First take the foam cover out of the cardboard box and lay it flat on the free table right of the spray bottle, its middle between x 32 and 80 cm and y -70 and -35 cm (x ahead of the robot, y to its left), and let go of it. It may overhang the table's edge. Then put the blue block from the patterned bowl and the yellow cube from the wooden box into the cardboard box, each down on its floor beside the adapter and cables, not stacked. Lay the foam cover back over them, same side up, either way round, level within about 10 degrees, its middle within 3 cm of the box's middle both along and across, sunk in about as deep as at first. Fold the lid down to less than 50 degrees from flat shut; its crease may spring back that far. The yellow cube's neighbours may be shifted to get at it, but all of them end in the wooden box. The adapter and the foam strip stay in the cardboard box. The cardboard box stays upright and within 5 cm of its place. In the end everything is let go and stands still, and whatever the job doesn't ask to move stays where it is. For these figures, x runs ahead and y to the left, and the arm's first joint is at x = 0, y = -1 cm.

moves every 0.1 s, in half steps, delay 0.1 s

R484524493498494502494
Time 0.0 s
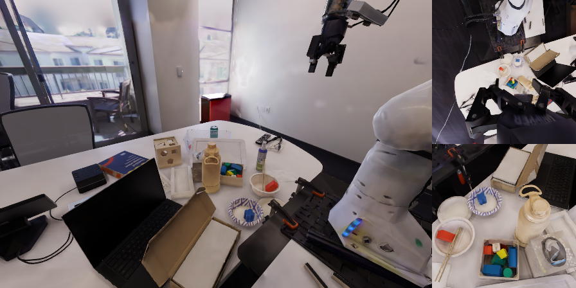C528 R588517408492598484410486459088e628453304

R469548484494486506494
R454572477493480509500
R457562483495482508500
R455566485495482510495
R453568483495480512495
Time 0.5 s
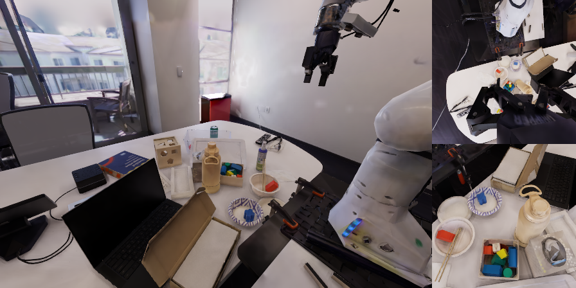C528 R583526405492598480413483453081e628452306

R447576481495478514500
R457560485497482512500
R455562483495482512494
R453566483495480514494
R447574479493478514500
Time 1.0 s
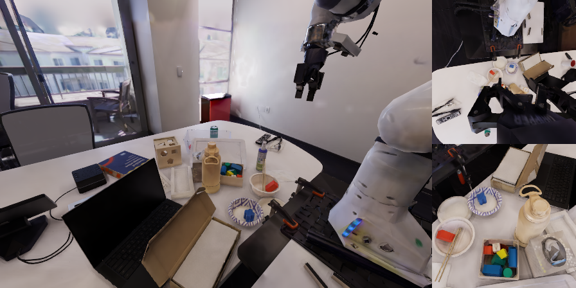C528 R576537401490596474420477445073e629451310

R457560485495482512500
R455564483495482512495
R453566483495482512495
R447574479495480514500
R457560483495484512500
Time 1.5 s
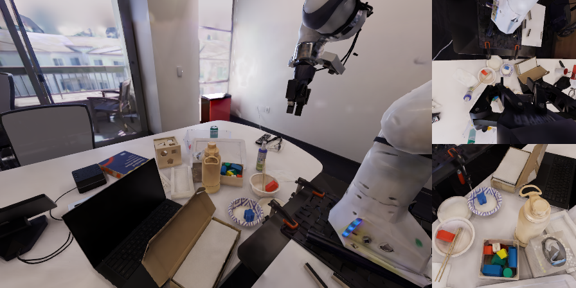C528 R569548397488594469428471438065e628449315

R457564483495482510500
R455566481495482512500
R448576477493480513500
R459562483495484510500
R459564481495486510491
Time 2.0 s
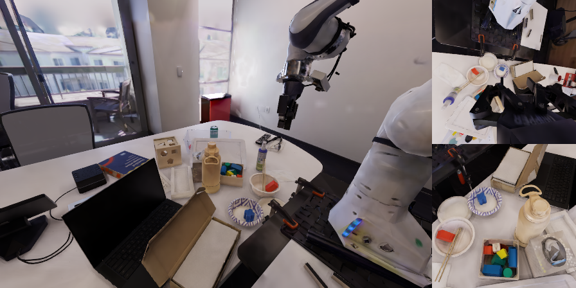C528 R560561392487592463438463431065e624446324

R457568481497486510491
R450574475497486510493
R461560481499488508500
R461564479498492506500
R459568479498494506500
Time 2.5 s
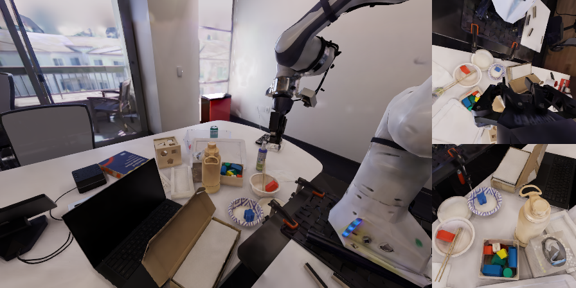C528 R553573387487590459445459427056e617444333

R452576473500496506500
R464562478
R464566476
R460568475500496502500
R454576471
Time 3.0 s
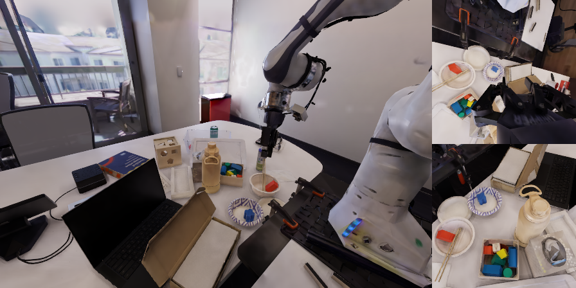C528 R546584382486590458447457427056e607444340

R462564476
R464568476502496502500
R460572477
R454578473502496504500
R465564480
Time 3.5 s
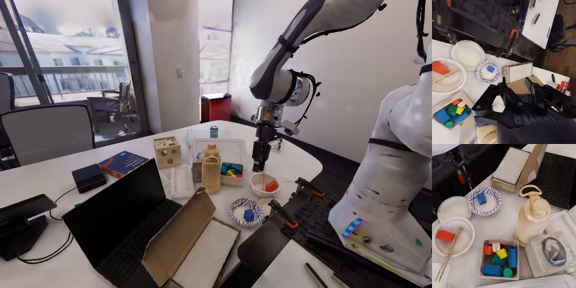C528 R539596376485589457449455427056e595445346

R463568480502494500500
R457570483502494500500
R449578479502494502500
R459564485
R459570483
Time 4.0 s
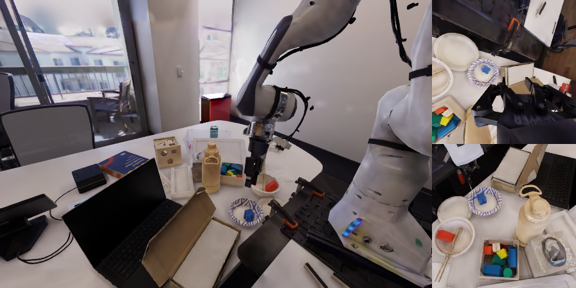C528 R533607369485588455450454426056e579449351

R457574481
R450580477504496504500
R461566483
R459570481
R457574481502496502500
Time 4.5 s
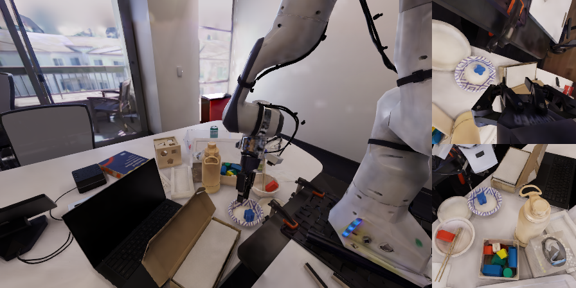C528 R526618364486588455452454425056e565456354

R450576477
R459568483
R463564486
R467556488504496502500
R469548490
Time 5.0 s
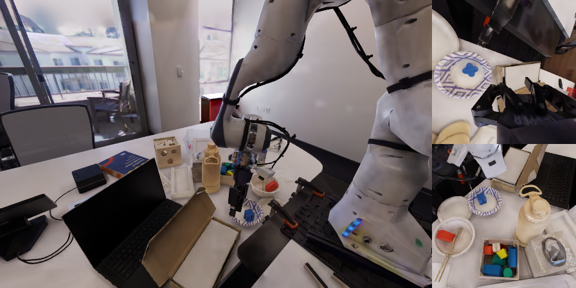C528 R520629358486588454453453425056e554464357

R471542492
R474536496
R478530497
R480526499
R482522499
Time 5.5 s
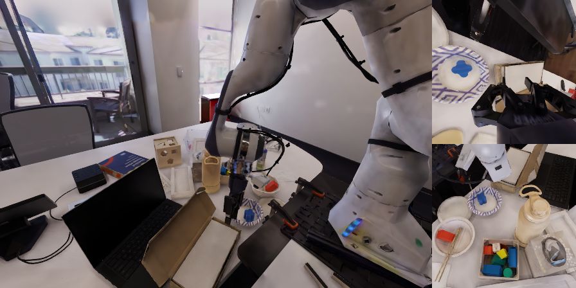C528 R516636356486588454454453425056e549470358

R484520499
R484520497504498502500
R486516499
R488512501
R490510505
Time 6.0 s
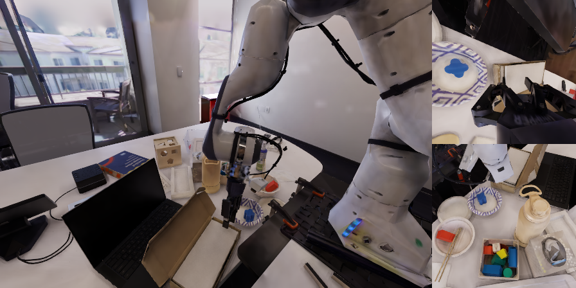C528 R515638355487587453454453425056e547472358

R492506505
R494504504
hold
hold
hold
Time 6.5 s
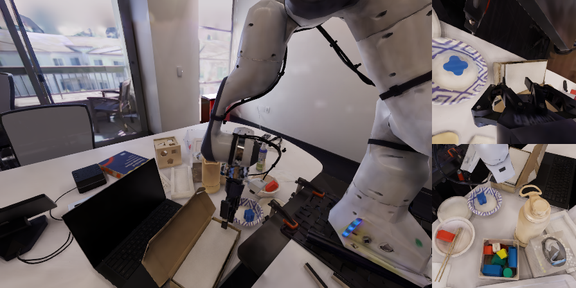C528 R514639355486588455455454424056e546473358

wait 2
R497518492
R495536484500498500500
R495540484
R495538488
R493526490
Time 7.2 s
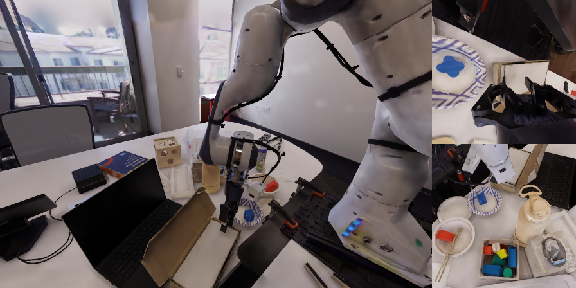C528 R513642354486588455455454423056e544475358

R489514489
R485504485
R485500483
R489504487
R496510494
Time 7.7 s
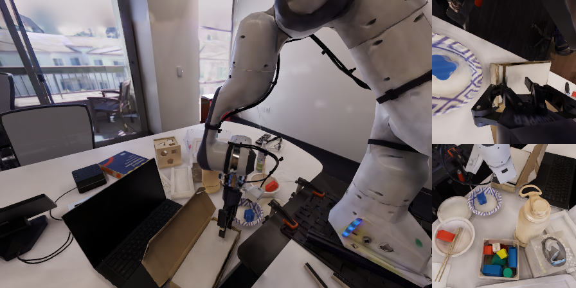C528 R512645351486588455456454423056e542478358

R496514494488500507500
R493514490479500511500
R491514487467500518500
R487512487461502521500
R492486497458502525500
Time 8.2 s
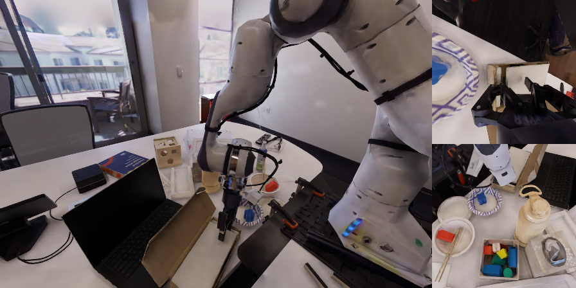C528 R511647348483584449459447426056e541481362

R496460504456502525500
R501440508456500525490
R503428510454500525490
R505428508454498525482
R506432506456498525489
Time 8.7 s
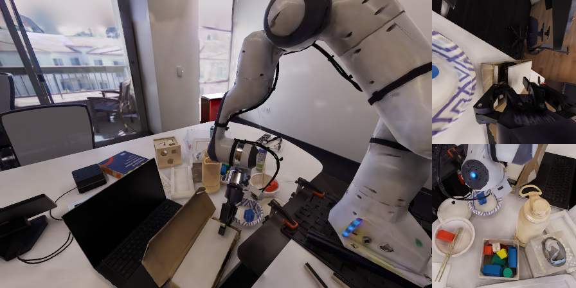C528 R510641349471565430467424443044e546485374

R508450505456498525460
R512464503453496523466
R512480501465496516467
R512492501477496510477
R516470507473496512486
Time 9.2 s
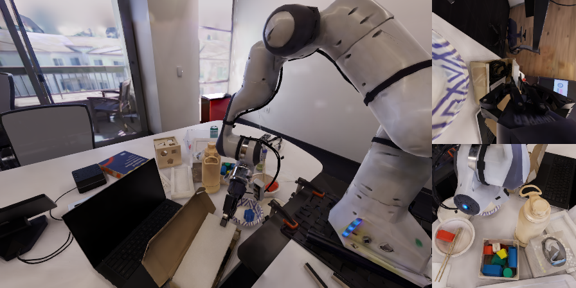C528 R510634350462543418479410462012e551489384

R521444519467494516491
R521448521471496514492
R521460519479498509492
R521476509486498503492
R518482499490494501492
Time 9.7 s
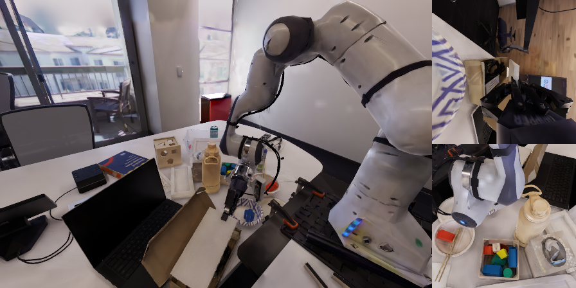C528 R510629353460530414486405473009e554493389

R516482493492492501492
R514482495492494501492
R512486497494496500492
R510492501
R506494504
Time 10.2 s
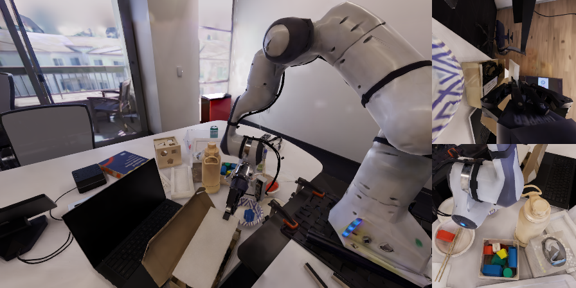C528 R512628352461527412488404476009e554493390

R502496504
hold
hold
hold
hold
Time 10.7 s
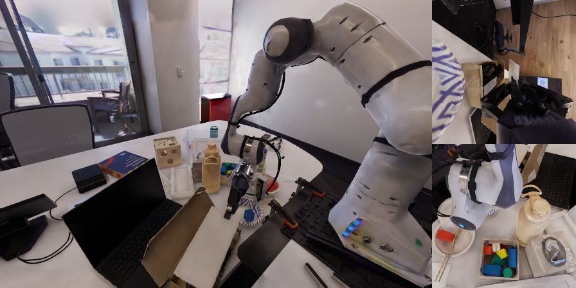C528 R512627353461526412487404477009e555493390

hold
R516464527498506500492
R534428554496512502492
R549394581496518502492
R560370596496522504492
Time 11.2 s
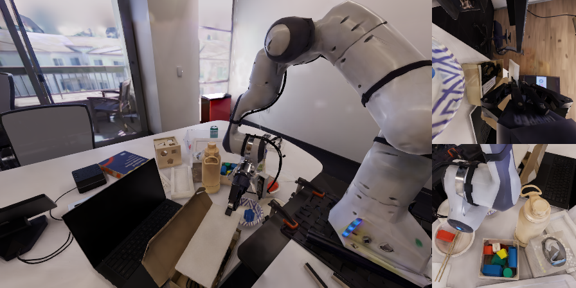C528 R514624356460524412487403479009e557491391

R564358596496522504492
R564356588498522504492
R566366582498522504492
R567374580498522502492
R565398570498520502492
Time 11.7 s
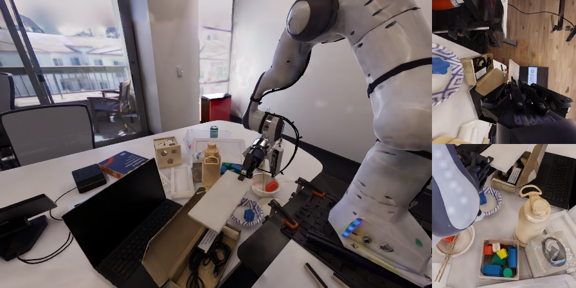C528 R526601377447519417488402485009e572478392

R560418562498518502492
R554434557498516502492
R539454538498512502492
R539462540498516504492
R541466547501520508492
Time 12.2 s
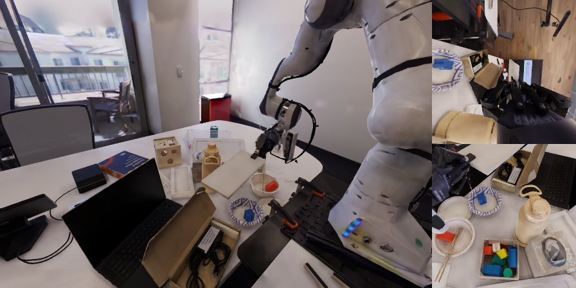C528 R537589389439517422487401488009e583471390

R550466559501526510492
R542470553501522508492
R546474559503526510492
R548478561503526512492
R552480567505530514492
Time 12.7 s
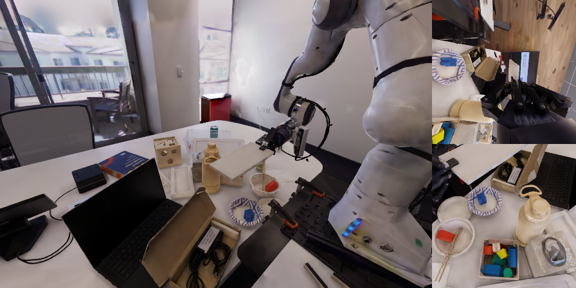C528 R547584399428513432489401493009e591470392

R540484558505526514492
R542492561505526514492
R544500565505528514492
R549506573505530514492
R540508563505524514492
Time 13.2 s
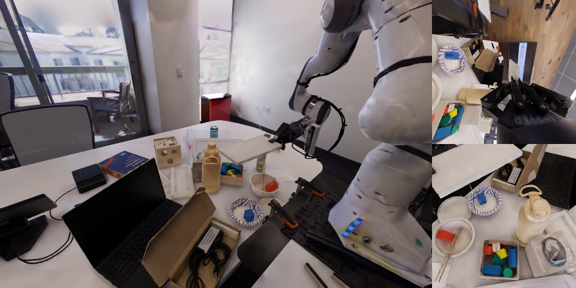C528 R558581409418509443492400495009e599471394

R544510565503526514492
R547510569503526514492
R553512577505530514492
R544512565505524512492
R549512567505526512492
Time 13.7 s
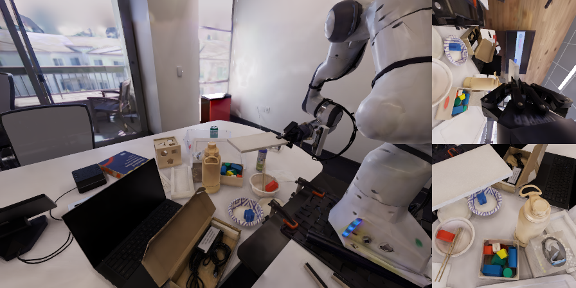C528 R568581418411505455496400498009e605475398

R551512571505526512492
R557512578505530514492
R547510567505524512492
R551512569505526512492
R553512573505526510492
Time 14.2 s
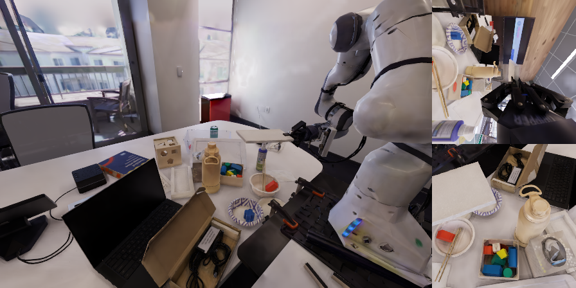C528 R579582428405500469501400498009e613481401

R559512580503528512492
R549510569503524510492
R553512569501526510492
R555514573501528510492
R561514578501530510492
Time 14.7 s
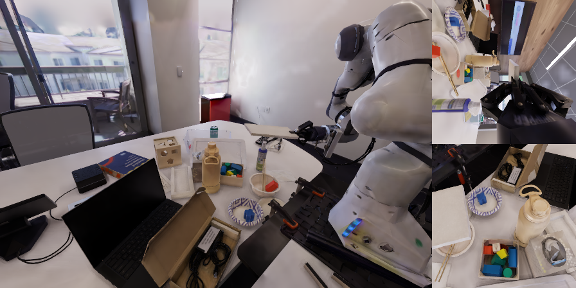C528 R591583439401495484506400498009e622487403

R551512567501524508492
R556518564501526510492
R558522566501528512492
R565528572501532512492
R554526561501526512492
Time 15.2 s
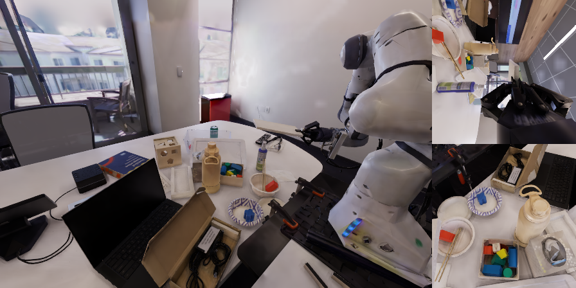C528 R602585449400491500509400498009e629493404

R558534556501528510492
R562540556501528510492
R568546558501532508492
R553538549501526508492
R555546542500526502492
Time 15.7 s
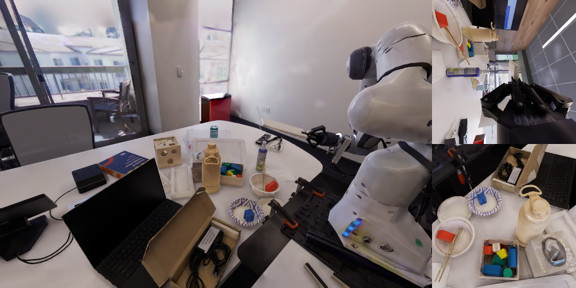C528 R613590456402487515513401497009e636500404

R557554540500526498492
R565562542497528492492
R553558537497522492492
R554564531497522490492
R556574526497524488492
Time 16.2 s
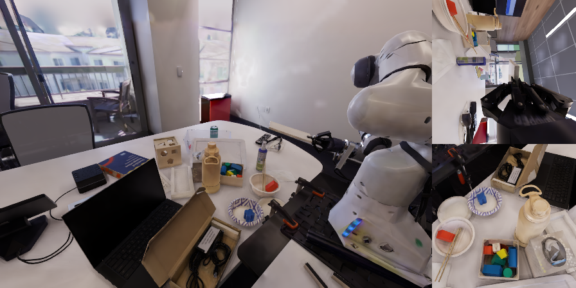C528 R625598460406487530512401497009e643507402

R562584524495526486492
R551574521495522488492
R551576517497522490492
R551582515497524488492
R555592512497526486492
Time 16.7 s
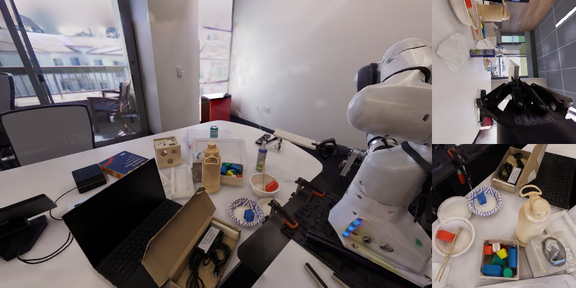C528 R634608461409493540508400499009e647512401

R547578511497522488492
R549580507499520488492
R551584507499522486492
R557592506499524484492
R547580507501520486492
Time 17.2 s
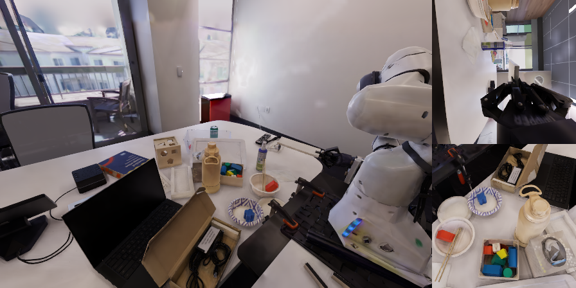C528 R642620460414499551504400503009e651518399

R548582505501520486492
R552586505501522484492
R558594504499524484492
R548580505501520486492
R536582506499516484492
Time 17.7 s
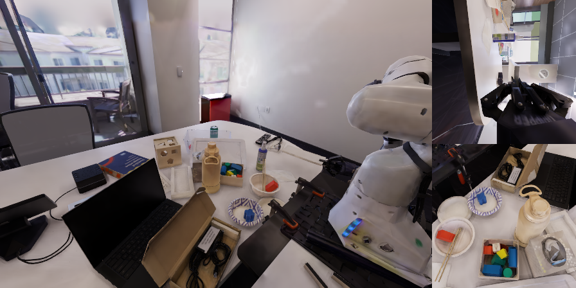C528 R652634458421505561499400507009e654526397

R527580508499512484492
R519578513499510484492
R515572513499508486492
R513564513499508486492
R511556513501506488492
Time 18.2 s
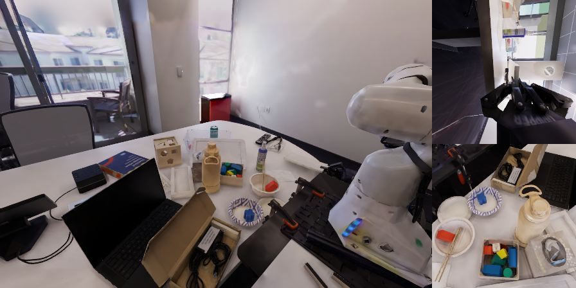C528 R656645457424511565494401511009e656532396

R511548513503506490492
R509542513503506492492
R509534513503506492492
R509528513503506492492e507516489
R507524514504506494518e507510491
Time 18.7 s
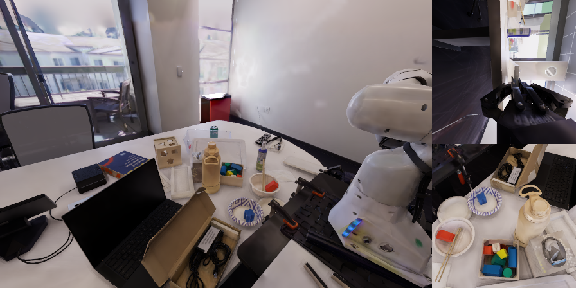C528 R656650457425513565493401511009e656536395

R507520514504506494518
R505518508504504494517
R502518506501504492508
R500516504502502494500
R500510504
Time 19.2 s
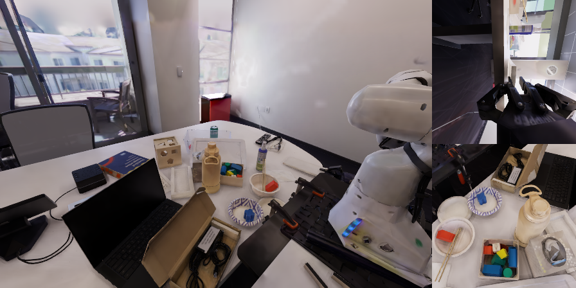C528 R657652458426513566492401511026e657537394

R500506502
hold
hold
hold
hold
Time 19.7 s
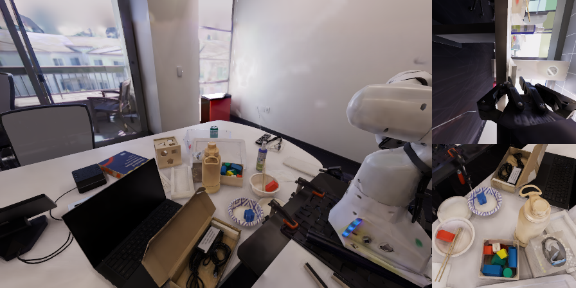C528 R657653459427514567490401510026e657538394

R500504500500500500515
R500508500500500500515
R500514500500500500527
R500516500500500500518
R500514502500500500515
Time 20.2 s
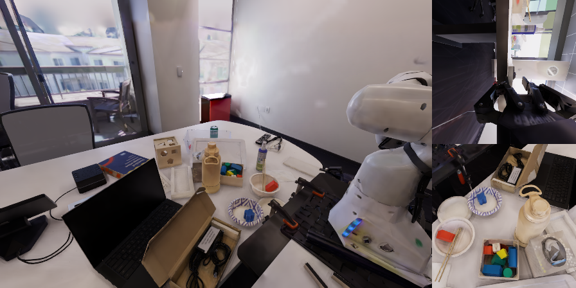C528 R657654459427514567490401510045e657538394

R500508502500500500508
R500504502
hold
hold
hold
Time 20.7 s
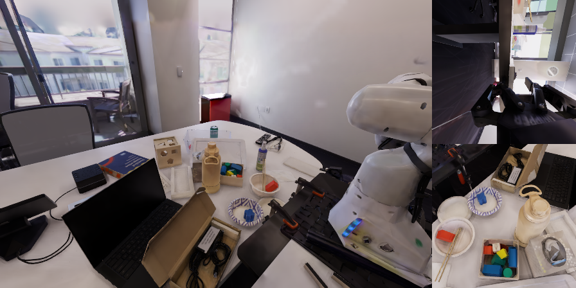C528 R657655459427514566490401510057e657540393

R521500481
R541500457
R552498444
R549450447496494498500
R535400460494486498500
R489384491487478491500e482370531
R449378517479472485500e449342553
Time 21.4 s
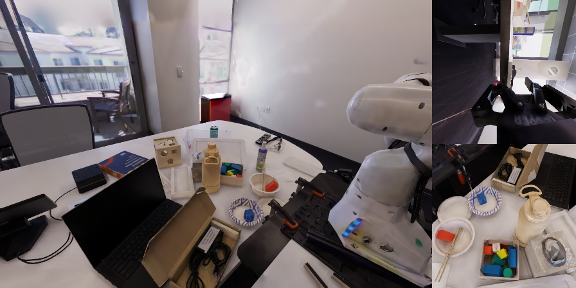C528 R667652452427517566487401511057e659537391

R412410534475472482500
R390446537470474478500
R382474532470476478500
R405488512475482484500
R414488498477484485500
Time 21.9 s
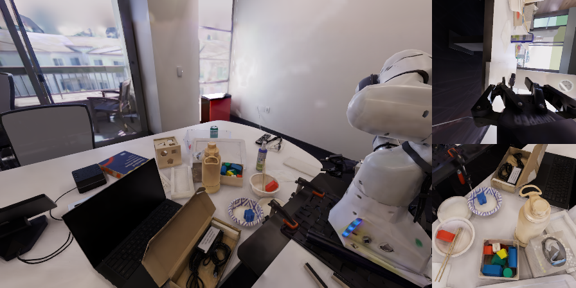C528 R654641461420532551473405517057e650520400

R419484489477486483500
R415478490477486481500
R427474491479488485500
R421466483479486483500
R416462471479484481500
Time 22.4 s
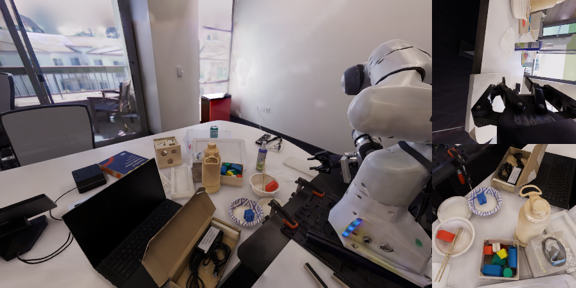C528 R639642464419544539462410522057e637512406

R409458462479484479500
R426458465481488483500
R423454457483488483500
R424450449483486481500
R420448441483486479500
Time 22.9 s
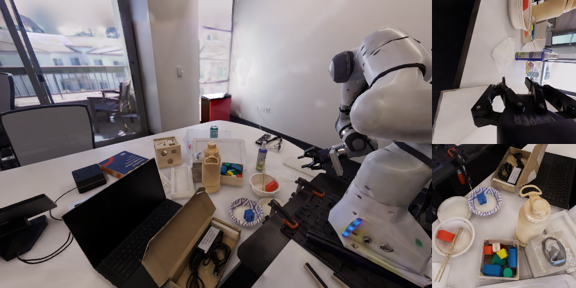C528 R626640463421554527451416525057e625503409

R432450446485488483500
R430446444485490485500e438406468
R428444439485490485500e439404462
R425442431485488483500
R436446440487492487500
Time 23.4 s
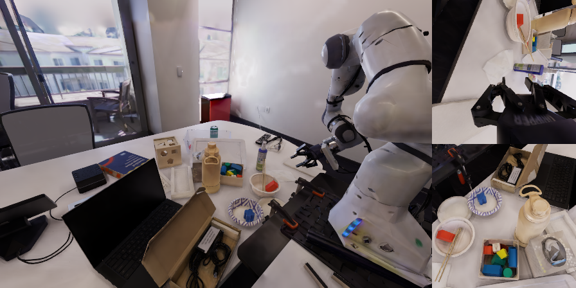C528 R612635456425565515439425524057e612491407

R430444438487490485500
R428444437487490485500
R421442431487488483500
R434448440489492487500
R432446438489492487500
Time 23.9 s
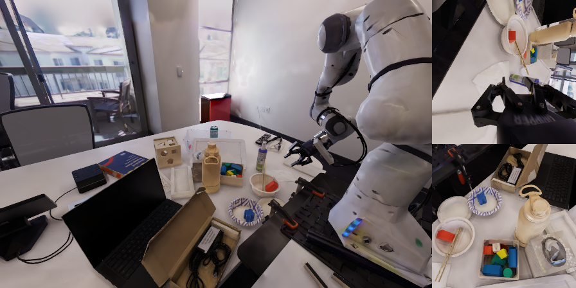C528 R600629448431572505430432522057e603480401

R432444434489490485500
R427442429487490483500
R438448438489492487500
R434446436489492487500
R434446434489490485500
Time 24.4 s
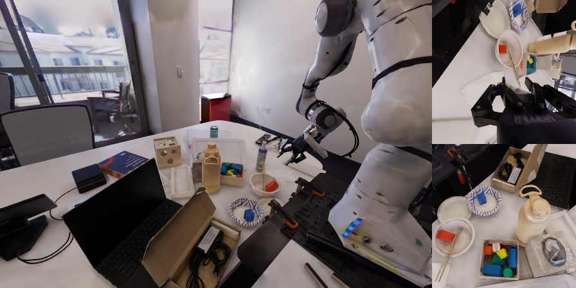C528 R588624442437578496423439520057e595472394

R427446429487490483500
R438452438489492487500
R435456432489492487500
R435464426489490485500
R432468418487488483500
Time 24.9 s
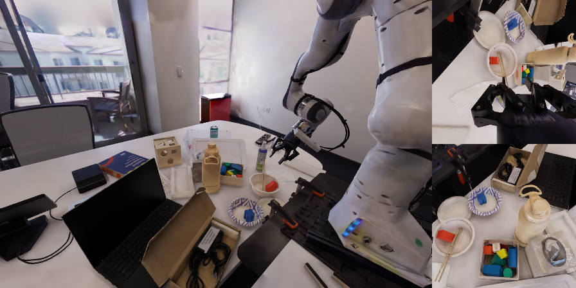C528 R575619433446583487416448515057e588464385

R443472430489490485500
R445482425491488483500
R447490421495486478500
R444498411494482476500
R459496427497486482500
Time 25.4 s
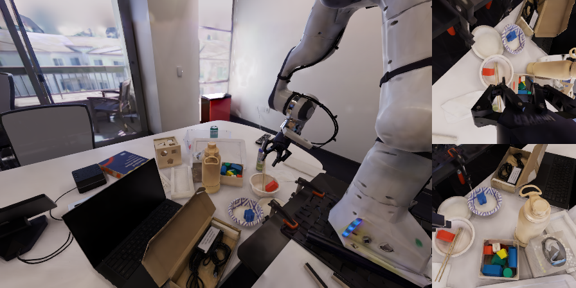C528 R565618425455587479411456510057e583461379

R463506424497486480500
R469516422499486480500
R468526414498482476500
R475522425497486480500
R475530425497484478500
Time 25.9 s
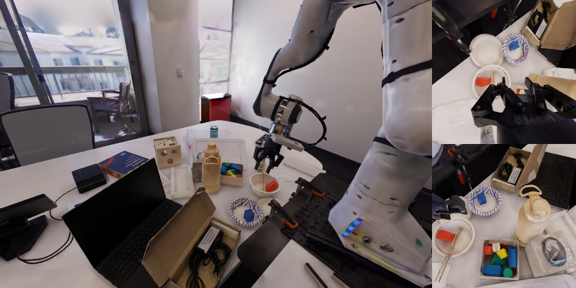C528 R554622412470592473405468497057e575460374

R477538425496484476500
R477548419498482474500
R483542431499486478500
R483544427498484476500
R483546429498482476500
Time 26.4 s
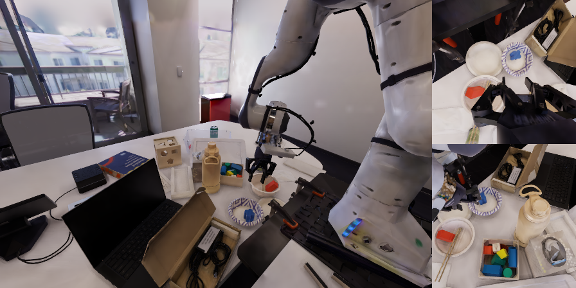C528 R547628402482594470403478486057e567463371

R479546427498482474500
R480540441501486478500
R482538447501488480500
R487536457501490482500
R492532462501490482500
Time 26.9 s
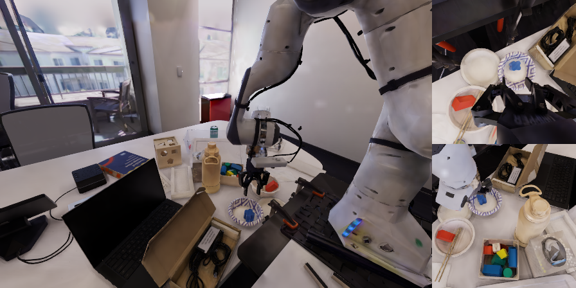C528 R541636389498595469404490474057e556468367

R494528470501492484500
R496522474501494486500e473518488
R499518478501496488500e479514491
R501514482499498490500
R503512484499498490500
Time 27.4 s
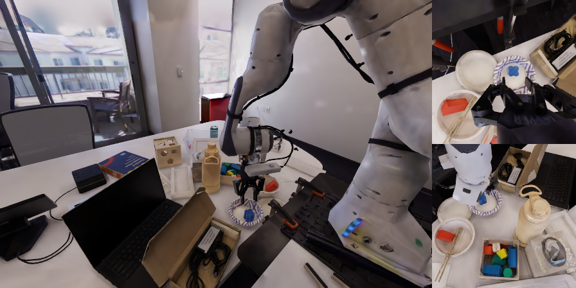C528 R538640384506595469406496467057e550472365

R503512484501498490500
R503512480501498490500
R505510482501500492500
R507506487501500492500
R509502491500502494500
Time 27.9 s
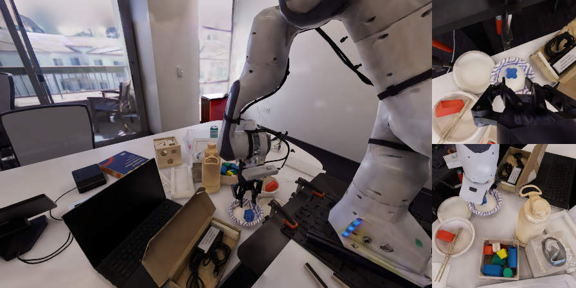C528 R537642381510595469406498465057e548474364

R512500495500502494500
R512500497500504494500
R514498495500504494500
R512498495
R510498495
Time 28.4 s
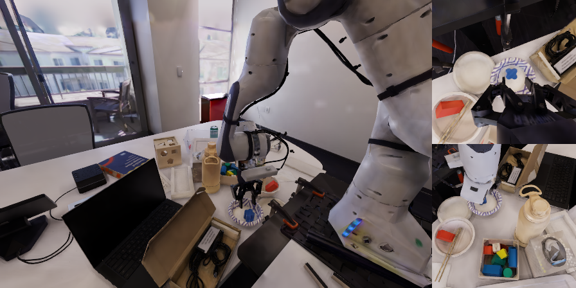C528 R537643381511595470406500465057e547474363

R508498495
R506496494
R506496494
R504496496
R502496498
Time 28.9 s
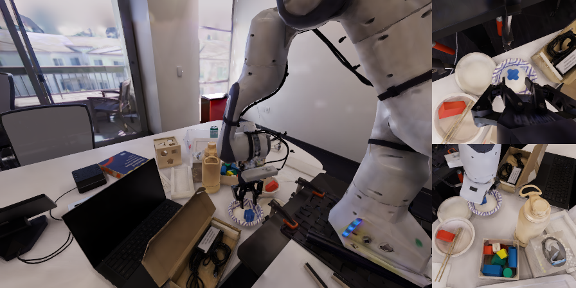C528 R538643381512594470406501466057e547474363

R500496498
R498496498
R498496498
R498496500
R498496500
R498496500
R498496500
R498496500
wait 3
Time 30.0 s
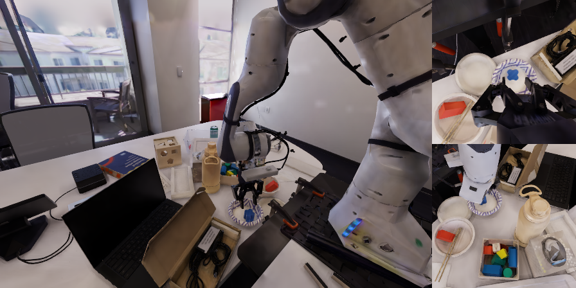C528 R538642381512594469406501466057e547474363

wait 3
R504518494504498502500
R505534490506498504500
R507550486508498503500
R509564485512498505500
R509564491510498503500
R510560495508500501500
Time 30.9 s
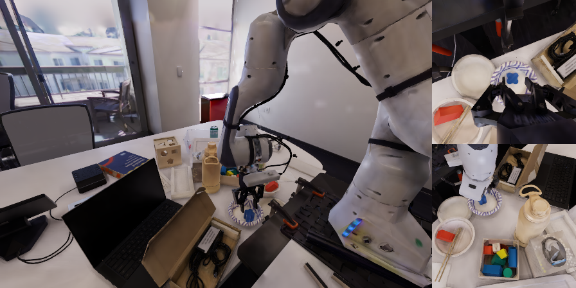C528 R538645378511595471406500465057e546475364

R506546502
R499534508
R493526513
R491522513
R493522511504500502460
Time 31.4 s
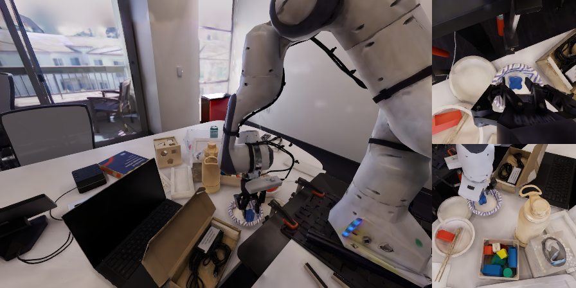C528 R540650376511596473406501465057e545480367

R496520506502500502460
R498518504502500500460
R500512502500500500460
R500506502500500500464
R500506502500500500464
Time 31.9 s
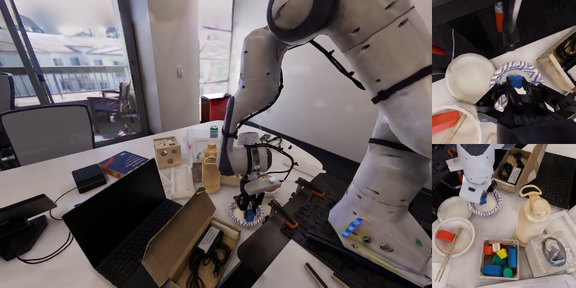C528 R539652377510596474406501465036e544481368

R500506502500500500464
R500506502
R500506502
R500506502
R500506502
R494460504
R488414507
R474392496502490500490
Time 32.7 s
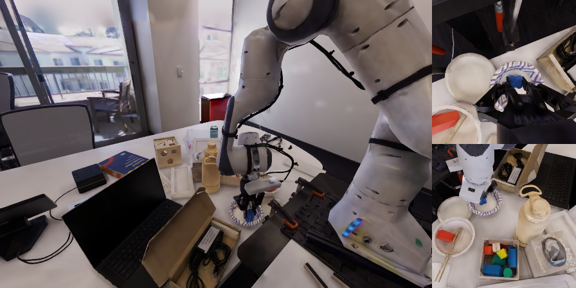C528 R539651378510596474406500465036e544480367

R462374472500482500490
R452386439498470500490
R452408417498460498490
R454430409498456496490
R458444413500452496490
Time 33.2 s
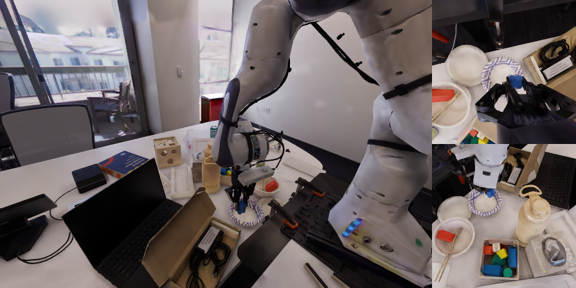C528 R528639375512597479414499449036e547471355

R460454416500452496490
R463456420500452496490
R461460420500452496490
R457464421500452496490
R457468419500452496490
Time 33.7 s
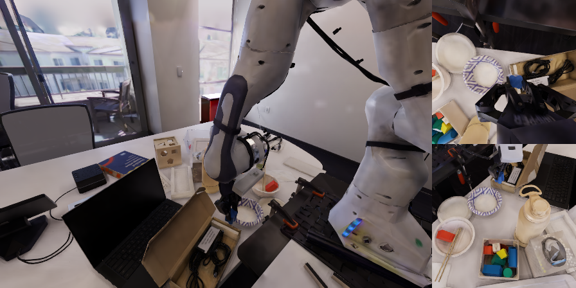C528 R517635361517597485436500423036e546468343

R459474419500452496490
R462480416502452496490
R464486414502452496490
R480488437502466494490
R482496437502466494490
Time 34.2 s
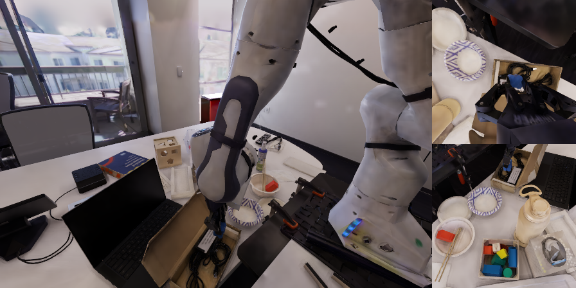C528 R507634346519598492464499407036e545468334

R480502437502464494490e494506472
R487500451502470494490e497504480
R484502445502470494490
R485502449502470496490
R484500447504470496490
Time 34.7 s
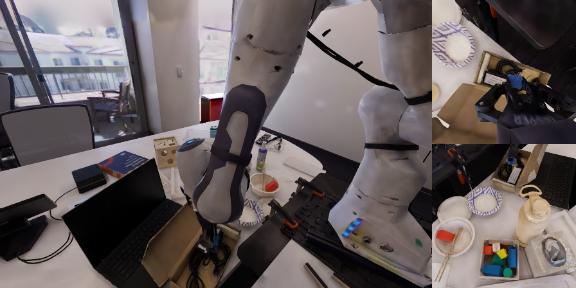C528 R501635336519598496484499401036e543471329

R493498460504478496490
R496496468504480494490
R498496474504482494490
R499494478504482494490
R501492480504484494490
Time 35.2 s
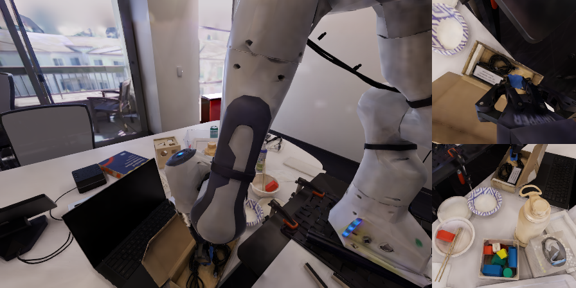C528 R497637328519598499497499400036e541473325

R503492482504486494490
R505490482504486494490
R505490484504486494490
R505490484502486494490
R507488487502488494490
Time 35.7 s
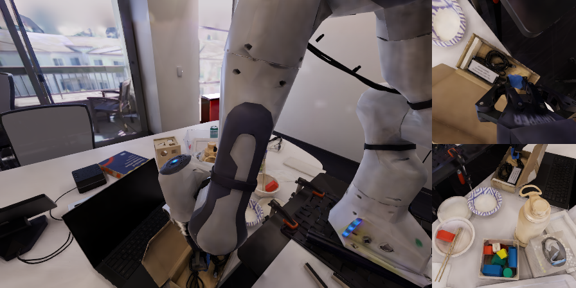C528 R495638324518598501505500400036e540475322

R510488493504492494490
R512486499504494494490
R514486501504496494490
R514484503504496494490
R514484503504496494490
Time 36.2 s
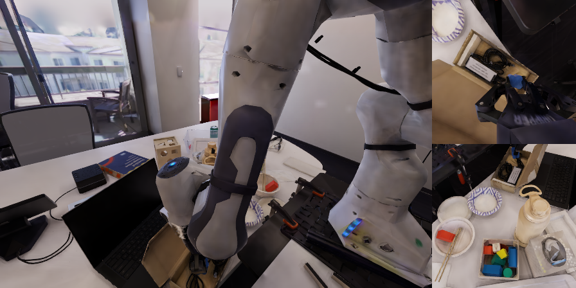C528 R494639323518598501507499400036e540475322

R512484503504498494490
R508484501
R506484502
R502488500
R504492500
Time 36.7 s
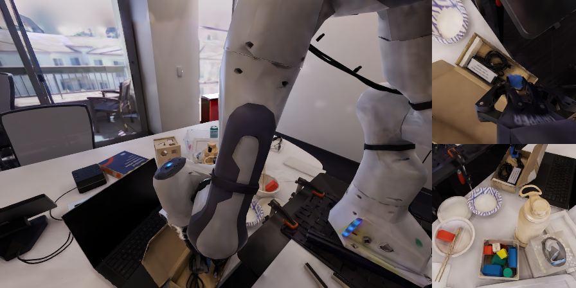C528 R496638323521598503510500400036e541475321

R504496502
R506500502
R506500502
R506500500
hold
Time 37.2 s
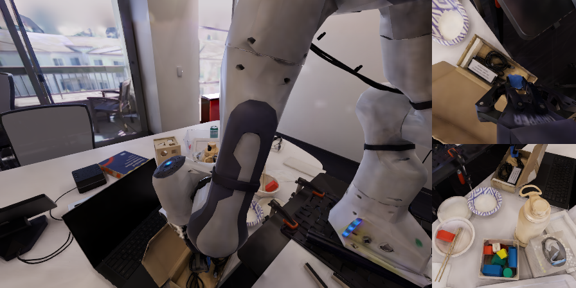C528 R496637323522598503509501400036e541474321

hold
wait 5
R498526500
R498546500
R498550498
R496562498
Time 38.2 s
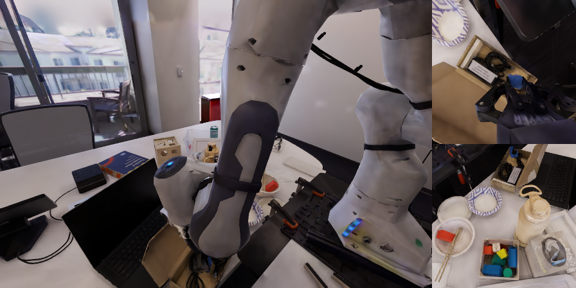C528 R497637323522598503509501400036e541474321

R492564499
R486562497
R484558497
R482550497
R482546497
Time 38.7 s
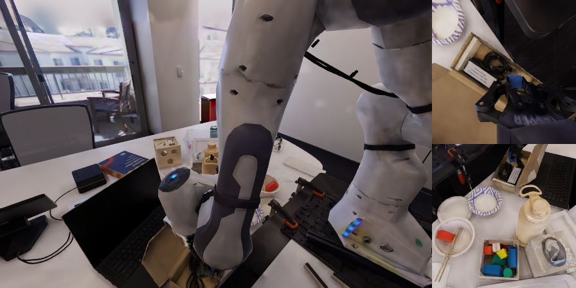C528 R498645323522598504510502401036e537479320

R484542497
R484536497
R486538497
R486538497
R486536497
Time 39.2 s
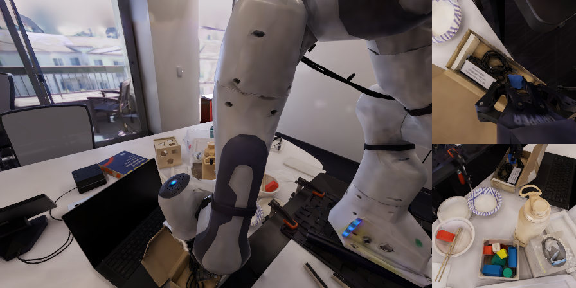C528 R498648323522598504510502401036e535482320

R486532497
R486528497
R486524497
R486524497
R490520497
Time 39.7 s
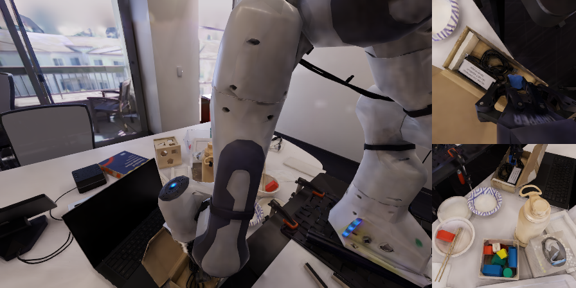C528 R497650323522598504510502401036e535484320

R492516499
R496510498
R498506498
R500506498
R500504498
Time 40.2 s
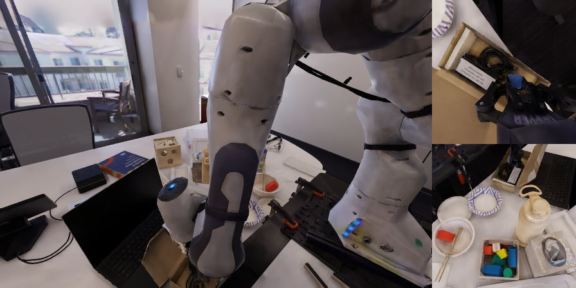C528 R496652323521598503508501400036e533486321

R500504498
R500504498
R500504498
R500504498
R502504498
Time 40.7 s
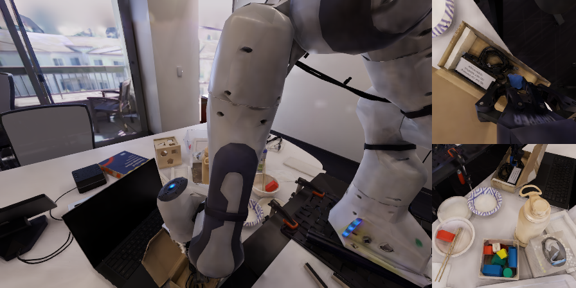C528 R496652323521598503508501400036e533486321

R502504498
R502504498
R502504498500498500514
R502504498500498500510
R502504498500498500510
hold
R500496502
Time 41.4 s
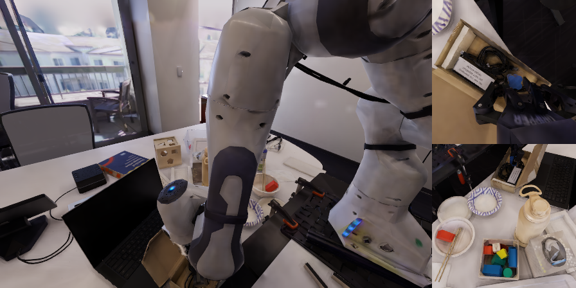C528 R496653323521598502509501400046e533487321

R498490504
R498488504
R500488504
R500488504
R500488504
R500488504
R504462504
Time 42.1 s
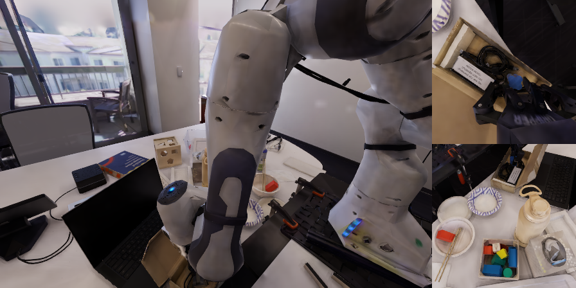C528 R495653323521598503509501400046e533487321

R506438502
R517416509
R527404516500500498500
R551422539502502498500
R568446558502504498500
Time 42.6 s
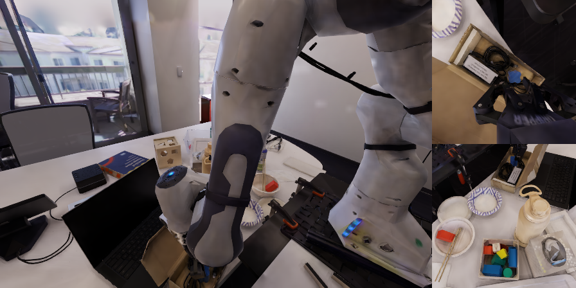C528 R494643325518598502508501400046e537480322

R581470573
R568486560
R562490562500504500500
R558490564500504502500
R563488570498506502500
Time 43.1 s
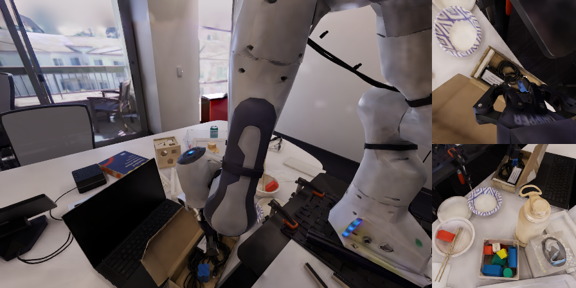C528 R504638337519598502506501400046e542472327

R552488557
R552486561498504502500
R552486563500504504500
R557486568500504504500
R548486555
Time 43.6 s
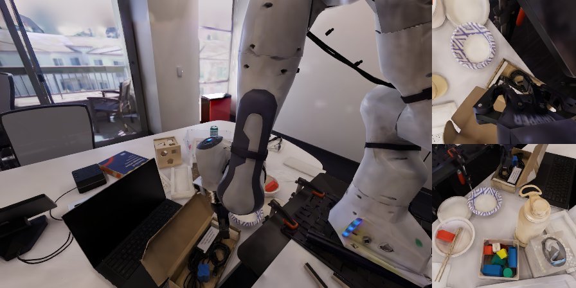C528 R513637350518598501502501400046e544469335

R546486559498504502500
R542486565498504504500
R545486575500506504500
R538488564
R536488566500502504489
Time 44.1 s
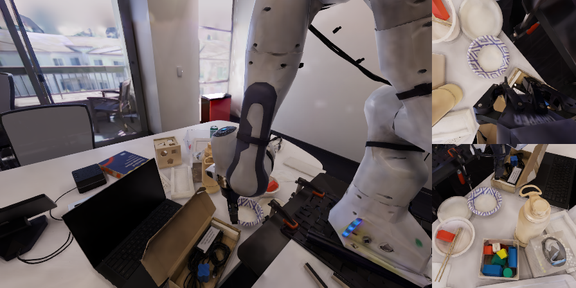C528 R522635363517599501498501400046e547467343

R533488568500500504489
R535486578498498506492
R530488566e527490550
R527488570498496506500
R523488573500492506500
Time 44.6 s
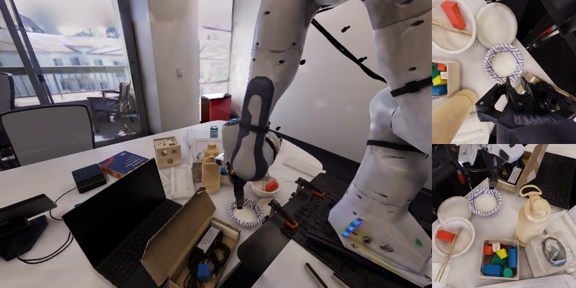C528 R527634376515599500497501400035e550466351

R521488581500490506500
R518490565500490506500
R515492571500490506500
R509492578498490506500
R506492588499488508500
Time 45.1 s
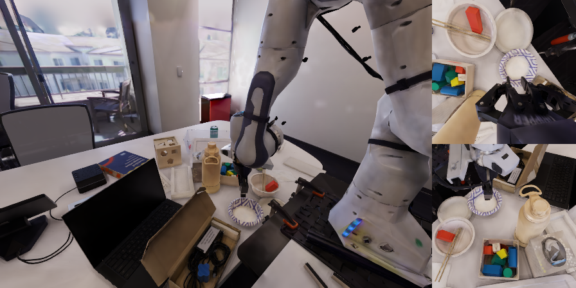C528 R532632391511599501500501400035e555465360

R501494574498490506500
R499496576498490506500
R497496576498490506500
R495496582498488506500
R494500569496490504500
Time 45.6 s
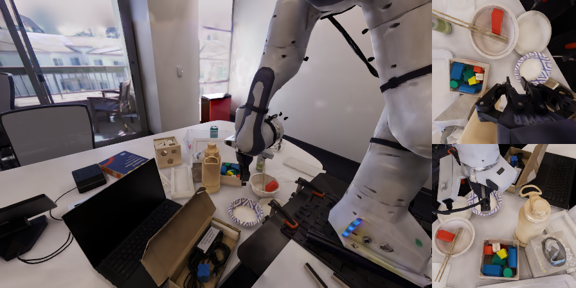C528 R534630405506600502504502400035e560465368

R495504573496490504500
R493508577496490504500
R492512587496488504500
R493516571494490502500
R483530571494484502500e516540563
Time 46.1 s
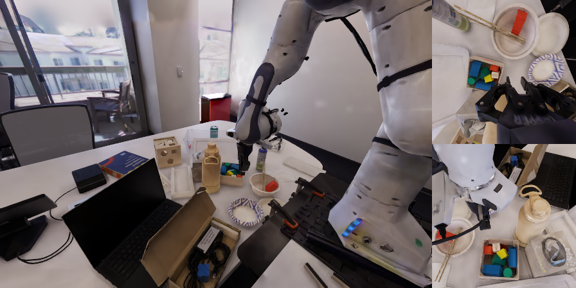C528 R535628422501600503509503400035e566466375

R471542570494476502500
R463548573494472502500
R468548560494476500500
R463552549494478500500
R462552535496478500500
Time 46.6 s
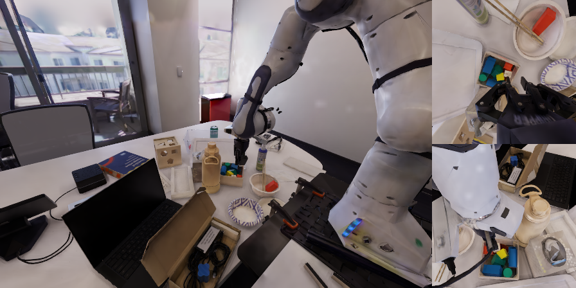C528 R532630434498600502520503402035e569470383

R460552527496480498500
R465548522496482498500
R469544518496484498500
R475538516496486498500
R479536513496488498500
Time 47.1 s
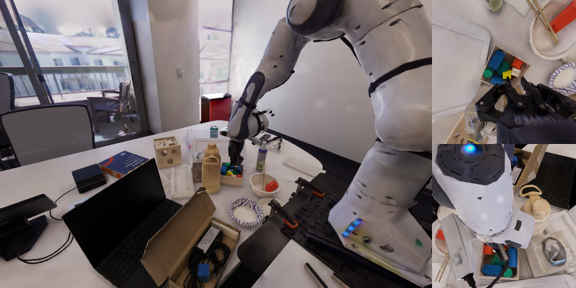C528 R527635440497600502531503405035e567477388

R481534511494490498500
R483532511494490498500
R483532511496490498500
R486530507496492498500
R490526501496494498500
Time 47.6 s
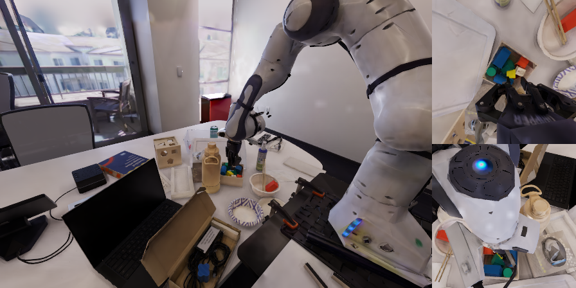C528 R524637442497600502536503407035e567480391

R492524499496496498500
R494520496496496498500
R494520496496496498500
R494520496496496498500
R496518498
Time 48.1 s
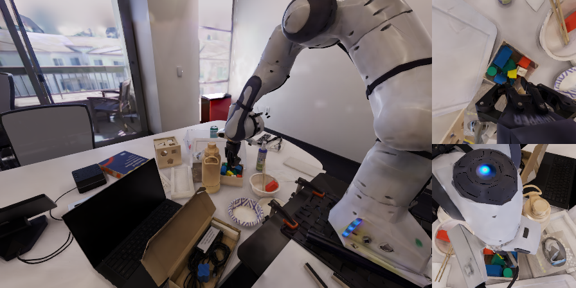C528 R524638443496600501537502407035e567481391

R498514500
R498508500
hold
hold
R500496498
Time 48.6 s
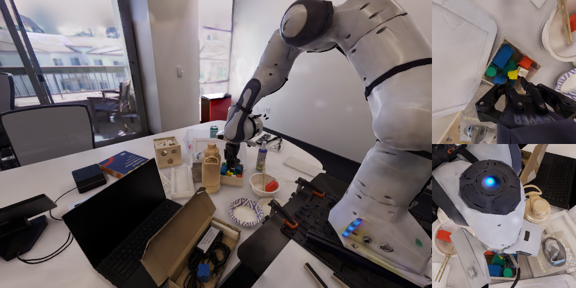C528 R523641442497600499539501408035e567484393

R500496498
R502496498
R502496498
R502496498
R502496498
R502496498
R502496498
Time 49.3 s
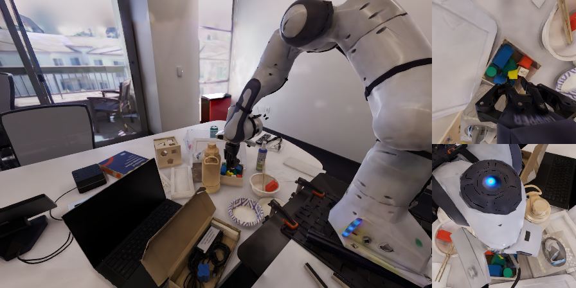C528 R523641442497600499538501408035e567484393

R504504500
R504512502
R504518504
R506524504
R506524506
R505522508
R503518510
R501518512
R499522512
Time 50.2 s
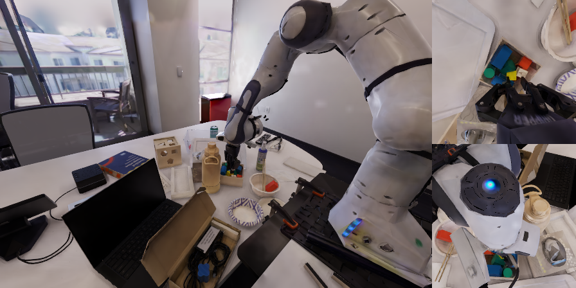C528 R524643442498600499538500407035e566485394

R499524512
R499528512
R499526512
R499522514
R499518514
R499514514
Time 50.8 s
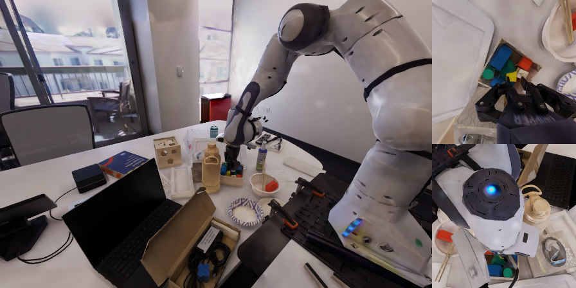C528 R524645441498600498538499407035e566486394

R499514514
R499514514
R499512512
R499510508
R498506504
hold
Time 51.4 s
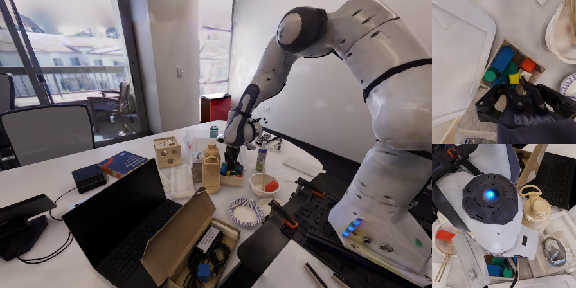C528 R524646443497600499538500407035e566488395

hold
hold
hold
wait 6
R500498498500500498465
R500498498500500498465
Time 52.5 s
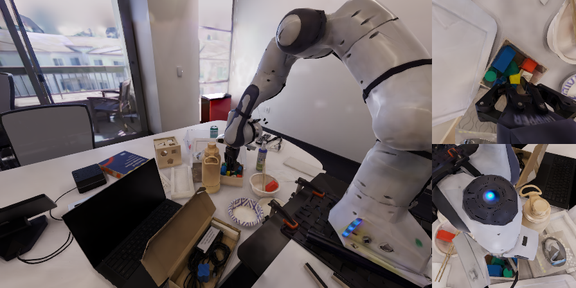C528 R524647443497600500538501407033e566488395

R500498498500500498469
R500498498500500500471
R500498498500502500471
R500498498500502500471
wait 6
R502490498
R502482498
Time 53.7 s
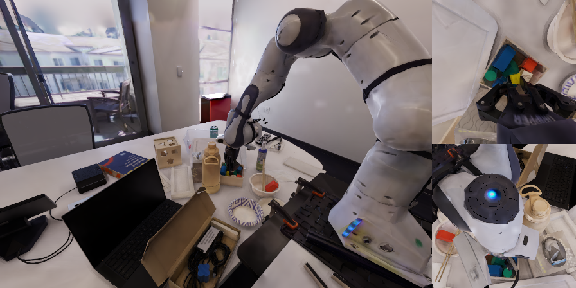C528 R523646443497600500538501408029e565488395

R502462498
R504442496
R507422489
R511406485
R511426483
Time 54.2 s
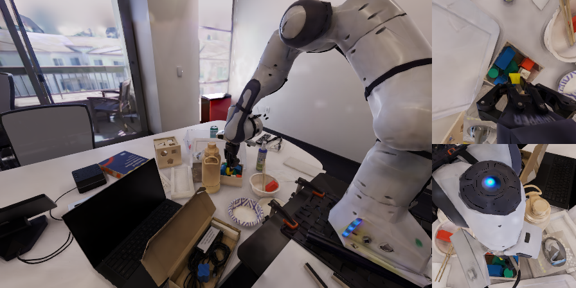C528 R523640444497600501538502408029e567483393

R509450483
R507476484
R505494484
R503502486
R501502490
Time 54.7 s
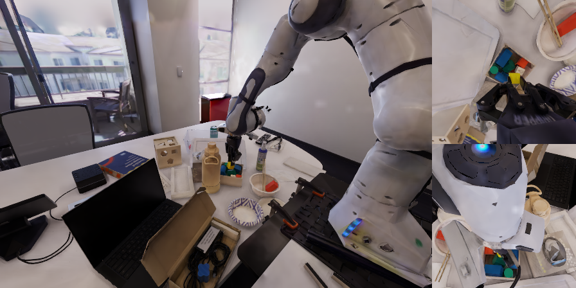C528 R524632443497600502538503408029e569476389

R500502494
hold
hold
hold
hold
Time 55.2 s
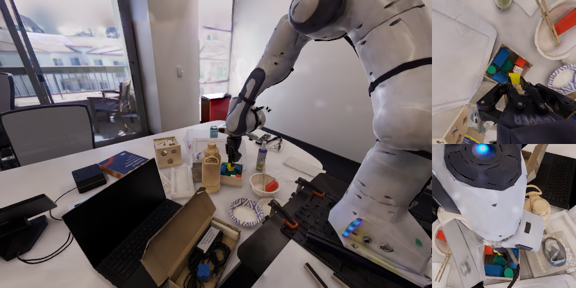C528 R524632442497600500537501407029e569476389

hold
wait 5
R504484476500506498490
R509472449500514498490
R513458423500522498490
R513458425502522498490
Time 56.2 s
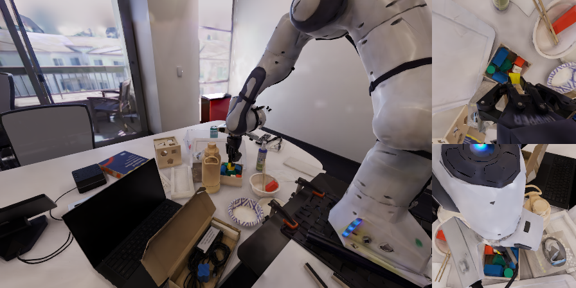C528 R525631440497600499535500406029e570475388

R515454417504524498490
R516456415504526498490
R520456408506530498490
R517464427506526498490
R515470423506524500490
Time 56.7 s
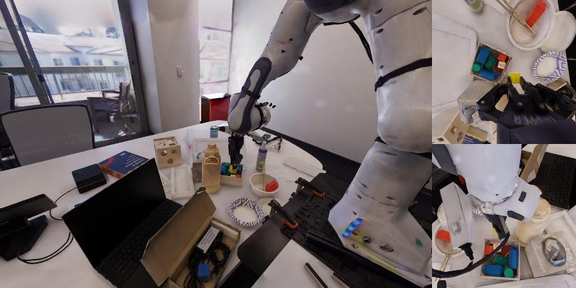C528 R525624425500600498522498403029e570467379

R511478417506522500490
R510482407508522501490
R509486423508520501490
R505490422506516502490
R503494420506516502490
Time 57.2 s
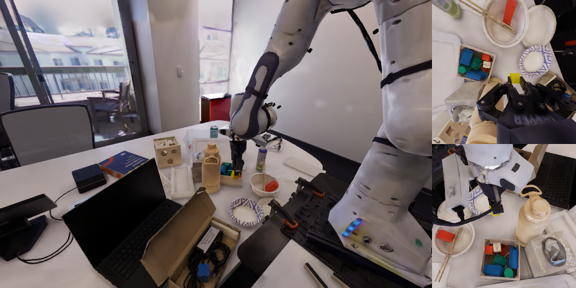C528 R526622410501600498512498401029e568461370

R502496414506516502490
R501496430506514504490
R499500426506512504490
R499502424506512504490
R498504414506512504490
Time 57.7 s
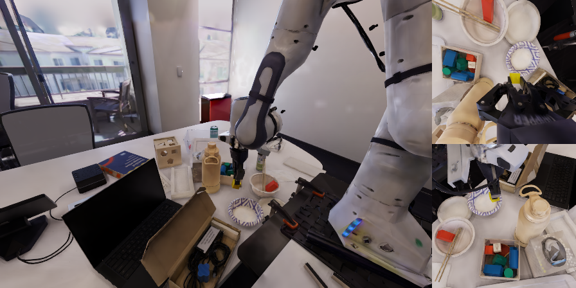C528 R525623395502600498506498400029e566459364

R497502430506512504490
R495504428506512504490
R493504426506512504490
R493508418506512504490
R494506434506510504490
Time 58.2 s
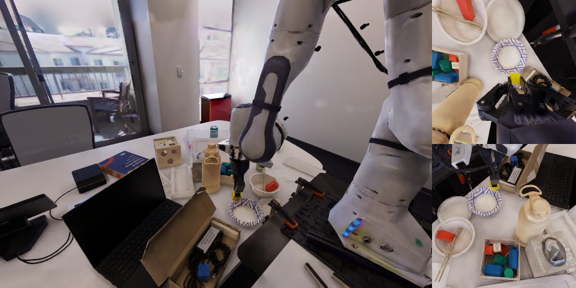C528 R524625380502600498502498400029e562459358

R489508431506512504490
R485512429504512504490
R481516421504514504490
R482516435504512504490
R476518433504512504490
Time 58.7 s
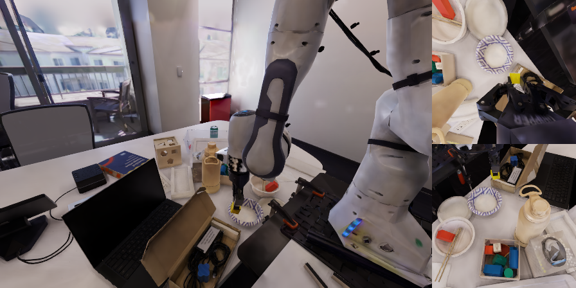C528 R521626365502600499498499400029e558459351

R469520430504514504490
R461522422504516504490
R464520438504514504490
R452522439504518504490
R444522442504524504490
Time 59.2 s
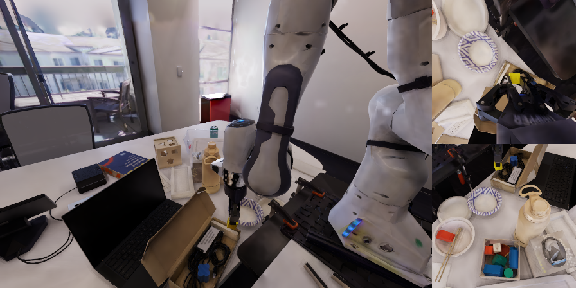C528 R518627352502600499493499400029e554461344

R436524436504528504490
R447524449504524504490
R441524452504524502490
R437524456504526500490
R425524453504528500490
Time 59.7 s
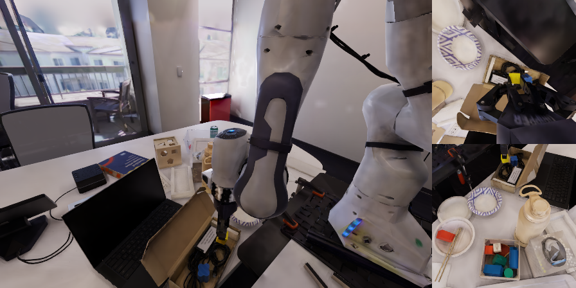C528 R508629339500600499480499402029e550464334

R435522462504524500490
R433522460504524500490
R431524462504526500490
R421524459504528500490
R434524468504522500490
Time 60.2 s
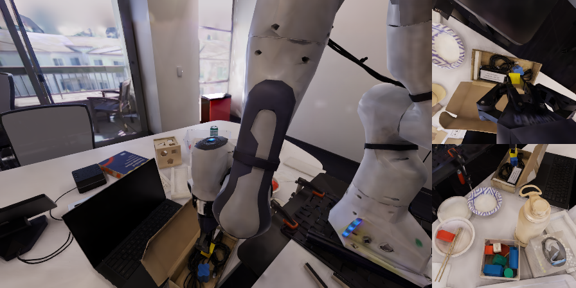C528 R496630330500600499467499406029e547467326

R432530466504524500490
R430538465504526500490
R425542463504528500490
R438540472504522500490
R457554487506514500490
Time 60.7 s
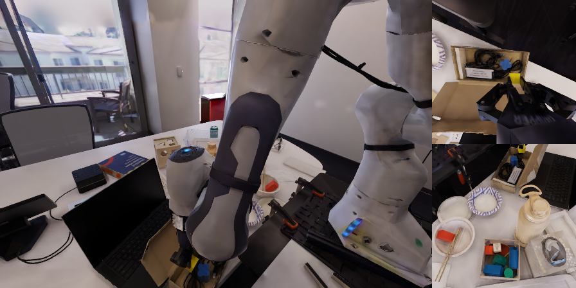C528 R484633321501600498455499411029e543472319

R476564502506510500490
R487568511506506500490e459558493
R489566511506506500490
R487558509504504502490
R485548509504504504490
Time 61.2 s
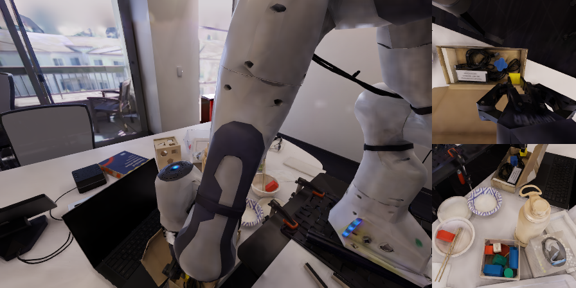C528 R482641319503600499452501412029e538479316

R485538509504504506490
R485534509504504506490
R487534509504504506490
R487536511504504506490
R489542511504502506490
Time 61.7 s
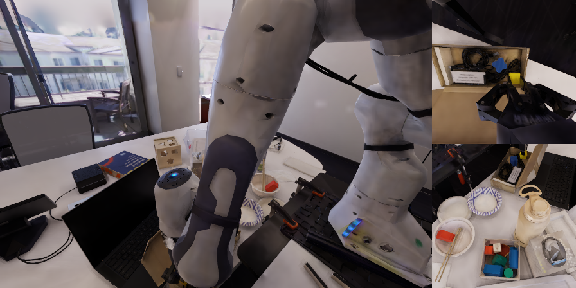C528 R481644319503600499452501413029e536482316

R489540511504502504490
R489540511504502504490
R491540511504502504490
R491540511504502504514
R491540511504502504509
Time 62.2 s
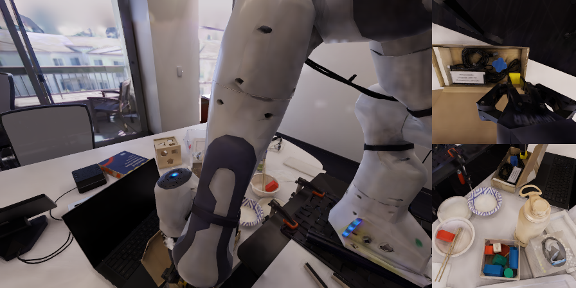C528 R481644319502600499451500413029e536483317

R491540511504502504509
R491536511504502504500
R493526509
R494512504
R496498502
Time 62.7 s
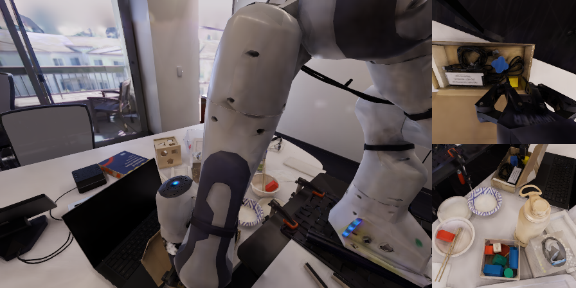C528 R480650320501600501451501413037e533487317

R498490500
R502488500
R504488500
R504488498
R504488498
R506490498
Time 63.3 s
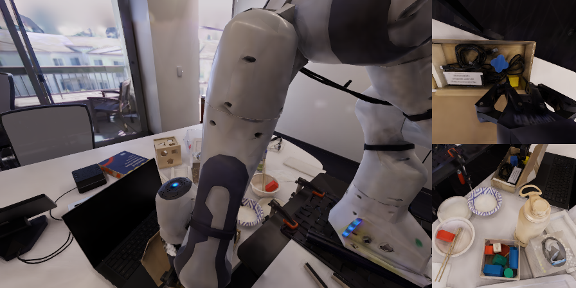C528 R479651320500600501450501413037e533488317

R508492499
R510494499
R510498501
R508500501
R506502502
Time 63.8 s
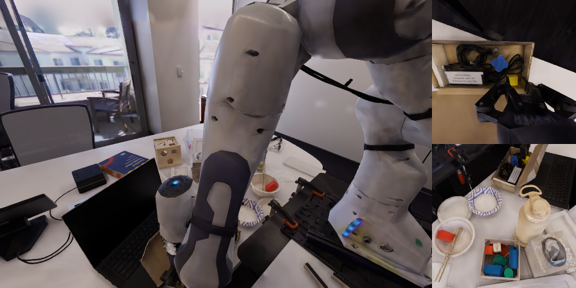C528 R479649320500600501450501413037e533487317

hold
hold
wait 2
R498464500
R498428500
R516402529498502502500
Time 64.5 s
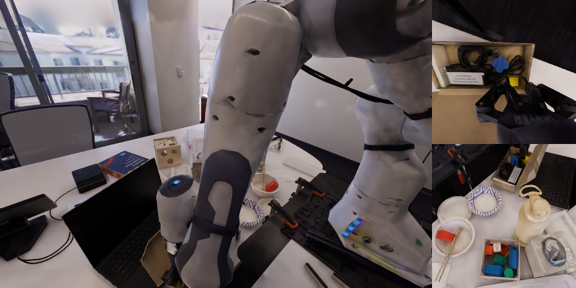C528 R480648320501600501450501413037e534485318

R536386560496506502500
R553398577494508502500
R562414586494508502500
R560430582492506503500
R546448559494504504500
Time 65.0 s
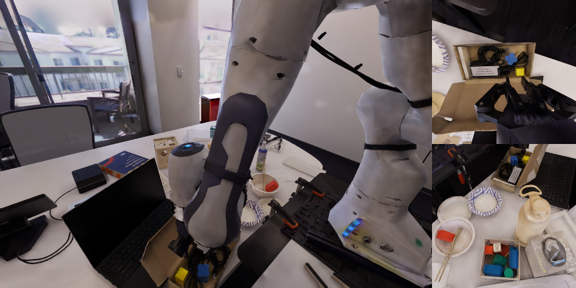C528 R484632331499600499446498416037e542472324

R542452553494504504500
R538452554494504506500
R538448560493504509500
R529454552495504508500
R530452558495504508500
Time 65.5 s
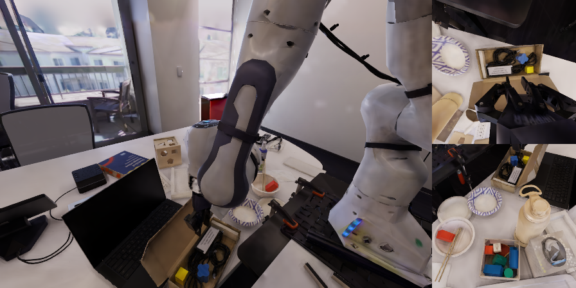C528 R493624342498600495443495418037e550463334

R532450562497504508500
R536446566495506508500
R529454552495504508500
R530450554495504508500
R532448556494504506500
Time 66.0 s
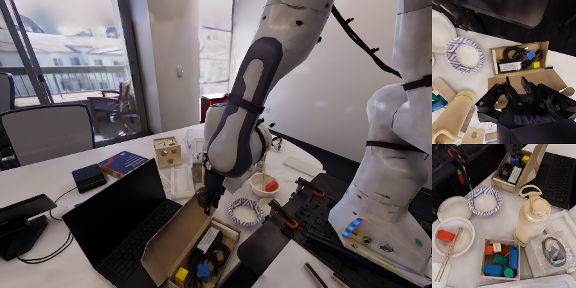C528 R499617354494600493439491421037e559457341

R536446562492506507500
R529452550494504506500
R532452554492504507500
R536452558492506507500
R540452565492506507500
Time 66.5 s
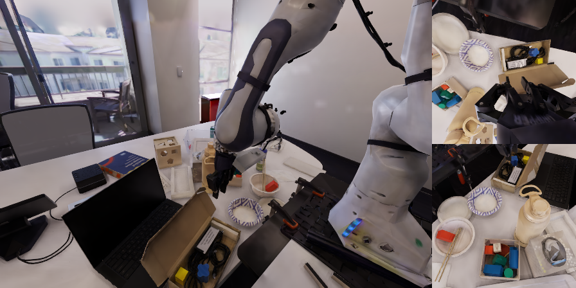C528 R505610364492599490437488424037e568452345

R534458556494506506500
R536460558495506508500
R540462559495506508500
R546462565493506509500
R538466556495504508500
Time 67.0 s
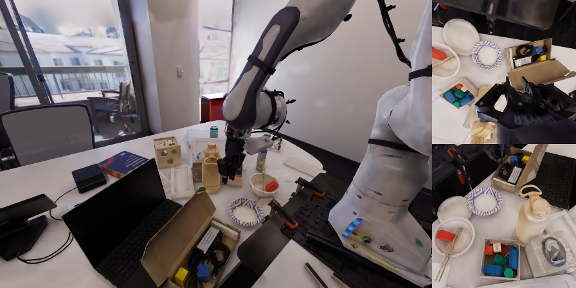C528 R514604376490599487433484428037e578449346

R540468558495508510500
R542470559495512512500
R550472565495516512500
R540476556495512512500
R544480557495516512500
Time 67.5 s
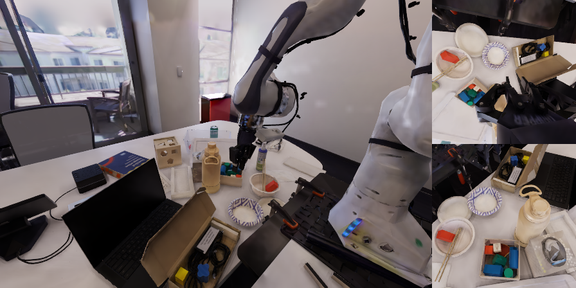C528 R524600387485598485429479433037e585447347

R546482559495522514500
R554484565497526516500
R544486555497522514500
R548490555499522516505
R550492557499524516505
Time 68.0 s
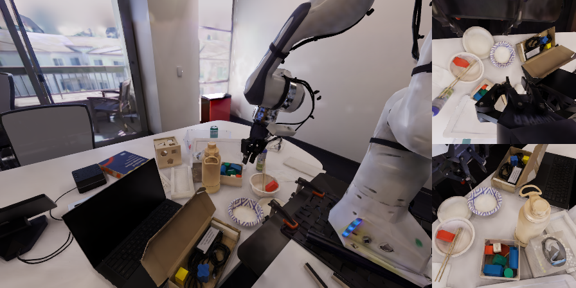C528 R534598396478596485422473444037e590446348

R558494564499528516500
R550494557499522514500
R552498559499522514500
R554502559499524516500
R562506566499526516500
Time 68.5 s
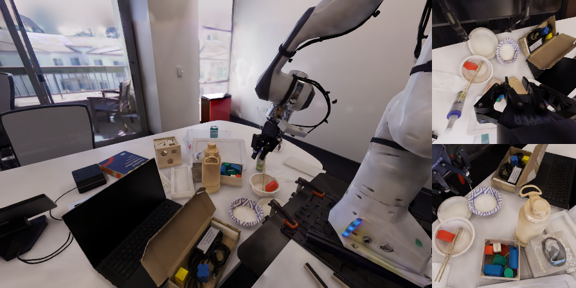C528 R546598405469594486415466459042e594446350

R554506561501522512500
R558512564501522512500
R559514570501524512500
R565518578499526512500
R555518573501522510500
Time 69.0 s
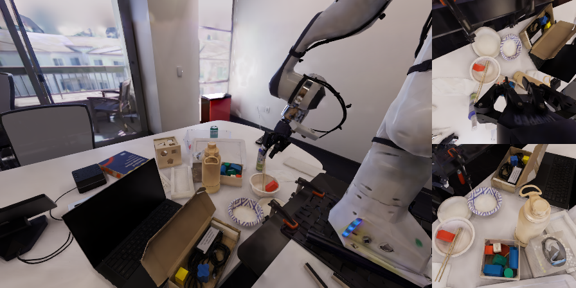C528 R557599411460591489413459472042e596446352

R559520578501522508507
R563522580501524508507
R572524585501526510505
R563522578503522508500
R567522580503522508500e492526565
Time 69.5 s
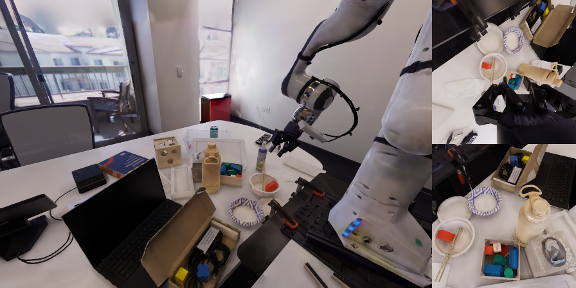C528 R570601420452588494413452489050e596448359

R572524581503524508500e494528567
R576524587503528510500
R565524578503522508500
R567528576502522506500
R571532575500524506500
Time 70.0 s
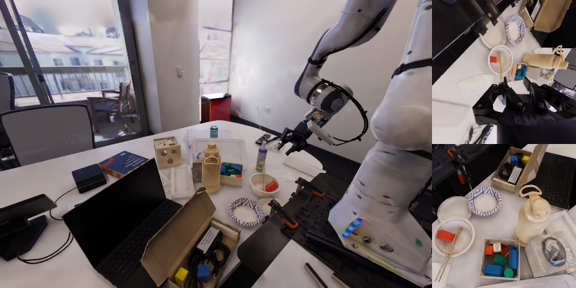C528 R582603429446584500416446504050e597451367

R581534581501528508500
R573532571502524506500
R579536571502524506500
R583540569503526508500
R591544570501528508500
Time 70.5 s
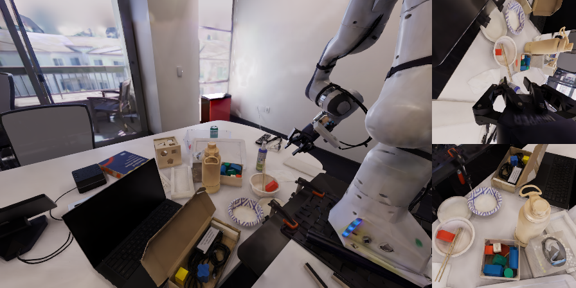C528 R593606437442581507421442519050e599455376

R578540563502522506500
R584546561507520508507
R584548561511520511507
R594554562513522513505
R584548553511516509500
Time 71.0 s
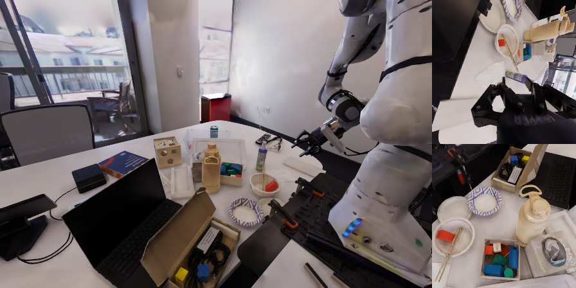C528 R606611443437576516430435531057e603462385

R587554548515514511500
R587558548519514513500
R593562550521516517500
R581558543519512513500
R583566539519512513500
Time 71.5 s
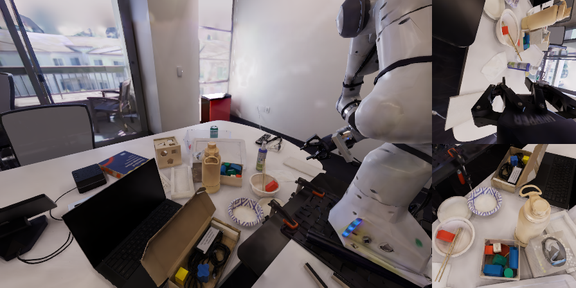C528 R619616447431567528442426533056e612472394

R583570539521512513500
R589574538523514517500
R576568533519512513500
R582572529519512513500
R582576527521512513500
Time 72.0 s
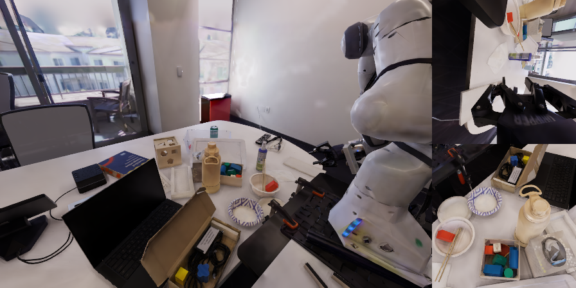C528 R632624449427555541455416531056e625485401

R588580528523514515500
R576572525519512513500
R578576521519512513500
R580578521521512515500
R584580523523514515500
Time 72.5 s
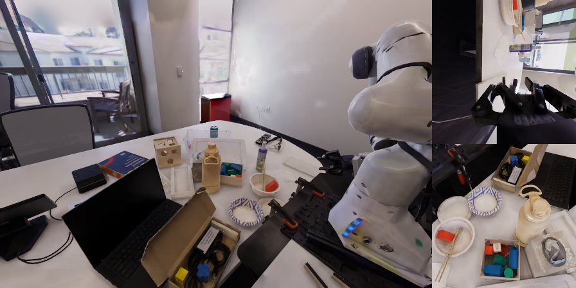C528 R645632449425542551468409527056e639500402

R574574521521512513500
R567572518519510511500
R559566518517508509500
R551560521514508507500
R543554521514508505500
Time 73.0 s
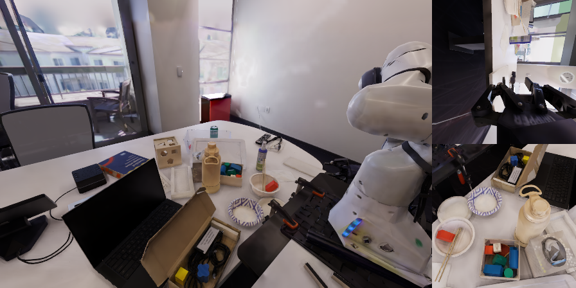C528 R656640449426529560479404521056e651515399

R537550520512506505500
R531544518510506505500
R529542516508504503500
R527538516506506504500
R525536516506506504500
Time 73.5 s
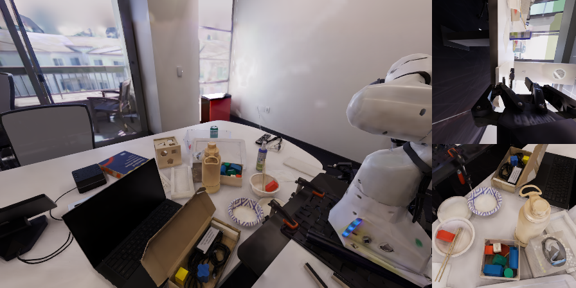C528 R661644450426523564484403516056e656524396

R525536516506506504500
R521534515504506504500
R515532513
R511528513
R507524514
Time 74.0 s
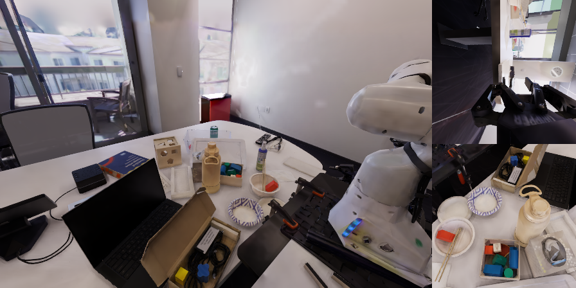C528 R664646450427520565486402515056e658528394

R507522514
R507522514
R505522510
R502518506
R502512502
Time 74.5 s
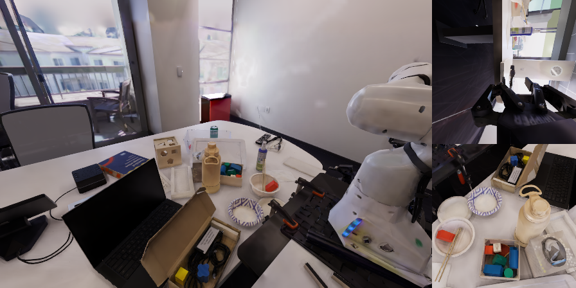C528 R665648452428519566486402514056e658530393

R502504502
hold
R502494500
R502494500
R500496498
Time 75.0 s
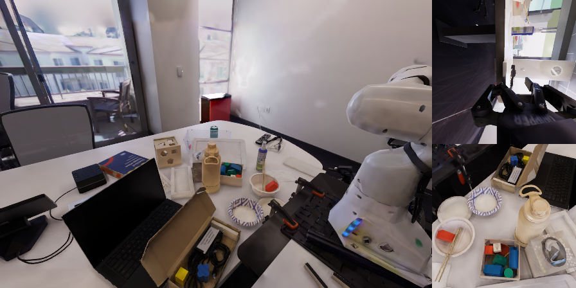C528 R665650452428519567486402514056e659533393

R498496498
R498496498
R498496498
R498496498
R498496498
R491518509507500508500
R481540519515500515500
R472548528517498517500
R468556532515498515500
R477548524511498509500
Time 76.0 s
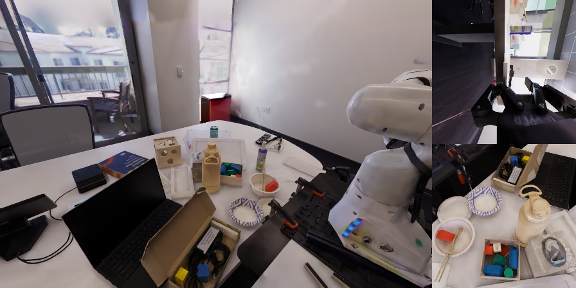C528 R662652455427513568491401509056e659537391

R487532517506498506500
R499518510504498502460
R504510506504498502460e505522486
R504508504502500502460e507518487
R502510500502498502460
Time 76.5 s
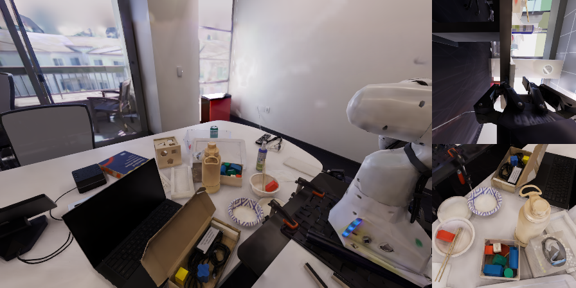C528 R660655457427508568494400506038e659545390

R498512494500498500466
R496512494500496500476
R494508496500498500486
R496504498500498500492
R496502498500498500492
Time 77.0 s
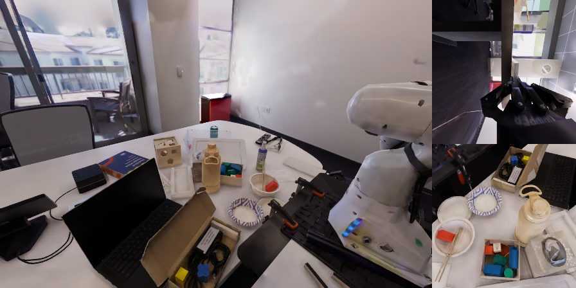C528 R660656457427507568495400505008e660547388

R498500498500498498492
hold
hold
hold
hold
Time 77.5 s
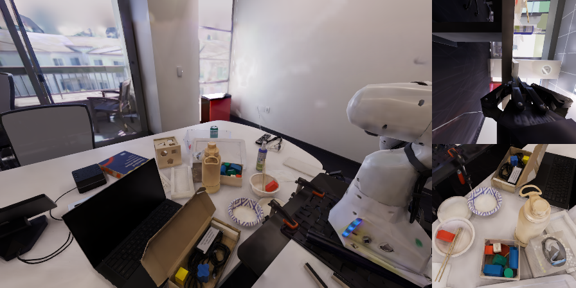C528 R660657457426507567495400505009e660547388

R496452500504498506492
R490404501511494513492
R470370504511480517492
R454352505509466517492
R438348508505456516492
R427350513505452514492
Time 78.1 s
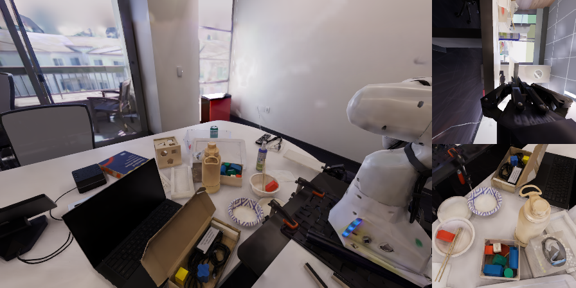C528 R656642457419497558503400498009e660542389

R417354512503450514492e478422536
R412360510503448514492e474430534
R412368502503450514492
R411374494505450514492
R407386482505448516492
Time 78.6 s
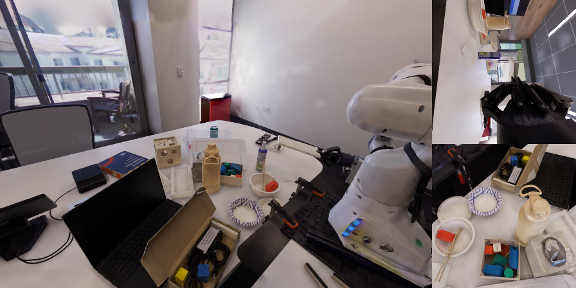C528 R642617459405488528512401497009e657531395

R400396475505448516492
R402414470503454508492
R406430466504458500492
R411436464504464494492
R413440458505468492492
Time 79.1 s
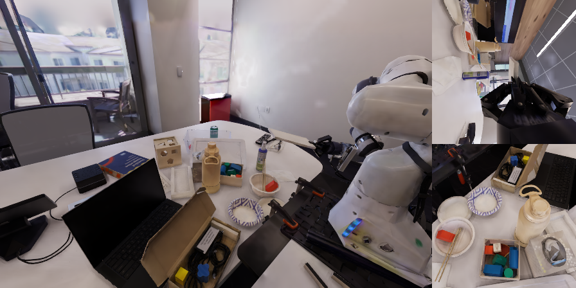C528 R625603454402482496518402500009e649525401

R411442450507470491492
R410446446507472489492
R427458455507480491492
R427466453507482491492
R422472449509482491492
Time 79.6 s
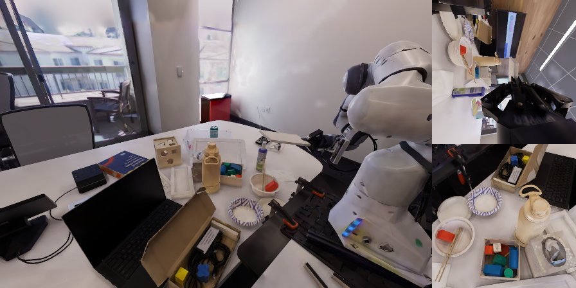C528 R612596448404487476513401502009e640515406

R416476441509480489492
R429478451507484491492
R424476449509482489492
R420476447509482489492e445418494
R416474439509480489492e441414492
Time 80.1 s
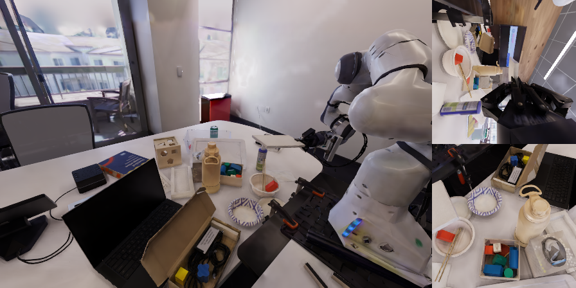C528 R599594439408492461508400501009e630505408

R426474449509484491492
R424474447510482493492
R420476443510480493492
R414476438509478491492
R426478449510484493492
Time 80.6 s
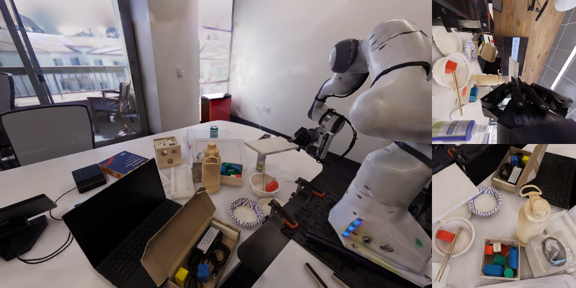C528 R588592432414497449503400500009e622498408

R424480445512482493492
R424480441511480491492
R419482433511476491492
R432482444510482493492
R430486440510480493492
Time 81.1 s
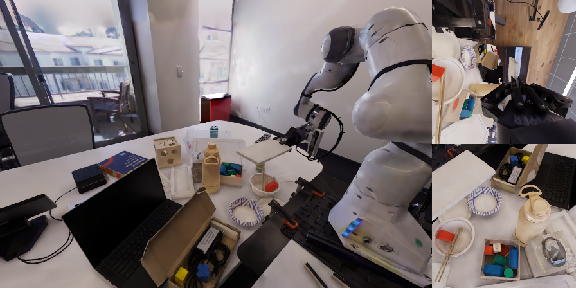C528 R575590423422503437498400498009e612490407

R428490437510478493492
R423494429509476491492
R436494440510480493492
R436498438509482491492
R436502434509484491492
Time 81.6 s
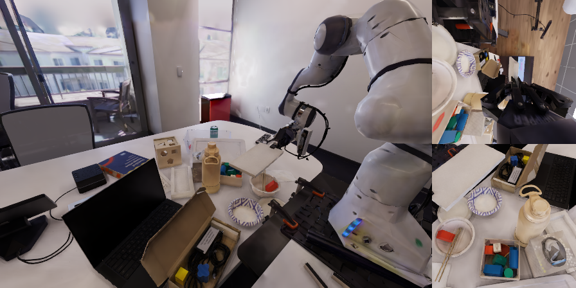C528 R561591413435508425495400494009e602485404

R431504428509486491492
R444500438508488493492
R444506436508492493492
R442510434508496493492
R437516428508498493492
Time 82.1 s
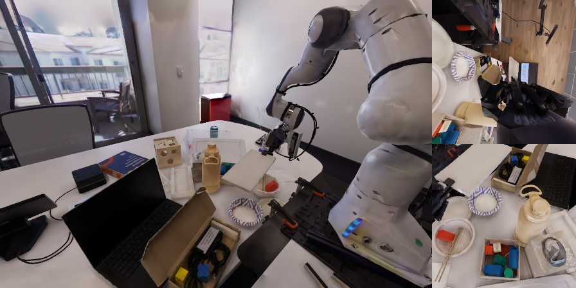C528 R551594403443513419492401489009e594482402

R444510440506500496492
R442514438508502497492
R440518438508502497492
R435524432510502497492
R446518441508502499492
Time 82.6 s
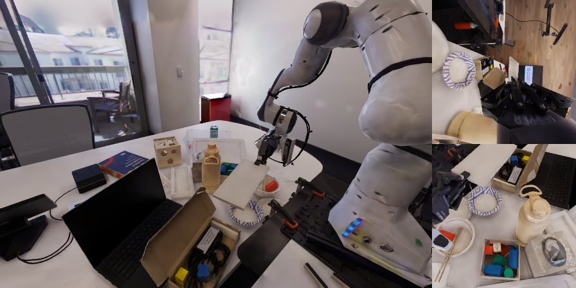C528 R543599394447517417489401487009e590481400

R446522437510502499492
R448528437510502499492
R443534432510502499492
R454528441508502499492
R452532439508502499492
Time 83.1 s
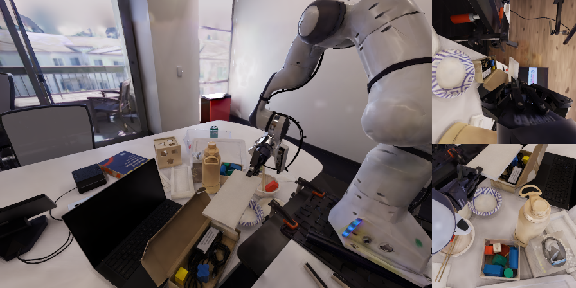C528 R533606382450521416487402483009e583481399

R452540437508502499492
R447546431508502499492
R456540441506502500492
R454542439506500500492
R452544437508500499492
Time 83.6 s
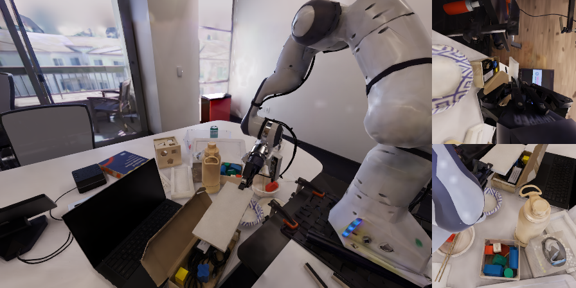C528 R525613372452525416486403480009e577483398

R449546433508500499492
R458540441508500499492
R462536446506500500492
R469532454506502500492e478514497
R471528460506502500492
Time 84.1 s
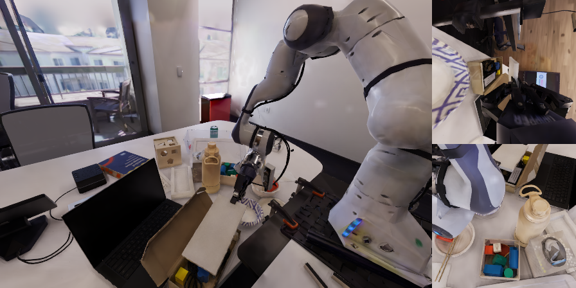C528 R517620362455528415485404477009e571487397

R476526466506504502492
R480522469
R482518475504504502492
R484516477
R484514477504502500492
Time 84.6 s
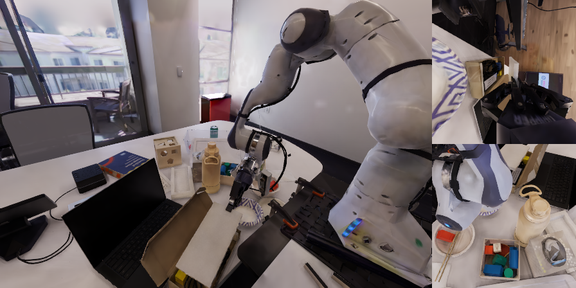C528 R514624357455529415485404475009e569489398

R485516479
R483516479
R485514483
R487512487
R489508491
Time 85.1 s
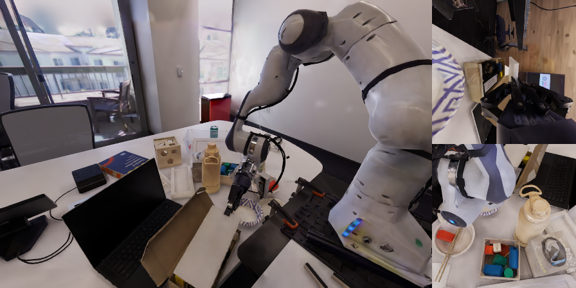C528 R512625355456530415484405475009e567490397

R492508495
R494506494
R498504496
hold
R504498498
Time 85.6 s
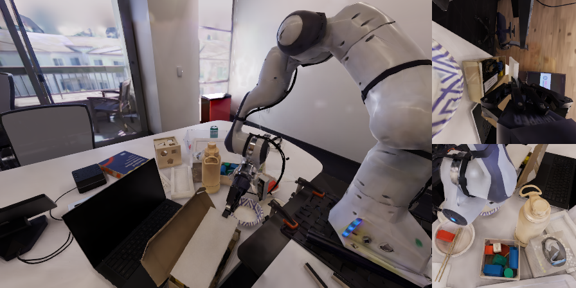C528 R511626354455530416484405474009e566491397

R504498500
R506498500
R506498500
R504498500
R504496500
hold
R500496500
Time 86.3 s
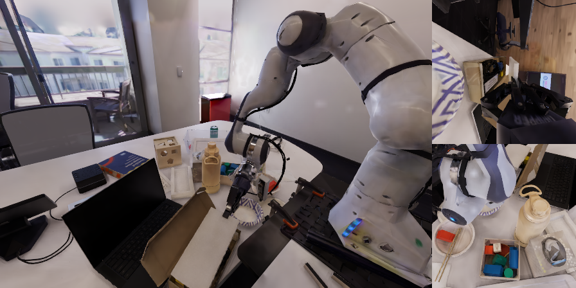C528 R511627353455530416484405474008e566491397

R500496502
R500496502
R498510502502500498492
R496522504504500498492
R496536506506500498492
R494544506506500496492
R494540502
R492532503
R492536505512500493522
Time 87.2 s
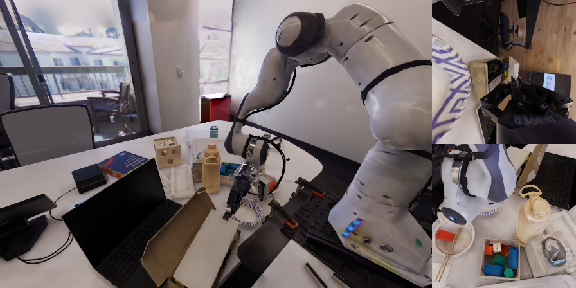C528 R512630354455534417482406471009e565491397

R495546508525500486522
R497550508535498482527
R498542502537498480517
R500530498535496478515
R500524500535498480506
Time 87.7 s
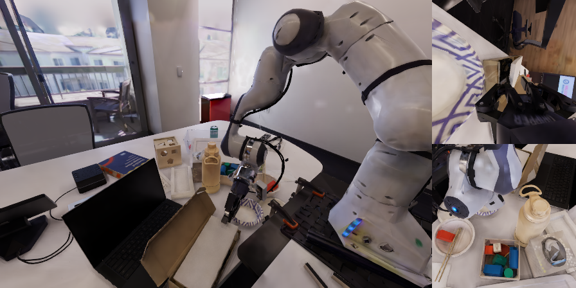C528 R511639356459551425474414456036e561490393

R502512500525498484505
R502502500513500491500
R509480513515500489500
R516462529521502485500
R512462525517504487500
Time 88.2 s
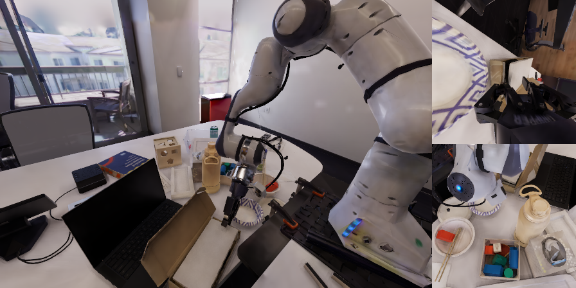C528 R513641357465565433468424443042e557485387

R505464514511504491500
R500476502506502494500
R502488498502502494500
R500496496500502494500
R498500498498504496500
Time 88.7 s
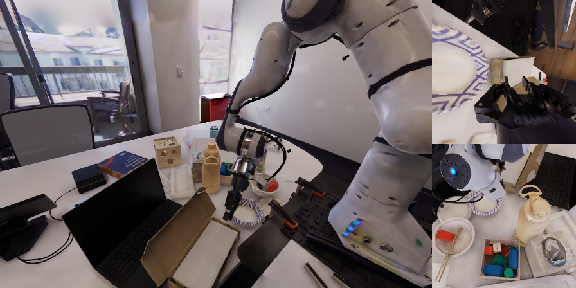C528 R514637359467571438466430438042e559478383

hold
hold
hold
hold
hold
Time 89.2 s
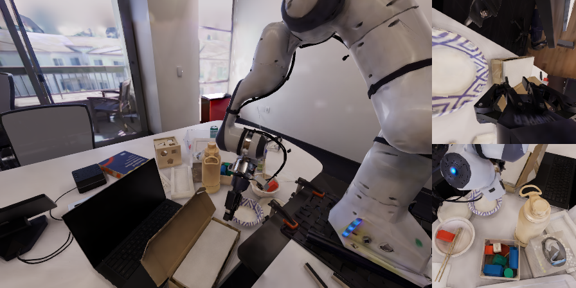C528 R514637359467571438463430439042e558478382

hold
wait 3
R481460509514500493486
R461420517529500484486
R443382520541500479476
R439352512546498475486
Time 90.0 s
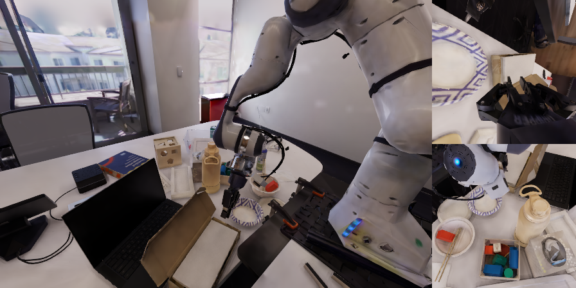C528 R510634362469576443460435435029e559474378

R436350502550498475487
R438360500550498473500
R440394498543500477485
R440426500535500480485
R440450504529502482488
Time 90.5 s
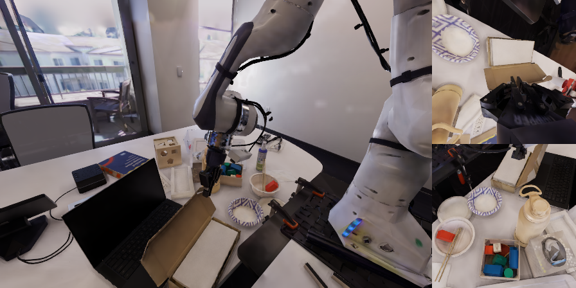C528 R493609363482593469453464419007e564457354

R463478510519500487500
R451490511517500487500
R439498510519500487500
R420498507521500485500
R434506500515500487500
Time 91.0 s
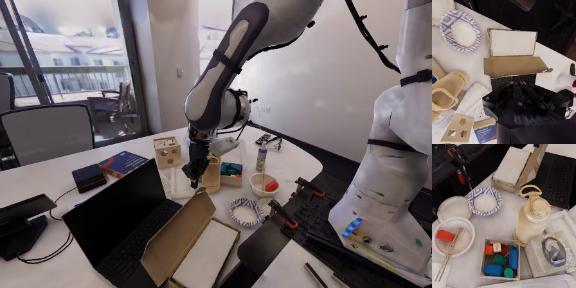C528 R482602364488598484450480416000e564455346

R432516496515498483500
R430524501519498481500
R418526505523498476500
R436526506517500481500
R452554501513500485500
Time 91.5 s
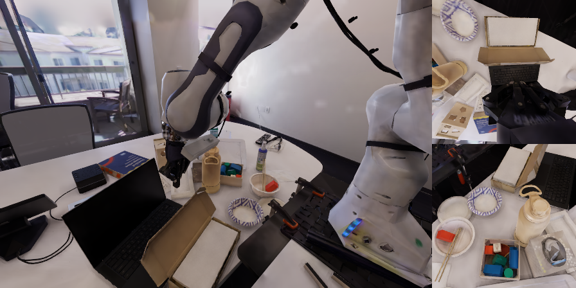C528 R468600362494600495449493414000e557459342

R468582500509498487500
R478602499507498486500
R486614497507498489500
R490620497505498492500
R498622494506498494500
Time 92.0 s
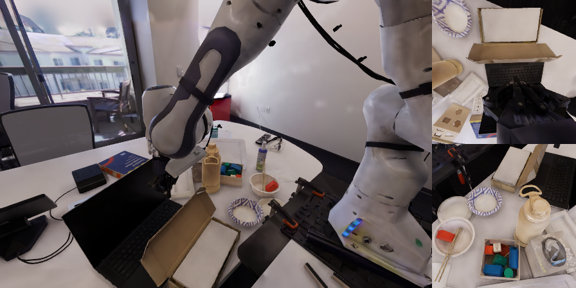C528 R462611358498600499448498415000e547466339

R500596498504498494500
R521578485
R540564473
R540546475
R560530466
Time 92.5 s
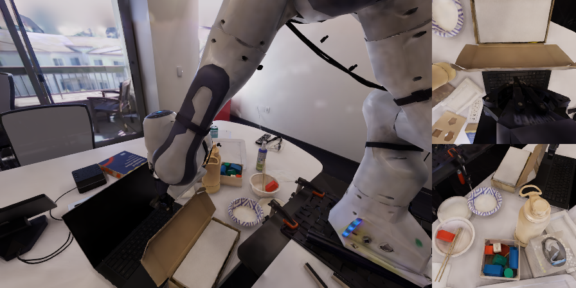C528 R464625355500600500448500414000e540474338

R576516463
R572508469
R584494464
R592484462
R580482469
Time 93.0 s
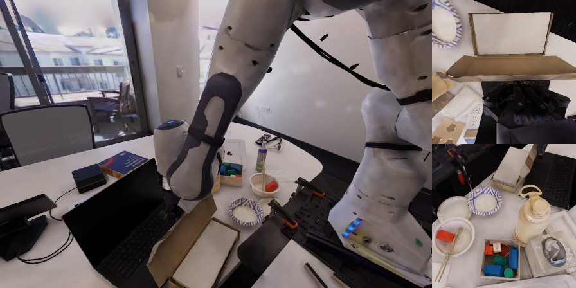C528 R471628350500600501449500414000e541473336

R590490464
R596500460
R582504469
R586518466e514488495
R586530466
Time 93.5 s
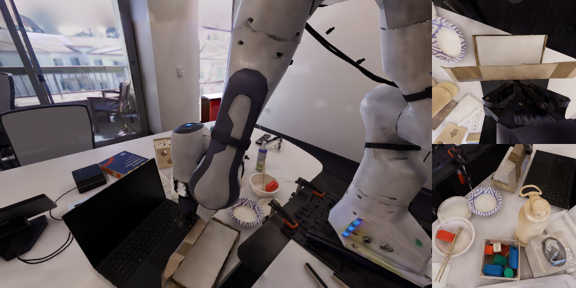C528 R484627342499600501449500414000e545468333

R572528473
R573544475
R569558479
R563570482
R557580486
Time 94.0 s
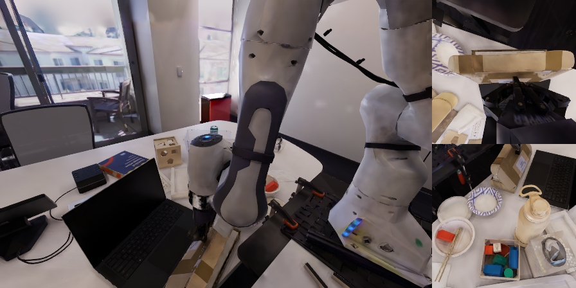C528 R494632336499600500448500414000e545468332

R538530498500498496529
R518478507500498496529
R505426514500500496540
R501392518500500496540
R507374518500498494540
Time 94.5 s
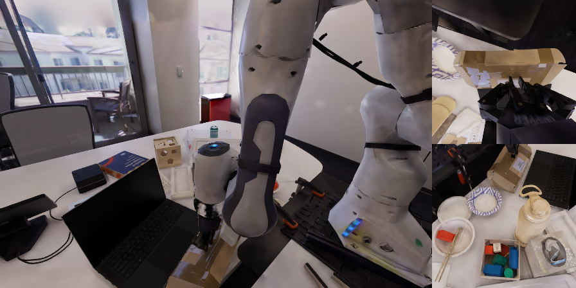C528 R496633334498600501448499414026e545469331

R513366515501498492540
R523404509501496492540
R528442504501498492539
R534478502499498492530
R534500506501498490521
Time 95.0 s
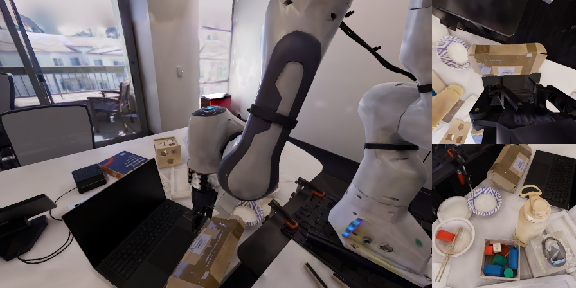C528 R492614336496600500448499415071e559457331

R531508508501498490512
R525508508501498490500
R518504505502498494500
R510502503
R504500500
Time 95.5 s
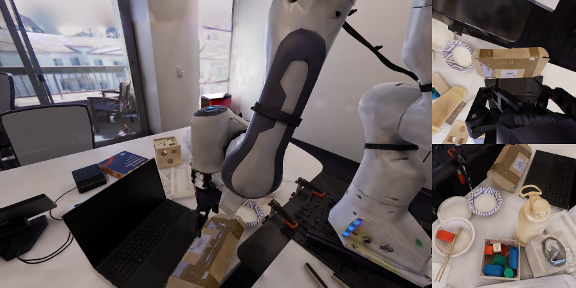C528 R496615336500600501449501414088e560456330

hold
hold
hold
hold
hold
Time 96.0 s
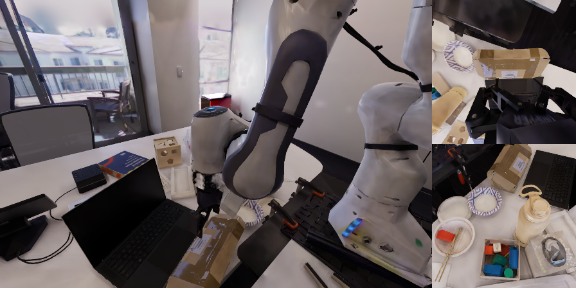C528 R497615336501600501449501414088e560456330

hold
hold
hold
hold
hold
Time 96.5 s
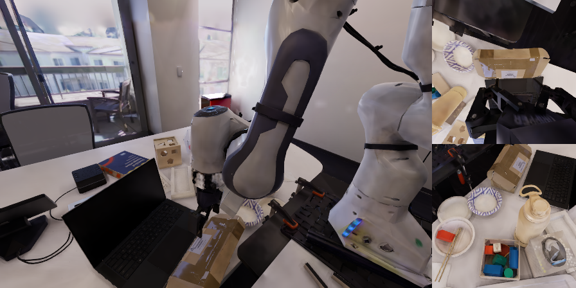C528 R497615336501600501449501414088e560456330

hold
hold
hold
hold
hold
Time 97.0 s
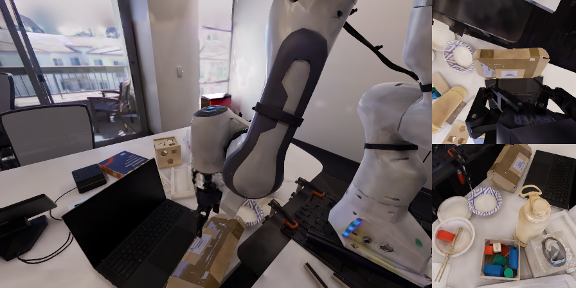C528 R496615336500600501449501414088e560456330

done
